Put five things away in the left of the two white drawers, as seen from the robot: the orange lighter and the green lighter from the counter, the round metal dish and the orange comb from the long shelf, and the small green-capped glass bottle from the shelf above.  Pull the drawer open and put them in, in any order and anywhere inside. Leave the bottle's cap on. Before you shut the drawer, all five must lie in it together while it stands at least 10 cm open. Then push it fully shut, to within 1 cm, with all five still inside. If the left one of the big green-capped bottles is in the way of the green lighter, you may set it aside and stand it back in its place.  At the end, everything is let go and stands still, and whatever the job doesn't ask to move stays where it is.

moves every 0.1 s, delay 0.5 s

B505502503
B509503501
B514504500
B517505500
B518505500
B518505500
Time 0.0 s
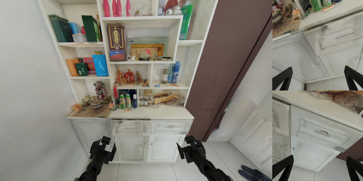C525 R577628330500536593595470511089e595651181 L453627329500535594594532488089e436650179 E500524

B518505500
B518505500
B518505500
B518505500
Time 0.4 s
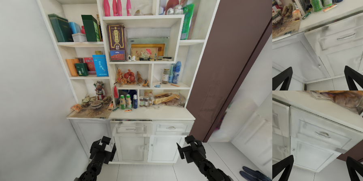C524 R577628331501536593595470511089e594651181 L453627331501535594594532487089e435650181 E500524

B518505500
B519505500
B519505500
B519506500
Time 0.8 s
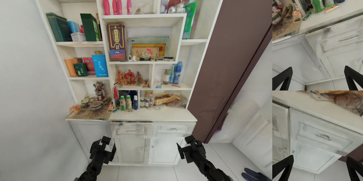C524 R576629332500536593595470512089e594651183 L452628331499535594594532489089e436651181 E500524

B518506500
B513504500
B509503500
hold
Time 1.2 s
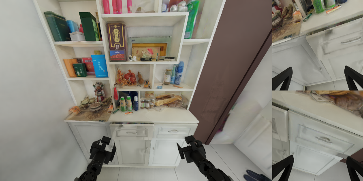C525 R577628331499536593594470512089e596651182 L452627329499535594594532489089e437650179 E500524

hold
hold
hold
hold
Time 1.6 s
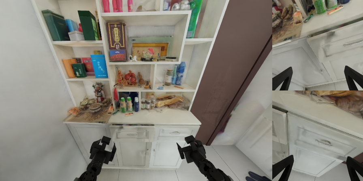C524 R576628330500536593595470511089e593651181 L452627329500535594594532488089e435650179 E500524

L502502502500499497500
L504504503500499494500
L508508506499498489495
L510511508498497485495
L512512511499496482493
L513513512499495481500
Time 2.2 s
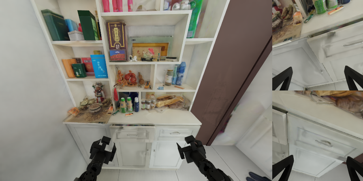C524 R576628330500536593595470511089e593651181 L452628329500535594594532488089e436651179 E500524

L512515512498495480494
L513514512498495480500
L513514512499495480494
L514514512499495480500e530501509
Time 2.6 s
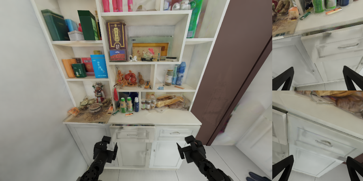C524 R576628330500536593595470511089e593651181 L456631331504537593598516490083e446653180 E500524

L513514512498495480493e521500509
L512514512498496482495
L513513512499496481494
L515514512499495480500e522498508
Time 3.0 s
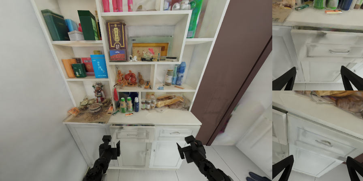C524 R576628330500536593595470511089e593651181 L461637335508538592599488496076e464655184 E500524

L514515512498495480494e514499508
Re500500500 L507509507499498490495e497501504
L506508507499498489500
Re500500500 L505505505500499492500e495501502
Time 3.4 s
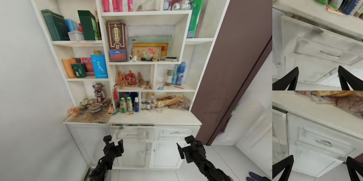C524 R576628330500536593595470511089e593651181 L466643340513537592592462503067e475655187 E500524

L509508508499497488500e499501504
Re500500500 L506506505499499493500e490502502
L506510507499497490500
L510511510499496484492
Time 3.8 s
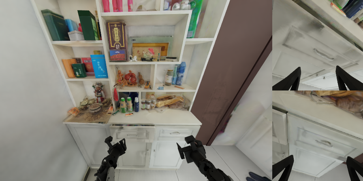C524 R576628330500536593595470511089e593651181 L470648343516536592581442508060e481655189 E500524

Re500500500 L509509508499497488492e496502504
L511509508499498488500e487503503
L511511510499497485496e491503505
Re500500500 L504509507499497490500e491502504
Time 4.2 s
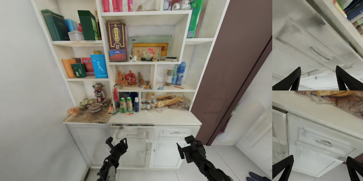C524 R576628330500536593595470511089e593651181 L473650345519534592572431511060e480655190 E500524

L508510507498498489500
L511511509499497485495
Re500500500 L507508508499497489495e492502504
L512509508499498488500e485503503
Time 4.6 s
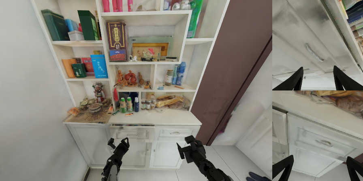C524 R576628330500536593595470511089e593651181 L477654348521531593556418515051e482655192 E500524

L509512510499498486500e486504506
L506515514498495484500
L513515518498497485494
L514510520499497486494e494504517
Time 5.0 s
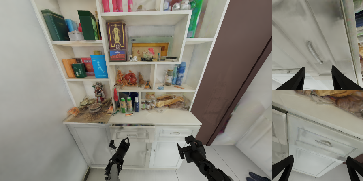C524 R576628330500536593595470511089e593651181 L480658351523529593540410519044e483655194 E500524

L509506516500498491500e477506512
L501506513
L497506513500499500500
L504504513500499498500e478504513
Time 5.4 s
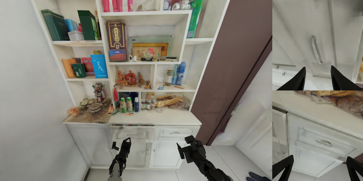C524 R576628330500536593595470511089e593651181 L484663355525527593520405522041e480656196 E500524

L505500512500499497500e472505512
L500502509
L493503509
L501502508e483502509
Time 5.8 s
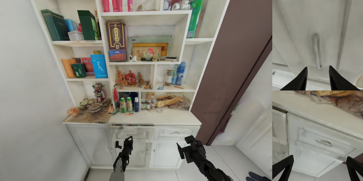C524 R576628330500536593595470511089e593651181 L487666361525524594510403523037e476657201 E500524

L504501508e480502510
L500501508
L493501507
L499500503500500500463
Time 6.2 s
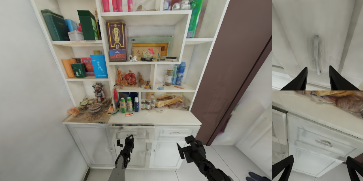C524 R576628330500536593595470511089e593651181 L488667365525524594507403523037e470659205 E500524

L501500501500500500463e494500502
L501500501500500500478e494500501
L501499501500501500491
L500500501500500500491
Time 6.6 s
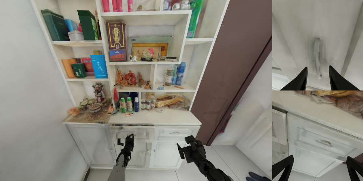C524 R576628330500536593595470511089e593651181 L489668367525524594507403523037e465659208 E500524

L501499501501501500491
hold
hold
hold
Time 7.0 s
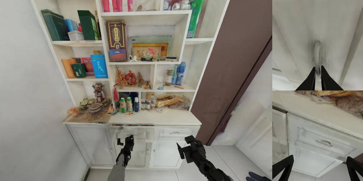C524 R576628330500536593595470511089e593651181 L489668368525524594507403523010e464659208 E500524

hold
R502494506499499501500 L501500492
R504489512499498501500 L500500484
R508479521500497501500 L500500472
R510474526499496501500 L500500462
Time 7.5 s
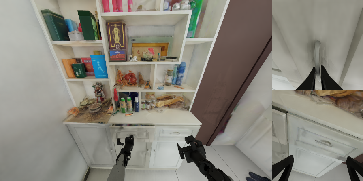C524 R576628330500536593595470511089e594651181 L489668368525524594507403523010e464659208 E500524

R510478523499497501500 L500501466
R510475524500497501492 L500501469e489495470
R509477524499496502492 L500502468e489484470
R511474528498496501500 L499500466
R509478519 L499500474
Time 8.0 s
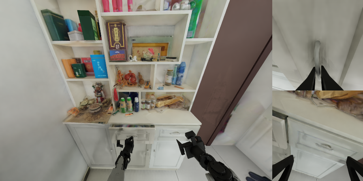C524 R577624334496538592595472516089e596652189 L489668362525524594507403523010e463659204 E500524

R508475518499497500500e585459531 L500500474e497493476
R510475522498496501500e597453539 L500501471e497498472
R511470529497494501500e600446549 L499500467
R515469528498496500500e586447544 L500501475
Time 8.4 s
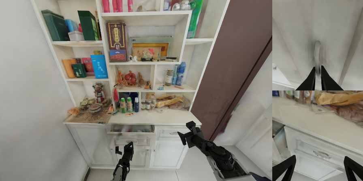C524 R581617344490540591595475521081e604652203 L489668351526522594506402521009e460657193 E500524

R519465533497495500492e577445548 L500501476
R519462537497494501492e568445551 L500502472
R520460540497494501500e558446552 L500501466
R519466532498496500500e547454540 L500501474
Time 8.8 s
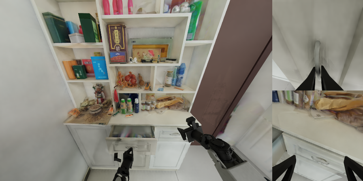C524 R584616350486541590594478525081e620648212 L491672342525524594507403523010e461656184 E500524

R519465531499497500500e539456536 L500501479
R516468530499497501500e531460533 L500502479
R515469530499496501500 L500501476
R511479519 L500501480e503492481
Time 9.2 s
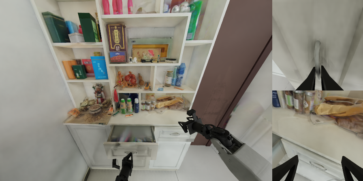C524 R586608357480543588593481531073e638636223 L490672333525523594506403523010e460653175 E500524

R511479519500499500493 L500501486e504495486
R508482522498497502492e519466519 L500502489
R510474527499496503500e522456523 L499502488
R517473521e522460514 L500501490
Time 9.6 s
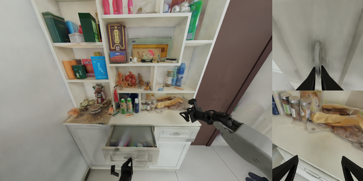C524 R592597369474546585591484537073e651620236 L490672325525523594506403522010e459649168 E500524

R518469523501498500500e515466518 L500501493499499500514
R513472524499496501500 L500501497499499500511
R513471529498496502500 L500500497500499500509
R512477522e506474517 L499502498
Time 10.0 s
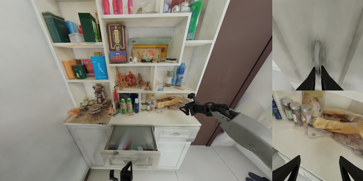C525 R593593374468548582590488543065e655613242 L490673319526523594506403522010e459648161 E500524

R511476524500498501493e506471518 L498502498500499500514
R514475527499497501493 L499502498500500500514
R518468534500496502500e497476528 L499501498500500500508
R515473527e499478520
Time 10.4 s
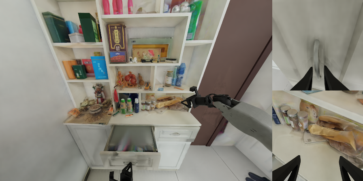C525 R598584382464548580588489546065e660600248 L491672317526523594506403522019e459647160 E500524

R511479528500497502500e497479523 L498500495
R514480533500497502500 L496499490
R519477539500497502500 L496499486
R511481527e493484522 L496500490
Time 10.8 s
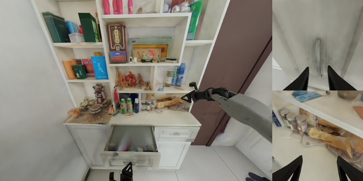C525 R601578390460550577586492550058e661593255 L491673317526524594506403523032e459646159 E500524

R508485526501498502500e493484521 L495496491499501504500
R510490529499497502500 L493490490500503507500
R517489535 L492486489501503508500
R511490535500498501500 L490483493500505512500
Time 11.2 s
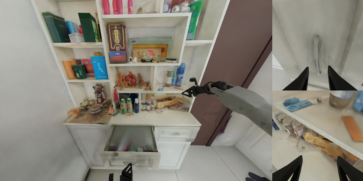C525 R606574401455551574584495554058e659586263 L491672314526523594506403522033e459645157 E500524

R508494533500497502500 L490477497500507515500
R506495527 L489468501502509517500
R506497519500499501500 L489468503502509518500
R502499509 L490468503502509518500
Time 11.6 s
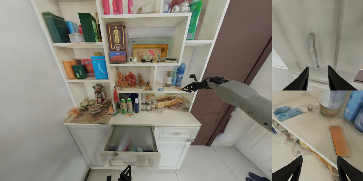C525 R611570412452551571582498557058e655581273 L489668311526524593512403522033e455643154 E500524

R501496504 L490468504502509518500
Re503494499 L490468504502509518500
Re504494498 L491468504502509518500
R501497500 L494479503502506511500
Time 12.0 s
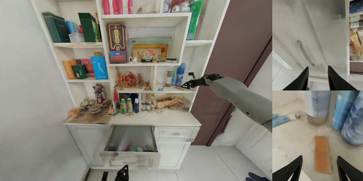C525 R614569423448550569580500560058e648577283 L485659309529531591534408521033e444641153 E500524

R503498500 L495483502502505509500
R501502500 L495486501500505510500
R500504500 L494485502500505511500
R499503500 L496485503502503506500
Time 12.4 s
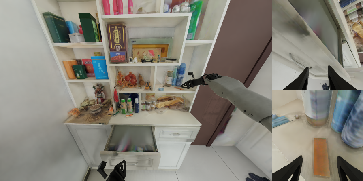C525 R613569425447551568579501561058e647575284 L481647309531538587558420515033e432641159 E500524

L497490502501502505500
Re504495498 L497493501500502506500
Re504494498 L497492501501503505500
R502498500 L497491503501503505500
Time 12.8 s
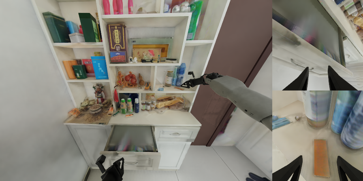C525 R614568425447550569580500561058e647574284 L478641310531542585570429510033e424641163 E500524

R502498500 L497495502500502504500e497504507
R500503500 L498493502501502504500e498505506
R499505500 L498493501501502504500
R499504500 L498494501500501503500
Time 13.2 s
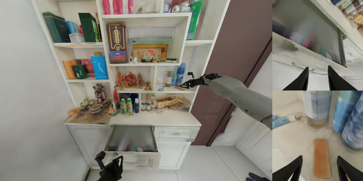C525 R613569425447551568579501561058e648573284 L477636310531543585575434507033e420641167 E500524

L498497501
hold
hold
hold
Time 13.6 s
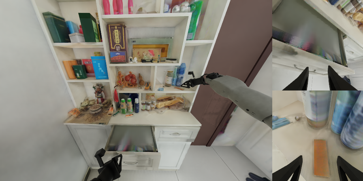C525 R614568425447550569580500561058e648572284 L476634310531545584579438504033e418641169 E500524

hold
R498506504
R496511509
R494516511
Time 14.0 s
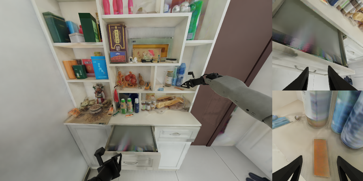C525 R614568425448550569580500561058e648572284 L476632311530545584580440504033e418641170 E500524

R490520512
R491519509
R494518506
R497518503
R500517502
R500516501
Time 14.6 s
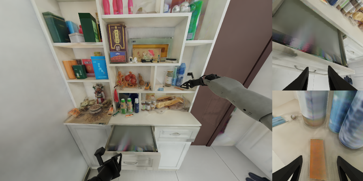C525 R614571428448550569580500560058e647573285 L476632311530545584580440504033e418641170 E500524

R500517500
R500512500500500499460
R500509499500500499460
R500509499499501499460
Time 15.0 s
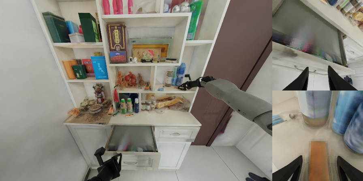C525 R611575430447549569579500561058e645575287 L476632311530545584580440504033e418641170 E500524

R500509500498501499470
R500510499498500499470
R500509499498500500470
R500500499
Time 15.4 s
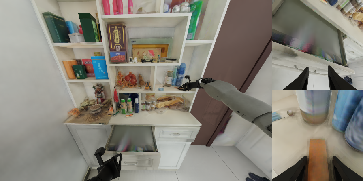C525 R611577430447549570579500561037e645576287 L476632311530545584580440504033e418641170 E500524

R499492499
R503481494
R507472491
R509471491
R509474493
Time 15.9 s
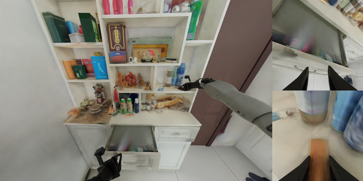C525 R612577430448549570580499560030e645576287 L476632311530545584580440504033e418641170 E500524

R505483497
R501491499
R499494500
R499494500
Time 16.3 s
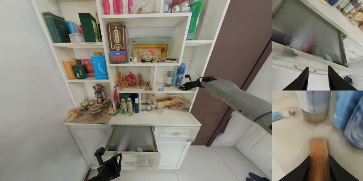C525 R612575428448552568580501560030e646574286 L476632311530545584580440504033e418641170 E500524

R499494501
R499494501
R500495500
R499497500
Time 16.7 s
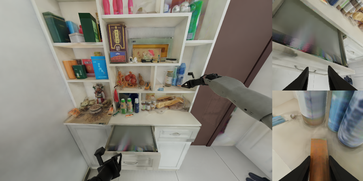C525 R615570426449551569581501559030e647572285 L476632311530545584580440504033e418641170 E500524

hold
hold
hold
hold
hold
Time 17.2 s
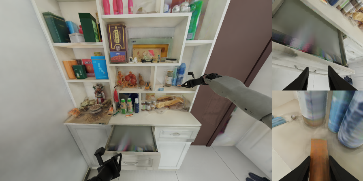C525 R615569426449551569580500559030e647572285 L476632311530545584580440504033e418641170 E500524

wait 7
R500502500500500500487
hold
R500502500
R500500500
hold
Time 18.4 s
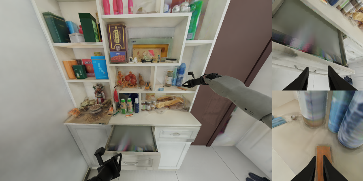C525 R615569426449551569580500559006e647572285 L476632311530545584580440504033e418641170 E500524

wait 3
R501502501500500500514
R501504502500501501511
R502505503499502501530
R502508504499503502522
R503510504498503502528
R503513503498502501518
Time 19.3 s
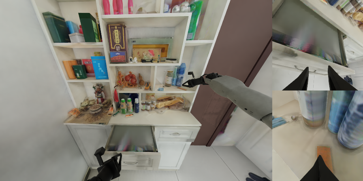C525 R615568426448551569580500560001e647572285 L476632311530545584580440504033e418641170 E500524

R502514504499502501514
R500515504499501501506
R499518504e500502500
R499516504e500501500
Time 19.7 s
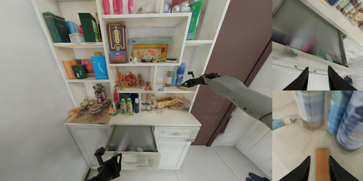C525 R615568427449550570582501558035e647572285 L476632311530545584580440504033e418641170 E500524

R501510502
R503503501
R502506501
R501510501
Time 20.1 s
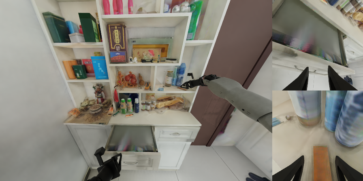C525 R616572429450550570583504556052e646574286 L476632311530545584580440504033e418641170 E500524

R501512501
R502513500
R502512500
R501510500
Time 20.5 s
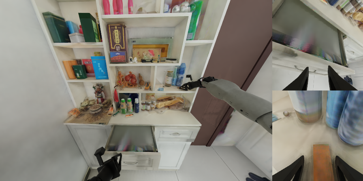C525 R615576430450551570582504557052e646574286 L476632311530545584580440504033e418641170 E500524

R501508500
R502508500
R502507500
R501507500
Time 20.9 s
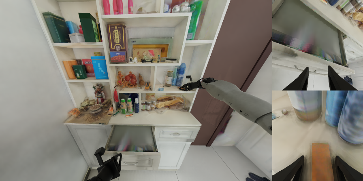C525 R615578430449550570582504557052e646575286 L476632311530545584580440504033e418641170 E500524

R501506500
R501506500
R501506500
R501505500
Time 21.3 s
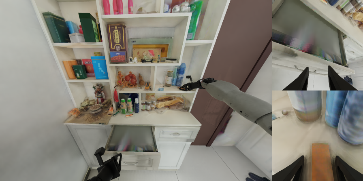C525 R615578430449549571582504557052e646575286 L476632311530545584580440504033e418641170 E500524

R501505500
R501505500
R501505500
R502505500498501501489
R503505501497501503489
R504505501497501502460
R505505501498501500460
R505505501499502499469
R505505501499502499469
R505505501499501499469
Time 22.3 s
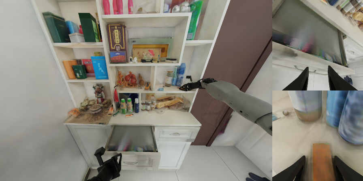C525 R614578430448549570582506557045e646575286 L476632311530545584580440504033e418641170 E500524

R504497500
R504489500
R502480493
R500470487
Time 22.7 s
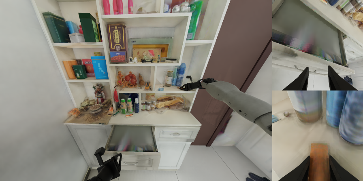C525 R614578430447548569582508557031e645575286 L476632311530545584580440504033e418641170 E500524

R500468487
R499469490503499501490
R497474495503499502490
R495479498503499502490
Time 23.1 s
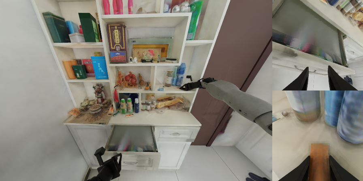C525 R615578430448551569583508556031e645574286 L476632311530545584580440504033e418641170 E500524

R496484499503499502490
R494484499503498502490
R495484499502498502490
R496484499502499502490
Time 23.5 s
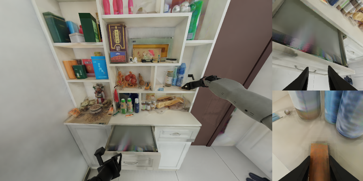C525 R617574426451553569584508554031e648573284 L476632311530545584580440504033e418641170 E500524

R497487500502499502490
R498494500
hold
hold
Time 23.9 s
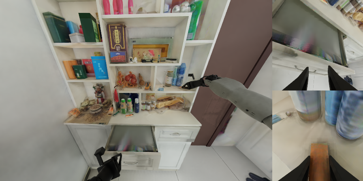C525 R617573426451553569584507554031e648572284 L476632311530545584580440504033e418641170 E500524

hold
hold
hold
hold
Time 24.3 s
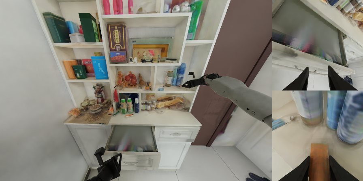C525 R616570426449551569583508555031e649572284 L476632311530545584580440504033e417641171 E500524

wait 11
R496501492 L500501507501503501500
R493501485 L500501515502505503500
R489502474 L498499526504507505500
R489508468499501498490 L498499532504509506500
R490510471 L498499528503508505500
R490510471 L498498529503508505505
R488507468498501498490e519498474 L499499532504510505505
R486509464498501498490e520495471 L498500535504510506500
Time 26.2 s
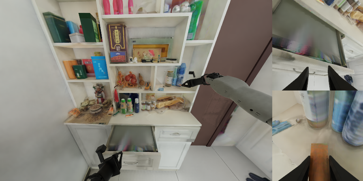C525 R613567422448549570583508556031e651572281 L476631314533544583581442498033e415642175 E500524

R493503477 L496499524503505505500
R490502480 L497499524503506505500
R485509478499502499490 L501501527503509505500e475487537
R474515470 L497501536503510507500e470482546
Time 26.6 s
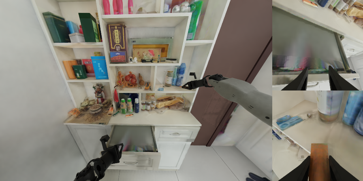C525 R608568411449550570583507555031e657575272 L476630325541543581584448485036e408643189 E500524

R484515481e508495488 L491496527503505505500
R483517487499500498490e505496493 L494496526503505504500
R480511490501502497490 L501501526503509505500e483485533
R471508487 L498501535504510507500e479479542
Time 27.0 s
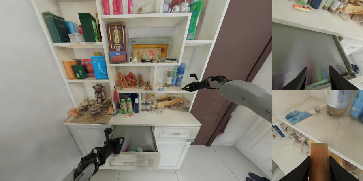C525 R603567401451551571584506553031e662573265 L477630335548542577584453473037e402641202 E500524

R477510490 L490495528504505506500
R478520493 L493494528504505505506
R473523495498500499490e496503506 L499500529503509505506
R467524494e495504509 L498501535503510506500e489481539
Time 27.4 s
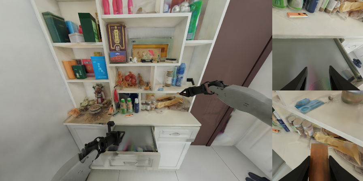C525 R595574394453554570585506552031e664573261 L477629345554542573583459462037e394636215 E500524

R474512494 L491495529504504505500e488481528
R477505497502500500490 L492493529505505505500e490482528
R474514496 L496496532505509505500
R467522494499500499490 L495499537504509506500
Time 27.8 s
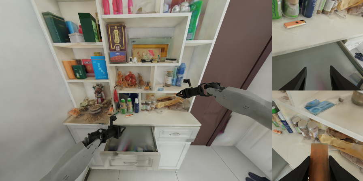C525 R586577391454553571585505552031e664574261 L477629355559543568581467451041e389630228 E500524

R472519493 L494494528503505504500
R474519494e494503509 L496494527504506504500
R474520495500501499490e493503510 L500500528504509505500
R469517495 L497505534504509506500
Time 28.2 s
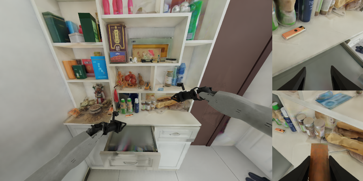C525 R576582389454554571585504552031e662576264 L476628365564544563576475441042e386623239 E500524

R474508495 L496496526504504503500
R474513494499499499490 L497495524504504503505
R474520494 L501503523503508504505e505489525
R468523493 L497509529503508506500e509488529
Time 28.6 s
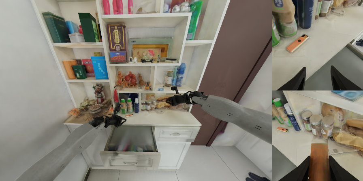C525 R566591387455555570586504552031e659579267 L476628375568546557570483431042e387619250 E500524

R472519492 L496497523504505503500
R475518492 L498494519503504502500
R474520493500501499490e489508511 L501502515502505503500
R469523492e486510514 L499509518502505504500
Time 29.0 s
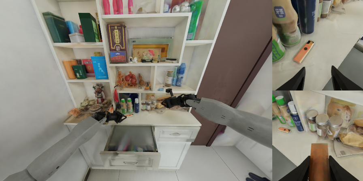C525 R557593386457555571586502551031e656581271 L475629384571548552563490423045e389616259 E500524

R473517491 L500504513502503502500
R475512491499499500490 L500500510502502501500
R476516492 L500503507501503501500
R470522489500500499490 L499505508501503502500
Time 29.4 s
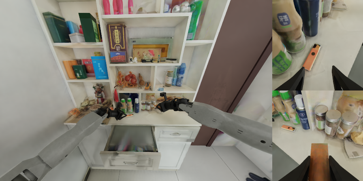C525 R547600384457556571586502551031e651585276 L475629392573550547557496418047e391612267 E500524

R476519489 L499504506
R477520487 L501501502
R478521487500501499490 L501502500
R474524485 L500503500
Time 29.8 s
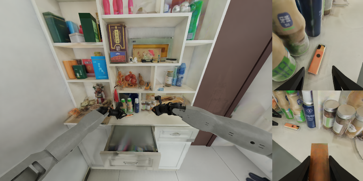C525 R537606381458556571587501550031e647588279 L475631396573551545553499415047e394611271 E500524

R477519486 L500503500
R480519484499499499490 L500503500
R482520483 L500503500
R478523480 L500503500
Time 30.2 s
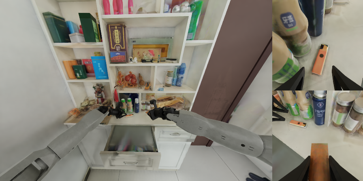C525 R528613377459557571587501550031e642592282 L474631398573552544551501414047e394610273 E500524

R481520483
R484523484499499499490e488520498
R485525486e487523496
R482530482
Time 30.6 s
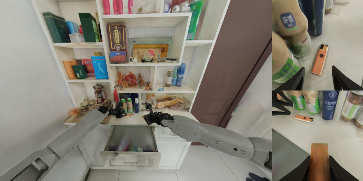C525 R520620372460558571587500549030e638597284 L474631398573552544551501414047e394610273 E500524

R484538483498500499490
R490539491
R495533496
R499536500e494522488
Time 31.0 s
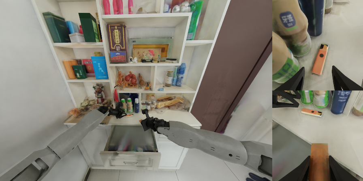C525 R513627367460558571587500549030e634603284 L474632398573552544551501414047e395610273 E500524

R500538500e494523486
R501535499
R499530497
R499525500
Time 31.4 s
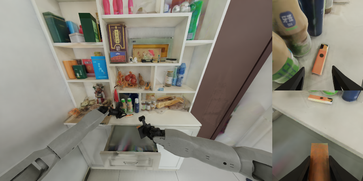C525 R508640361460559570587500550030e630610282 L474632398573552544551501414047e395610273 E500524

R500520501
R501518500
R500512498500500500514e497510493
R499507498500500500509e497510494
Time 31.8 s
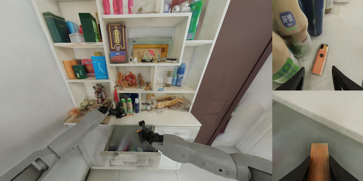C525 R508652361460559570587500550030e628615279 L474632398573552544551501414047e395610273 E500524

R499505498500500500516
R500504498500499499509
R501495500500500499505
R501489500
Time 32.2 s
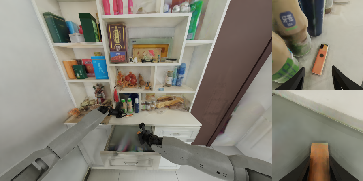C525 R508658362460559571587500549031e628617278 L474632398573552544551501414047e395610273 E500524

R502477499
R501467496
R504464495e505500497
R505469495e505502495
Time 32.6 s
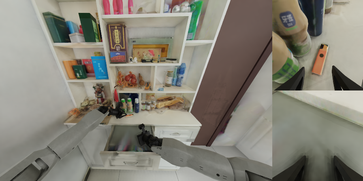C525 R508659361460559570587500550046e627619276 L474632398573552544551501414047e395610273 E500524

R504480492
R502496490
R503493494
R504492496
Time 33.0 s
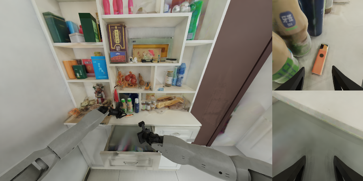C525 R508649361460559570587500549046e628617277 L474632398573552544551501414047e395610273 E500524

R502490497e501504496
R502492498e500505496
R502495497
R500501495
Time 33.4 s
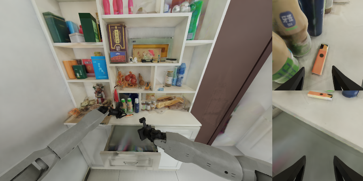C525 R509640359460559571587500549046e629617277 L474632398573552544551501414047e395610273 E500524

R500499496
R501497497
R501496496
R502497498
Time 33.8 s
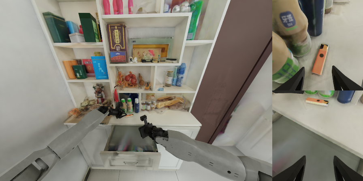C525 R510635359461558571587500548046e630617276 L474632398573552544551501414047e395610273 E500524

R502499499
R502501500
hold
R501502500
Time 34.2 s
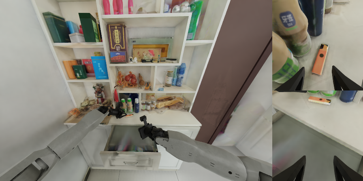C525 R510634357460559570587500549046e630617276 L474632398573552544551501414047e395610273 E500524

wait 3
L506506503
L512510505
L517515507
L520516508
L513514507
L508512505
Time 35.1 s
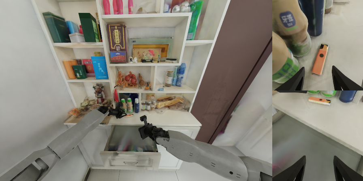C525 R510634357460559570587500549046e630617276 L474632398573552544551501414047e395610274 E500524

L504511503
L500512502
L500508501500499499460
L499504500500499499460
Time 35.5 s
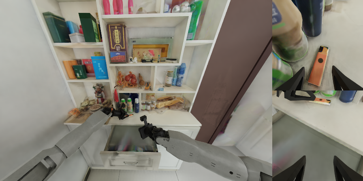C525 R510634357460559570587500549046e630617276 L480638400574552543551500414047e399613276 E500524

L501503499499500500468
L500503499499500500478
L500502500500500500478
L500503500499500500478
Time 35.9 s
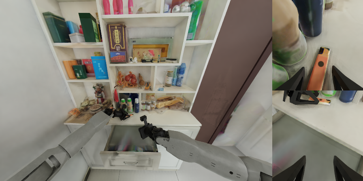C525 R510634357460559570587500549046e630617276 L482641402574552544551501414039e401614277 E500524

L499495500
L498489499
L494481496
L490476493
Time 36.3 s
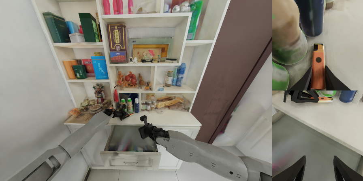C525 R510634357460559570587500549046e630617276 L482641402574551544551501414022e401614277 E500524

L488475496
L490482498
L496491499e498502497
L501496499e501504498
L503498499
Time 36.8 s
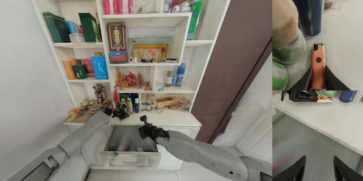C525 R510634357460559570587500549046e630617276 L481639400574552543551499414022e400613276 E500524

L503503497
L502502498
hold
hold
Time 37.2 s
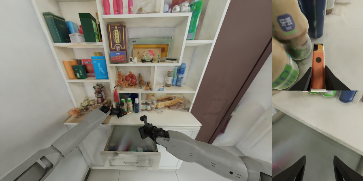C525 R510634357460559570587500549046e630617276 L477631400573552544552500414022e397611275 E500524

R503493502 L494499495
R505485505501501500500 L488497491501499500490
R509473510503502501500 L485498483500495501490
R510467512503502501500 L485498478499492501490
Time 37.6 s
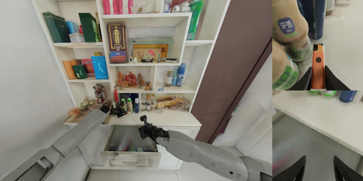C525 R510634357460559570587500549046e630616276 L477631400573552544552500414022e397611275 E500524

R509471510502502501500 L492501475498494501490
R509471511503502501500 L498505475498492501490
R509470510503502501500 L501505476498489501490
R510467511503503501500 L507505471498490501490
R507476509 L506507479498494501490
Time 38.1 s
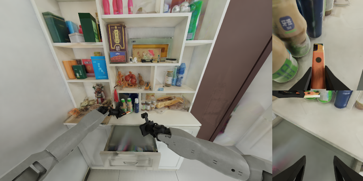C525 R513627359461558572588499548046e631615277 L474629396571552548555501417022e394612270 E500524

R506477508502501500500 L505506479498494500490
R508474508501501500500e505483509 L502504479498490501490
R511467511502502501500e507479510 L506502473499489501490
R509472511504502501500 L509507477498494500490
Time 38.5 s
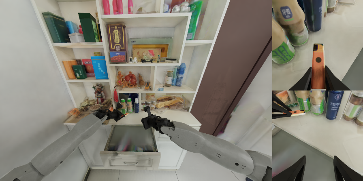C525 R517614363463555575590499545046e632611279 L473629387563554556566501425022e389614261 E500524

R508474510503502501500 L509509478498494500490e495502488
R508474509502502501500 L505505478498490501490e494501488
R510469511502503501500e506477510 L504499474499490501490
R508473510503503500500e507475509 L503499483499494500490
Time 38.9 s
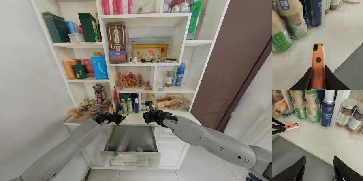C525 R520604367464553577590499543046e633606282 L474629380554555564576501435022e388618254 E500524

R509470511503502500500 L507511482498495500490
R510469511503502501500 L505512483498492501490e496500493
R512468513503503501500 L507512479498492500490e494497493
R509477510502502501500e506478506 L505505486499496500490
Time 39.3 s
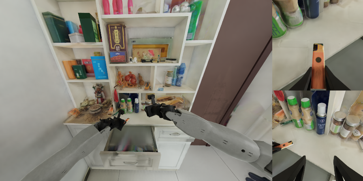C525 R523593370466550579592499540046e635600284 L476630371545557569584500445022e387621249 E500524

R508476510502502501500e507474506 L496507498502496501490
R511470512502503500500 L500521497501497500490e495498496
R513461514504503501500 L500530495500497500490e495498496
R508473510503502501500 L498522496
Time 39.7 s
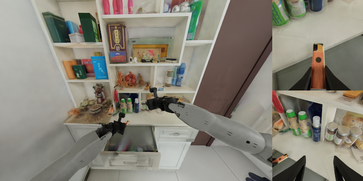C525 R526581373468547582593498538046e637592287 L479635363537560571589499455022e388624245 E500524

R507478508502502501500e505476503 L494515504
R508475510e506470504 L496520504
R513462514503503501500e506469504 L498528503
R513462512505504501500 L498522501e499500501
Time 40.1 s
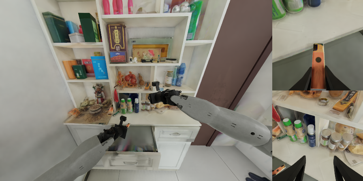C525 R530571377470545584594497534046e639584289 L481639359534559573591500458022e387623243 E500524

R509471509503503501500 L499516502e499499502
R508477510501502501500 L498513503
R510470513502502501500e503473502 L496511506
R508474509503502501500e505471500 L496509504
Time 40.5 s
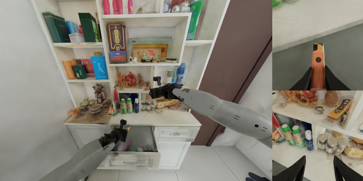C525 R532562381471544585594497533046e640577291 L480647360533559574591500459022e386623242 E500524

R507468508503502501500e504472500 L499509501
R512464511503503501500 L499508502
R513462514503503501500 L499509502
R507475509 L499508502
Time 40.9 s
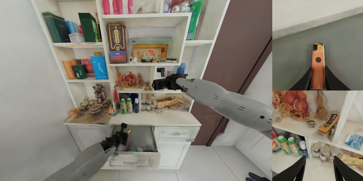C525 R537550385475540588596497529046e640569292 L480654359533559573591500459022e386624241 E500524

R506477508502501501500e502478499 L499504501500499500514
R506473510502501501500e501474499 L499502501500499500509
R510462512503503502500 L499501501500499500507
R511463509504503502500 L499502501
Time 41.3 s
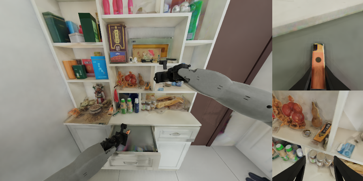C525 R541538389478536590597497525046e641560292 L480656360533559574591500459022e387624241 E500524

R508471509503502501500 L499502501500500500508
R508476514502502500500e498478500 L499501500500500500508
R506472516503502501500e496474500 L499501501500500500505
R507471511504502501500
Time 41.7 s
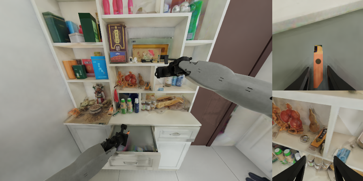C525 R543530392479535591597497524046e641553293 L480658360532559574592500460030e387624241 E500524

R507468514505503502500 L499496500
R506475522504503502500 L499492500
R504480528503503501500e487485508 L500489501
R504487532503504501500e486487509 L500478498
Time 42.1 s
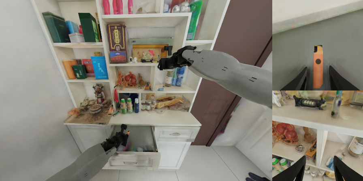C525 R548519397482532593598497520046e640547293 L480658360532559574592500460037e387624241 E500524

R502486533505504502500 L499468495
R499491525504503502500 L498462495
R497499515 L497467494
R498502510 L498476493
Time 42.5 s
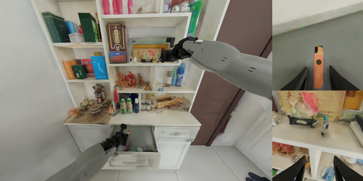C525 R551508404485526595599498516046e638541294 L479657360532560574592500460037e387624241 E500524

R498502506501500500500 L499485495
R499501504 L499488497e492489505
R499502502 L499488497e492488506
R499501501e501494498 L498484499
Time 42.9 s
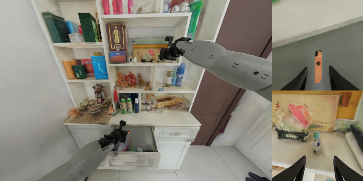C525 R553503415490522597599500510046e633537298 L478645358532560574592499460037e385621241 E500524

R499501501e501493497 L498486500
L500490498
R500496500 L501495498e495491505
L500494499e493489505
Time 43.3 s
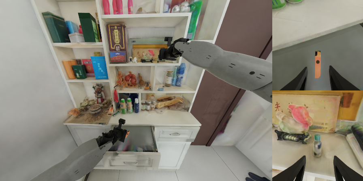C525 R553503417490521597599499511046e632537298 L478640356532560573592499460037e382618242 E500524

R500504501 L498490500
R500504500 L498488500
Re502494497 L500493499
Re502494497 L500497500
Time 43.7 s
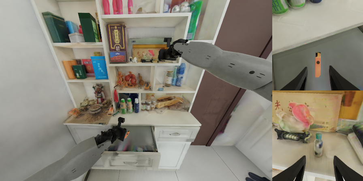C525 R552504417490521597599499511046e632536298 L478636355532560573592499460037e380616242 E500524

R500498499 L500498500e498496503
L500498500e498496503
R501503501
R501503501
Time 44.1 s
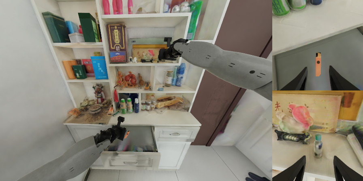C525 R552504417490521597599499511046e632535298 L477633355532560573592500460037e379612243 E500524

R501503500
hold
hold
hold
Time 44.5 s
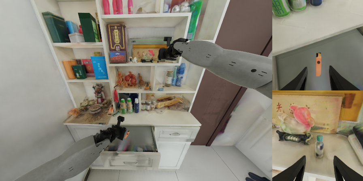C525 R552503417489521597599499511046e632534298 L477633355532560574592500460037e378611244 E500524

R499502500
R499502500
hold
hold
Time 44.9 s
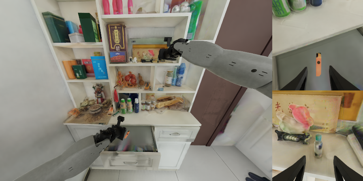C525 R552504417490521597599499511046e632534297 L477632355532560574592500460037e378611244 E500524

R498503507
R496503513
R496505519
R493507520
R494507519
R497508518
R498508515
R498508513
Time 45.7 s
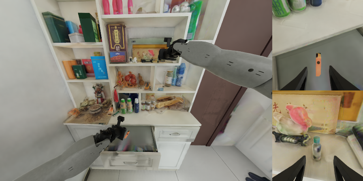C525 R552504420490521597599500511046e631534298 L477632355532560574592500460037e378611244 E500524

R499506508500501500460
R499505504500501500460
R500504502500500500468
R501503501500500500482
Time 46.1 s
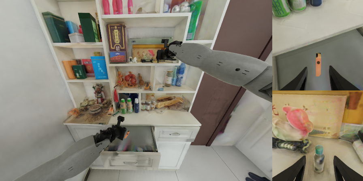C525 R550505427489521597599500511046e626533301 L477632355532560574592500460037e378611244 E500524

R502503501500500499482
R501503501500500499482
R501499499
R501494496
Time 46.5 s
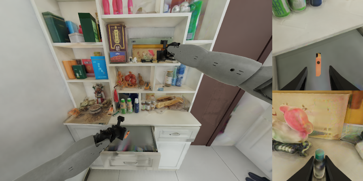C525 R550506429489521597599500511018e624534302 L477632355532560574592500460037e378611244 E500524

R501489492
R501486489
R501484489
R501486491
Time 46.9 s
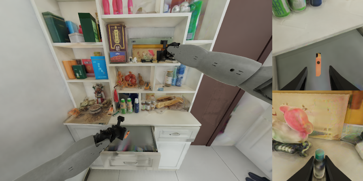C525 R550506430489520597599500511018e624534302 L477632355532560574592500460037e378611244 E500524

R501493495
R501498497
R501499498
R500499498
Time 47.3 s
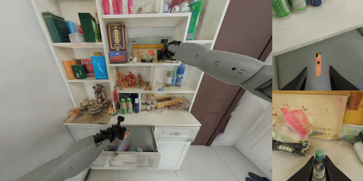C525 R550504428490521597599499510018e625533302 L477632355532560574592500460037e378611244 E500524

R500499498
hold
R500499498
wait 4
R500501492 L495500506
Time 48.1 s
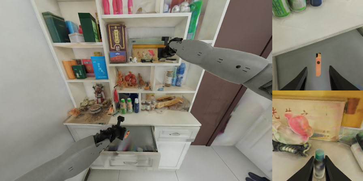C525 R551501426490521597599499511018e625532301 L477632355532560574592500460037e378611244 E500524

R499501484 L489499512500499500500
R499501472500498498490 L480498521501498500500
R500502466500497497490 L472498527501497500500
R501502469500498498490 L474498524501497500500
R501508473500497496490 L474497524502498501500
R497517472500495493490 L474498526502498500500
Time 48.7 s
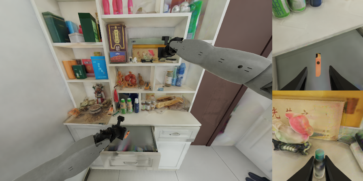C525 R550501424490521597599499510018e627532300 L477632355533559573591500460037e378611244 E500524

R496522469500494492490 L470497529502497500500
R499516481500496495490 L478498520e496492505
R498520489500496495490 L481498520501498500505
R497528492500494492490 L478499524501498500505
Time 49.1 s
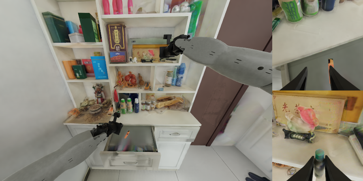C525 R550501412488522597599496514018e633532296 L468631364531559575593499462037e376608245 E500524

R493535488499492490490 L472499530
R497529493498495493490 L480500521
R498527496499495493490 L484501521501498500500
R494531494500493491490 L484504525
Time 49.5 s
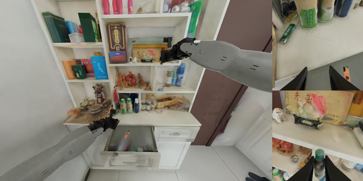C525 R548507402482523596597488521018e640534291 L459630373529557577593500464038e375605247 E500524

R494537493499493490490 L480505531501498500500
R494542494498492490490 L481506529
R493541494499492490490 L488506524501499500500
R494538493499493490490 L491507521501499499500
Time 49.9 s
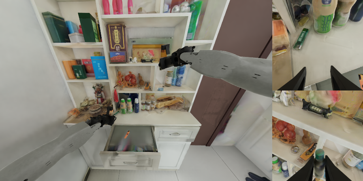C525 R545517398476526594593477530018e643536289 L450629382528556578594500466041e375604249 E500524

R493538492499492490490 L493507516
R493538493499491490490 L494506512
R494537493499492490490 L497504510
R494537494499493490490 L498503506
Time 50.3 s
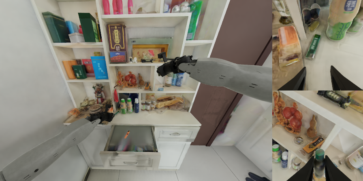C525 R542529395470530590585465540018e646538287 L444630392526555579595501468041e378605253 E500524

R492538492499492490490e501515501 L499502503
R492537492499492490490e501518502 L500503501
R493542493498492490490 L500503500
R493543493498492490490 L500503501
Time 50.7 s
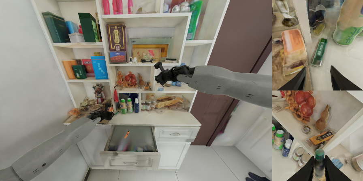C525 R539543392464536586574454550018e647540285 L441632398526555580595500469041e380606256 E500524

R492538493499492491490 L500503500
R490535491499492491490e498518504 L500503500
R490535491499491490490e497522505
R489542491499491490490
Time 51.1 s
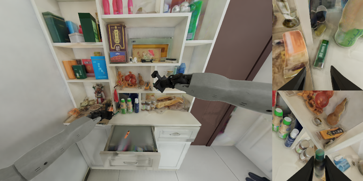C525 R536556389460542582560445558018e648544285 L441632399526554580595500469041e380606257 E500524

R491549489497492490490
R489543488498492490490
R487535489500491490490e494521506
R490520494501494494490e496524505
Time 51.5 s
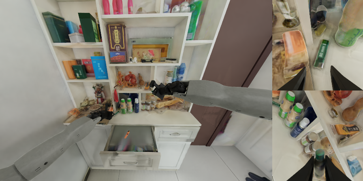C525 R534569387458548577545438564018e648547286 L441632399526555580595500469041e380606257 E500524

R491529492499494494490e496523504
R492545488497493492490
R489546486497493491490
R490526490499495494490
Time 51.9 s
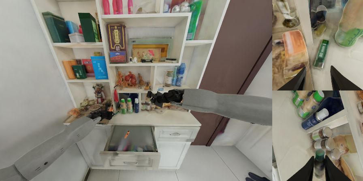C525 R532586383458557571528434570018e647551287 L441632399526555580595500469041e380606257 E500524

R488522490500494495490e494521504
R488527489500493493490e494526504
R488544484498493491490e492527505
R491542484496495494490
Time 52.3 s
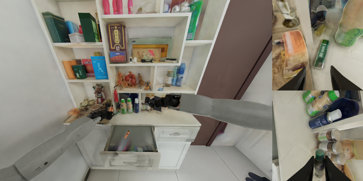C525 R529597380458561567516432572018e645557289 L441632399526555580595500469041e380606257 E500524

R489531486498495496490
R488526487500495494490
R486532484500494493490e490523505
R487525486499495495490e492526502
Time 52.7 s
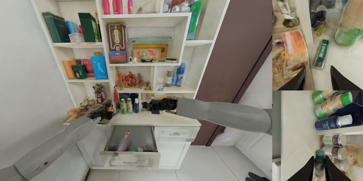C525 R525603377458564565504430571018e643561291 L441632399526555580595500469041e380606257 E500524

R489531486499496496490
R491540485498496495490
R489541485498495494490
R490539490499496496490e491532499
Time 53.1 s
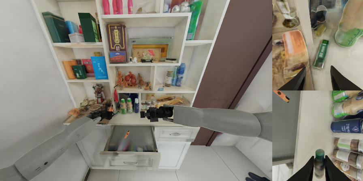C525 R522616371460569560493432573018e641566292 L441632399526555580595500469041e380606257 E500524

R493539494500497498490e492540495
R497542496e494540493
R500551495
R499550495
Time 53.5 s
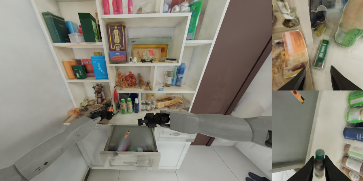C525 R518627366462573557484434573018e638573293 L441632399526555580595500469041e380606257 E500524

R498534498
R497526500e494528492
R498525501e494530491
R499529498
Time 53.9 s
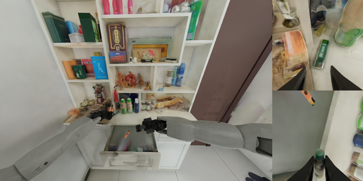C525 R515639365462573557480434572018e635583293 L441632399526555580595500469041e380606257 E500524

R500532492497499498490
R498516495499499499514
R498506498499500500507e498512496
R500505498499500500512e499513495
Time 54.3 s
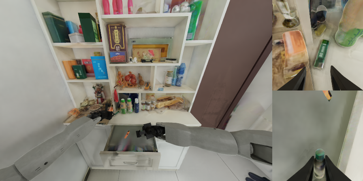C525 R515650365462573557480433572018e634591291 L441632399526555580595500469041e380606257 E500524

R500507497499500500506
R503505492
R505497490
R508481490
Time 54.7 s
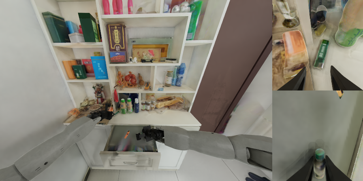C525 R515657364462574556479434572022e633596289 L441632399526555580595500469041e380606257 E500524

R510471489
R507464495
R504466500e506493499
R501473501e503497500
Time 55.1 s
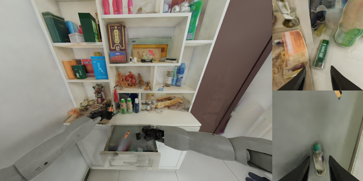C525 R515656364462574556479434573031e633598288 L441632399526555580595500469041e380606257 E500524

R500485500
R501493497
R502491499
R501488500
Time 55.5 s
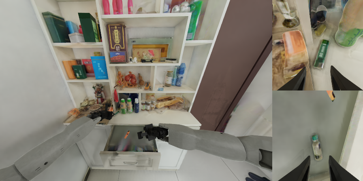C525 R518646360462574555479435573031e637594287 L441632399526555580595500469041e380606257 E500524

R500490500
R500492500
R501495500
R501495500
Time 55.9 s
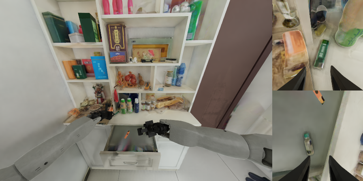C525 R518639360462574555479435573031e638592287 L441632399526555580595500469041e380606257 E500524

R501494500 Le498497501
R501492500 Le498497501
R501494500
R501497500 L498497502
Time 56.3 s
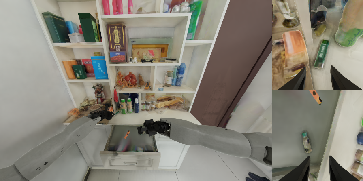C525 R518635360462574555479435573031e638590287 L441632399526555580595500469041e380606257 E500524

L499500500
hold
hold
hold
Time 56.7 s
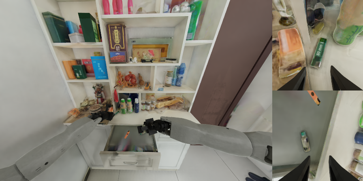C525 R518633360462574555479435573031e638589288 L442634399527555579595500468041e380606257 E500524

hold
hold
hold
L503502506501502500492
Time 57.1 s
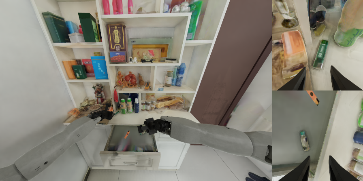C525 R518632360462574555479435573031e639589288 L441633399526554580595500469041e380605257 E500524

L505504511501503500492
L507505518500505500477
L512505520500506500482
L509502515500504500492
L507504511500503500494
L505508509500503500494
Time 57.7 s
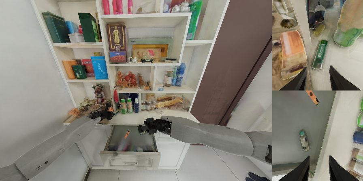C525 R518632360462574555479435573031e639589288 L441633400527554579595500467036e381605258 E500524

L501508507
L502508503
L502509501
L502510501
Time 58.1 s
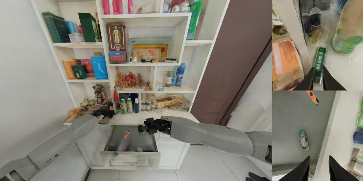C525 R518632360462574555479435573031e639589288 L445635406533554577592500461013e384606264 E500524

L500509500
L500509500
L501510500
L501513500
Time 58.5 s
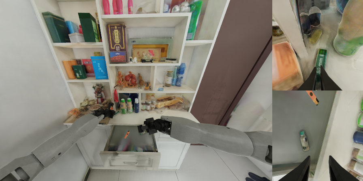C525 R518632360462574555479435573031e639589288 L445637408534554577591500460007e386606265 E500524

L501510499
L501508498
L501508498
L501508498
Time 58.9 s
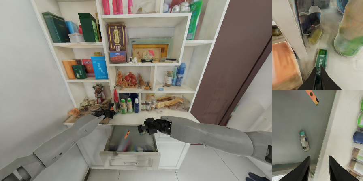C525 R518632360462574555479435573031e639589288 L445638409534554577591500460007e386607266 E500524

L501508498
L501508498
L501507498
L500507498
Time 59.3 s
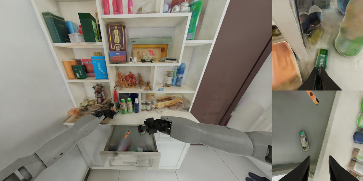C525 R518632360462574555479435573031e639589288 L445639409534553578591500460007e387607266 E500524

L500507498
L500506498
L500506498
L500506498
L500505498
L503508494
L506511489
L510511484
L512511481497501501500
L511511483496501501500
L509510486497501500500
L506502490
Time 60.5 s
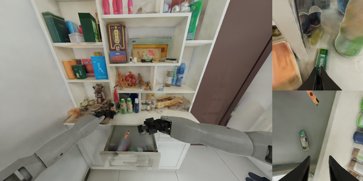C525 R518632360462574555479435573031e639589288 L446639409534552578592501460007e387608265 E500524

L504494493497501500500
L501486495
L500477498
L496478497500502500517
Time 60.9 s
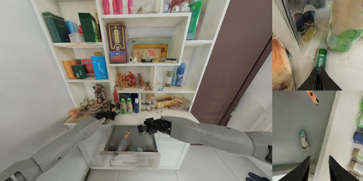C525 R518632360462574555479435573031e639589288 L449639405533552579592502460007e386608263 E500524

L495482496501504500517
L493484499502502500509
L493487500502502501520
L496488498502503501520
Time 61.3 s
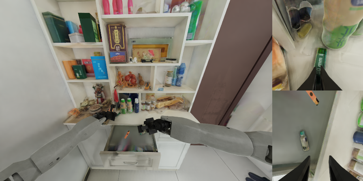C525 R518632360462574555479435573031e639589288 L451639402534556575591500459007e385608263 E500524

L496488497501503500511
L496488498501503500500
L495488499502502501509
L495489499502502501509
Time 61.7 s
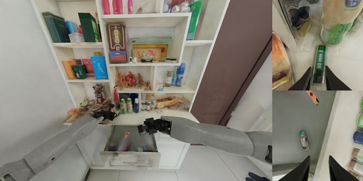C525 R518632360462574555479435573031e639589288 L449636399537558573590499456028e382605261 E500524

L498490500502502500505
L498489503
L499488504
L500489504
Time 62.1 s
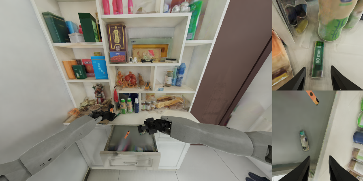C525 R518632360462574555479435573031e639589288 L448636397540559570588499452044e381603260 E500524

L500489504
L499489504
L499491503
L500495502
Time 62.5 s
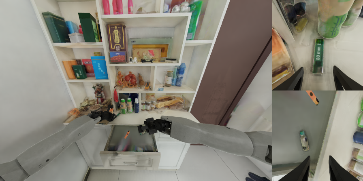C525 R518632360462574555479435573031e639589288 L447636396541560569587499450051e379602259 E500524

L500498501
hold
hold
hold
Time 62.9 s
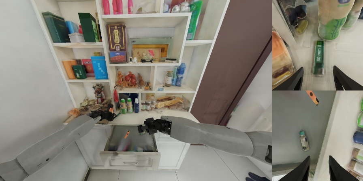C525 R518632360462574555479435573031e639589288 L447635396541559570587500450051e379602259 E500524

hold
hold
hold
hold
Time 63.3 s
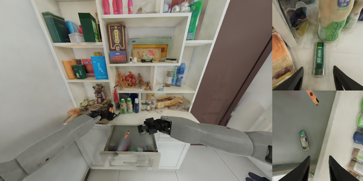C525 R518632360462574555479435573031e639589288 L447634397541558570586500450051e380602260 E500524

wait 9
L504506504
L507511508
L511516511500500499493
L512521512499500499493
L509520509
L506515507
L504513504
L501514502
L500511500500500500460
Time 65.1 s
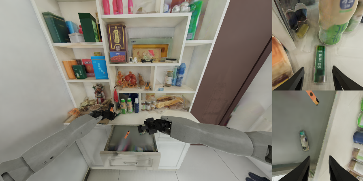C525 R518632360462574555479435573031e639589288 L449636400541557571587500450046e382603262 E500524

L500508500500500501460
L501506499499500500471
L501506499499500500480
L501507499499500500480
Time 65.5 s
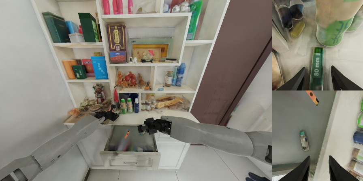C525 R518632360462574555479435573031e639589288 L452641402541557571586500450044e385606264 E500524

L501506499499500500480
L500499497
L498491495
L492485487
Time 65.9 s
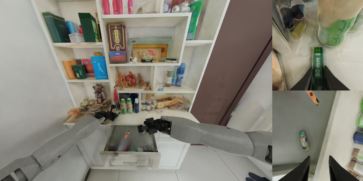C525 R518632360462574555479435573031e639589288 L451641403541557572587501450020e385606264 E500524

L488480481
L486483483
L488491486
L494498492
L500500496
hold
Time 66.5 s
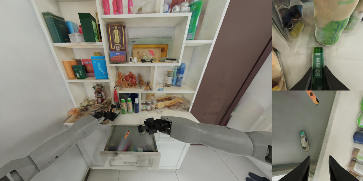C525 R518632360462574555479435573031e639589288 L451638400542557571586500449020e383605263 E500524

hold
hold
hold
hold
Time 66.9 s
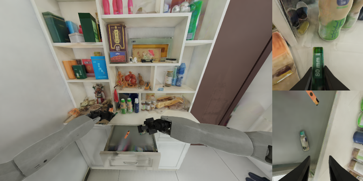C525 R518632360462574555479435573031e639589288 L447634396541557571587501450020e378601258 E500524

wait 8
R507499500 L504501492500498500490
R514497500 L508500484499497500490
R523494501 L515502473498496500490
R529492501 L515503468498494501490
R528492501 L516503469499495501490
R529490502 L517503468498496501490
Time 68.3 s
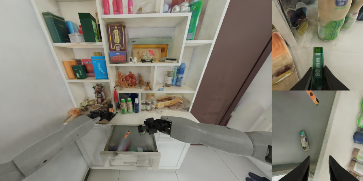C525 R518632360462574555479435573031e639588287 L447633395540557572587501451020e378602258 E500524

R531489501 L516502467498495500490
R533489500 L518500465499495500490
R525492501 L513503476499496500490
R525492501 L513506476499496500490
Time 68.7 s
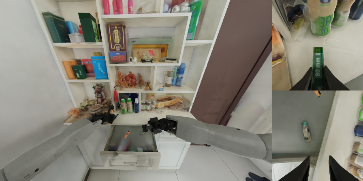C525 R527630359462574555479435573031e645586282 L452632386534558574591500458020e377602253 E500524

R528490500 L513505473499494501490
R529489500e516496478 L517505471499495500490
R531490502e515497479 L516519477
R527495500 L510531485500498500490
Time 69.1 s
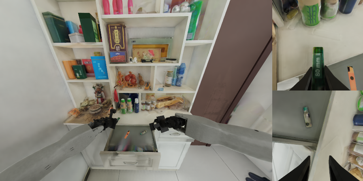C525 R539627360463574555480435573031e653582275 L459632373528560575593500465020e375604248 E500524

R519502497 L504529491
R513499499 L502531496
R509499499 L499534503
R507499499 L496531504
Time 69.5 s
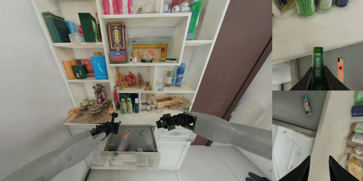C525 R549621360462574556480434573031e659579268 L464633363522561576596500471020e375606245 E500524

R503499499 L499530500
L500528501e508515494
L500523502e508515495
L500522500
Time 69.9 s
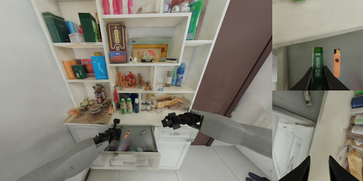C525 R557620360463574556480435573031e662577262 L466644360521561576596501473020e377610242 E500524

L501512499500499499514
L499505501500499500509
L499502501500500500515
L498500502500500500508
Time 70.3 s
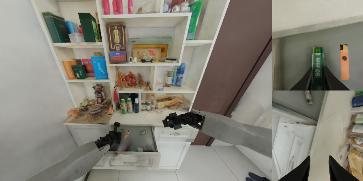C525 R558620360463574556480435573031e663577261 L465655361521561576596501473020e379614241 E500524

L498492502500499500505
L498484501
L498474498
L498465495
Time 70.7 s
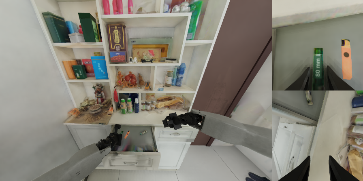C525 R558620359462574555480435573031e663577261 L466659360521561576596500473030e380616240 E500524

L497468496
L497469497
L498468495
L500463494
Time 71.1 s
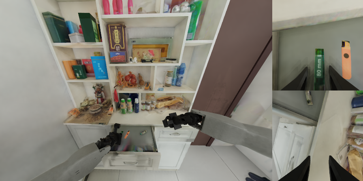C525 R558620360462574555480435573031e663577261 L466656360521562575597499474036e379615240 E500524

L499475498e497497500
L504478507502500501505e505505507
L509477512501500500505
L515472514
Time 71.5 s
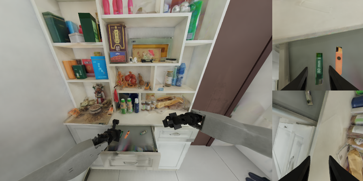C525 R558620360462574555480435573031e663577261 L465643358521562575597499474036e377611240 E500524

L513465521503499500505
L513467524503498500500
L516470523e513499532
L511481515e504491523
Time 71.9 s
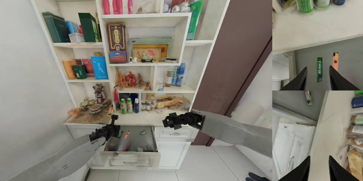C525 R558620360462574555480435573031e663577261 L465631358520562576597500474039e376609242 E500524

L508476518
L507471523503498500500
L513469524503499499500
L513480514e504485523
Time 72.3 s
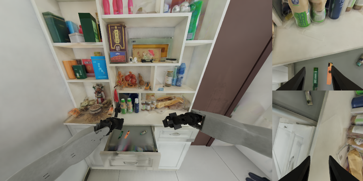C525 R558620360462574555480435573031e663577261 L471620364520561577597500475044e382612251 E500524

L511480515501499500509e501479524
L506473521502498501509
L507461528504498500505
L510475517e505481522
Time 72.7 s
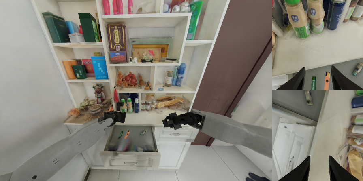C525 R558620360462574555480435573031e663577261 L475611371519560578597500476044e385609261 E500524

L512481514501500499505e503477522
L508474519501498500505
L507461527504497500500
L512474516e506478520
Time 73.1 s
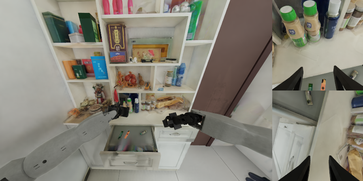C525 R558620360462574555480435573031e663577261 L479602377519559579597500477052e388604270 E500524

L513482513e503474519
L508475519501499501500
L507461527504497500500
L510473516503499499500e507476518
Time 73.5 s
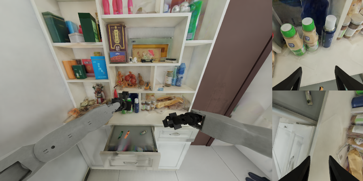C525 R558620360462574555480435573031e663577261 L483594383518558580598500478056e391598278 E500524

L514483515501500500508e506473517
L511479522501499500508
L508467531503497500500
L510476519e509475515
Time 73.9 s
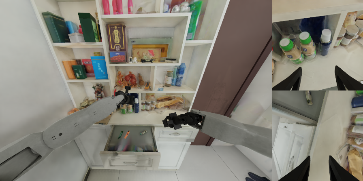C525 R558620360462574555480435573031e663577261 L487585390517557580598500479056e394590286 E500524

L513487519e508473514
L512485527502499500500
L509476537503497499500
L511484522e512478513
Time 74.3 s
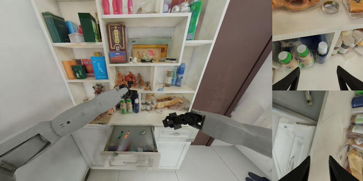C525 R558620360462574555480435573031e663577261 L492578397517556581598500479064e399582293 E500524

L514493520e512477512
L510491528502499500500
L506488534503497500500
L510494521
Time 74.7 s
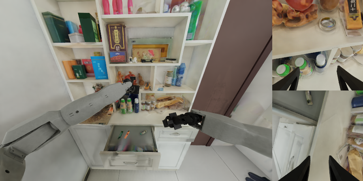C525 R558620360462574555480435573031e663577261 L497572406516555582598501480064e405574300 E500524

L510500515e511486507
L507500516e509483506
L503494517
L503490515
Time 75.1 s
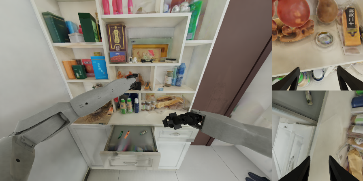C525 R558620360462574555480435573031e663577261 L501569416516554583598500481064e411568305 E500524

L503497511
L503499507
L502501507e502489502
L501500508e502487502
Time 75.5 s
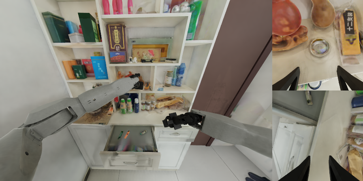C525 R558620360462574555480435573031e663577261 L506570422516555582598500480064e416564308 E500524

L501495509
L502492509
L501497506
L500499503
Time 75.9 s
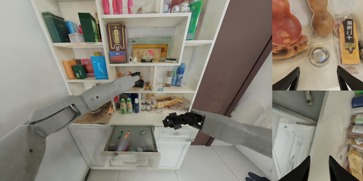C525 R558620360462574555480435573031e663577261 L507569425516554582598500481064e419562310 E500524

L499499502
L498499502
L498499502
L498499502
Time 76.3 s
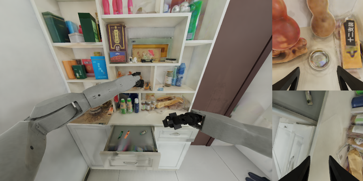C525 R558620360462574555480435573031e663577261 L508569428516554582598500481064e420559310 E500524

L499499502
hold
hold
hold
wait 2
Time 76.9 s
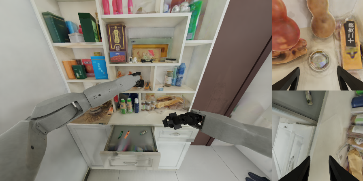C525 R558620360462574555480435573031e663577261 L508568428516554583598500481064e421559311 E500524

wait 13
L501508503
L502515507501500500500
L503521509
L504526509
L504524510
L504518511
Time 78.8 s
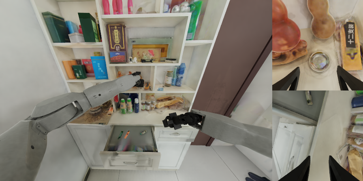C525 R558620360462574555480435573031e663577261 L508568429516553583598500481064e421559311 E500524

L504511510
L503508509
L502506505500500500460
L501505502500500500460
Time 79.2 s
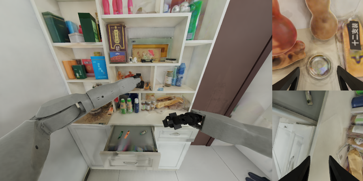C525 R558620360462574555480435573031e663577261 L508573433516552584598501481064e423561312 E500524

L500504500500500500460
L500505500500500500460
L500505499499500500460
L500505499499500500460
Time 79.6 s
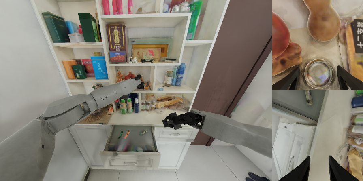C525 R558620360462574555480435573031e663577261 L510576437516552584598501481057e427562313 E500524

L500497498
L500491497
L499483492
L498478488
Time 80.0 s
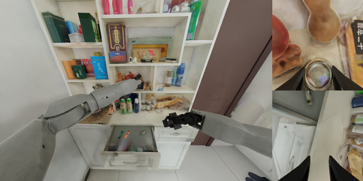C525 R558620360462574555480435573031e663577261 L510577437516552584598501481046e427562313 E500524

L498477489
L497481493
L498492496
L500497498
hold
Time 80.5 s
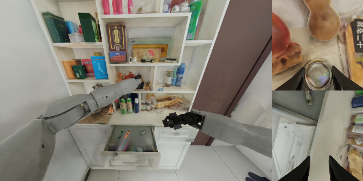C525 R558620360462574555480435573031e663577261 L510575435516553583598501481046e427562313 E500524

hold
hold
hold
hold
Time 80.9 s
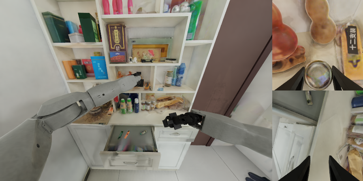C525 R558620360462574555480435573031e663577261 L509569433516552584598500481046e424559312 E500524

hold
hold
hold
hold
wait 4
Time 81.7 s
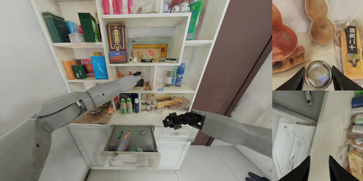C525 R558620360462574555480435573031e663577261 L509569433516553584598500481046e424559312 E500524

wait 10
L499502492
L498502483500501500490
L496502473500503499490
L492502467499503500490
L491505471
L493507472500501500490
L494509468500502500490
L496511462499504500490e473501485
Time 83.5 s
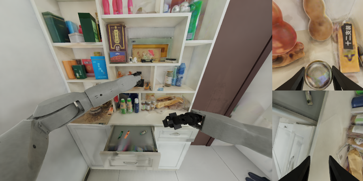C525 R558620360462574555480435573031e663577261 L509567428517552583598501479046e421559311 E500524

L494507477e482496489
L492512481499501500490
L493513478500502500490
L496521468500504500490
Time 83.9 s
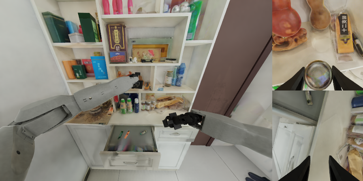C525 R558620360462574555480435573031e663577261 L507568416519553583597501477046e412560306 E500524

L494517481
L493525485499501500490
L495529483499502500490e486505489
L497534476499504500490e484507486
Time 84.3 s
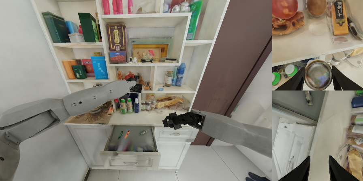C525 R558620360462574555480435573031e663577261 L505571405522554581596501473046e404560301 E500524

L495523485
L494518488500501500490
L496526484500502500490
L497534479499504500490
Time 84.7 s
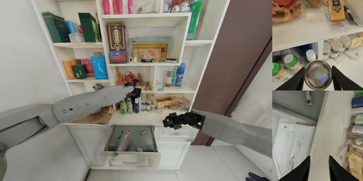C525 R558620360462574555480435573031e663577261 L503578396525554580595500470046e398562297 E500524

L496530485498502500490
L494526487499501500490
L495527484500502500490
L497532478499504500490
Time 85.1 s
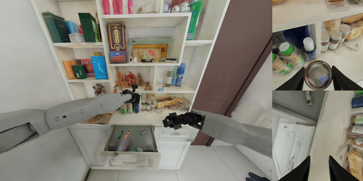C525 R558620360462574555480435573031e663577261 L502586390528554579594501467046e393565293 E500524

L495529485
L495527486499501500490
L496527483500502500490
L497532477499504500490
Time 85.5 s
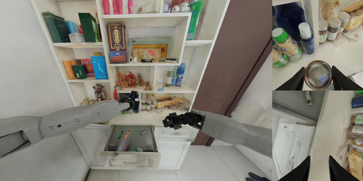C525 R558620360462574555480435573031e663577261 L501596383531555577593500463046e389568288 E500524

L496528484e493518488
L494526486499501500490e494520487
L496529483500502500490
L497539476498504500490
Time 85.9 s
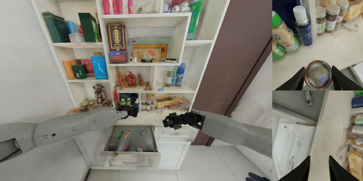C525 R558620360462574555480435573031e663577261 L499606377533556576592501460046e385572284 E500524

L496528484
L495525488
L497528487500501500490e497520487
L498534484499503500490e496524485
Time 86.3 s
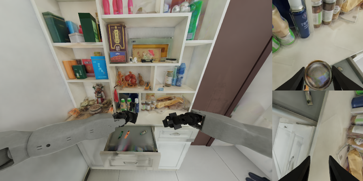C525 R558620360462574555480435573031e663577261 L498615371536556575590501456046e383577279 E500524

L498548483497503500490
L496550489
L498538496
L499535500e505523495
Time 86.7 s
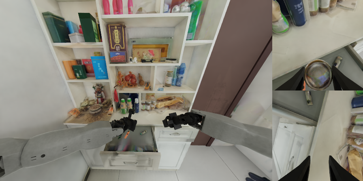C525 R558620360462574555480435573031e663577261 L496625365538557573589501454046e380581275 E500524

L502536501e507526495
L501535499
L501536495
L501527499
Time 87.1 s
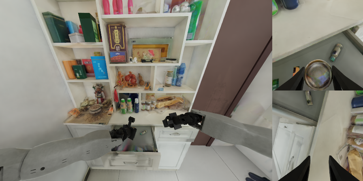C525 R558620360462574555480435573031e663577261 L496640359540559571587500451046e380588271 E500524

L501520502
L501519501e505514496
L501514498499500500514e503513496
L501510497499500500509
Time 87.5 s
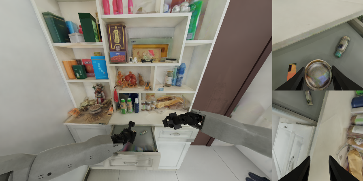C525 R558620360462574555480435573031e663577261 L495652359540559571587500451046e382595269 E500524

L500506498500501501516
L501503500500501500509
L500494500500500500505
L499485500
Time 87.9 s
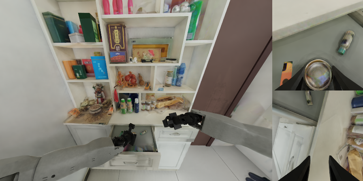C525 R558620360462574555480435573031e663577261 L496657360540558571587500451046e383598269 E500524

L498467497
L496453493
L493449488
L490451484e484489484
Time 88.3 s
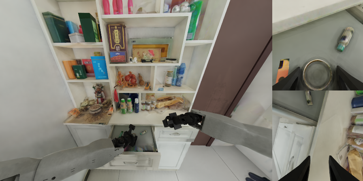C525 R558620360462574555480435573031e663577261 L496659360540558571587500451061e383599268 E500524

L488470475501498500493e484496477
L487491466501496499493
L489510462499497499500
L489506465501497499492
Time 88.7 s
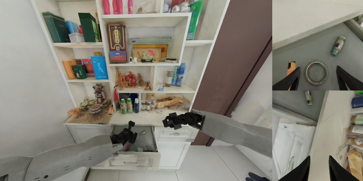C525 R558620360462574555480435573031e663577261 L495645357540559571587499451062e380595267 E500524

L487502466502496499492
L487503463501496499500
L490507472
L491506473501497500491e492502477
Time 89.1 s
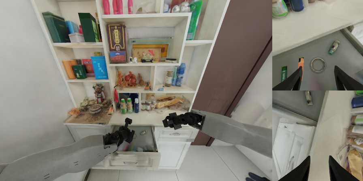C525 R558620360462574555480435573031e663577261 L491633348538556573589500454055e374591259 E500524

L489503469502496499491e491501474
L488507459501496498500
L491509467
L490509474501497500493
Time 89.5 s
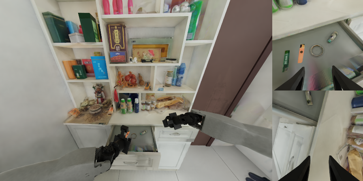C525 R558620360462574555480435573031e663577261 L486633335535554576591500459047e369589250 E500524

L489511473503496499493
L492514469501497499500
L494527477500497499494
L497531490502497499494
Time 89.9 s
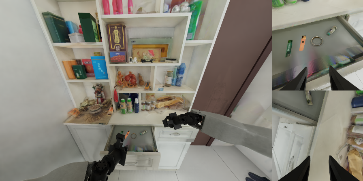C525 R558620360462574555480435573031e663577261 L482633323532552579593500463037e366588241 E500524

L500534492
L501531495500498499500e506521493
L502523500e506520493
L502523499e506519495
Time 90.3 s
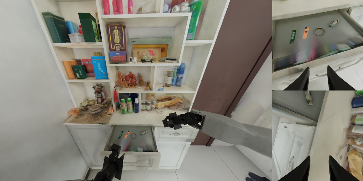C525 R558620360462574555480435573031e663577261 L478637314528549582595500468029e363587234 E500524

L502524496
L502516498
L501509500
L501509500501500500495
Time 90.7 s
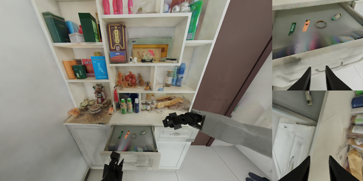C525 R558620360462574555480435573031e663577261 L478646313526547585595500470024e365591233 E500524

L502510500501500500495
L502511499e504512495
L502511499e504512493
L501511496
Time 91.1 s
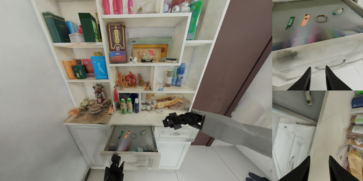C525 R558620360462574555480435573031e663577261 L478653312525547584596500471024e366596232 E500524

L501511495
L501505498
L501503499
L501502499
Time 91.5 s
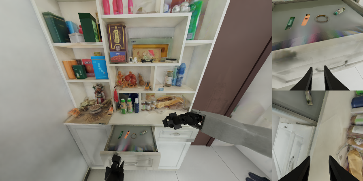C525 R558620360462574555480435573031e663577261 L478654314525545586596500472020e367598231 E500524

L501502500
L501503500
L500502500
hold
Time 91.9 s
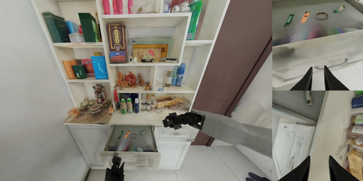C525 R558620360462574555480435573031e663577261 L479656313525546585596500471020e368599230 E500524

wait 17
L500501506
L500501513
L499502519
L500499522
L501499525e506511505
L500499527e507513504
L500500534
L500501537
L499500534
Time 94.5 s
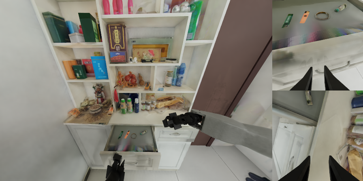C525 R558620360462574555480435573031e663577261 L479657317526547585596500471020e368600232 E500524

L498498536
L499498538
L498498536e511515510
L498498538e513517510
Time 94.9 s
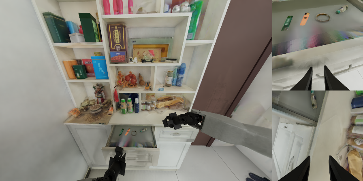C525 R558620360462574555480435573031e663577261 L479657326526547584596500470020e371604234 E500524

L499498539
L500501532
L499499536
L499498540
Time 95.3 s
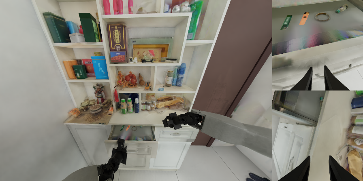C525 R558620360462574555480435573031e663577261 L480658339527548584595500470020e374607240 E500524

L499498536
L498498537e515513514
L499498538e516513515
L498499534
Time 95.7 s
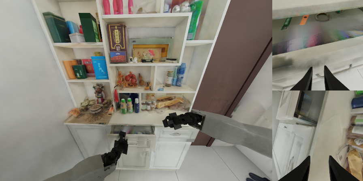C525 R558620360462574555480435573031e663577261 L480658351526547584595500470020e378612244 E500524

L499498527
L499497521
L499497519
L498498518
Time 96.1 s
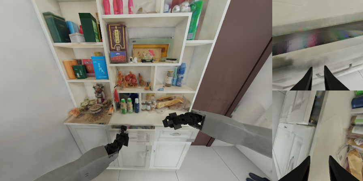C525 R558620360462574555480435573031e663577261 L480658364527548584595500470020e383615250 E500524

L498498518
L498497512
L498497508
L497496501
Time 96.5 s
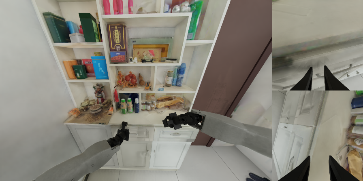C525 R558620360462574555480435573031e663577261 L480658373526547584595500470020e387617254 E500524

L497493495
L497489486
L498488480e491500485
L498494479e492501485
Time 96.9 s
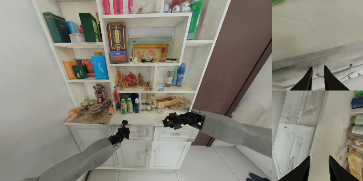C525 R558620360462574555480435573031e663577261 L481658376526548584595500470020e388617256 E500524

L498500481
L499500485
L498497489
L499497491
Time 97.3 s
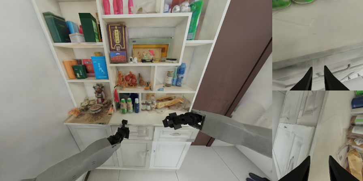C525 R558620360462574555480435573031e663577261 L480654374526546585596501471020e387617255 E500524

L499498492
L499500495
L499500495
L499499494
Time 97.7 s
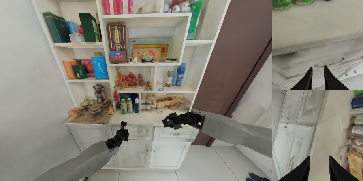C525 R558620360462574555480435573031e663577261 L480652368526546585596500471020e384616250 E500524

L499498492
L499499495
hold
hold
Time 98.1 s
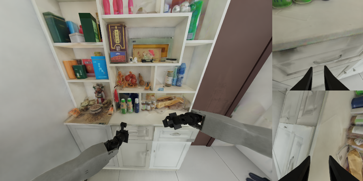C525 R558620360462574555480435573031e663577261 L480651365526546585596501471020e383615249 E500524

hold
hold
hold
hold
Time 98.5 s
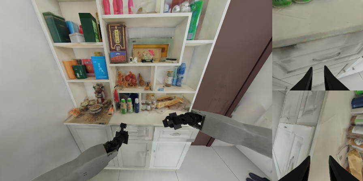C525 R558620360462574555480435573031e663577261 L480651363526547585596501471020e382615248 E500524

hold
hold
hold
hold
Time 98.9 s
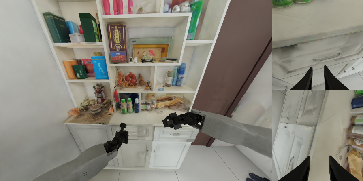C525 R558620360462574555480435573031e663577261 L480651363525547585596501471020e382615248 E500524

hold
hold
hold
hold
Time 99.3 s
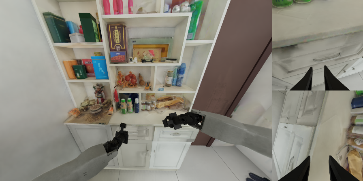C525 R558620360462574555480435573031e663577261 L480651363525547585596500471020e382615248 E500524

hold
hold
hold
hold
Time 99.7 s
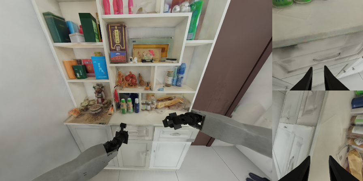C525 R558620360462574555480435573031e663577261 L480651363525547585596500471020e382615248 E500524

hold
hold
hold
hold
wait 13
done
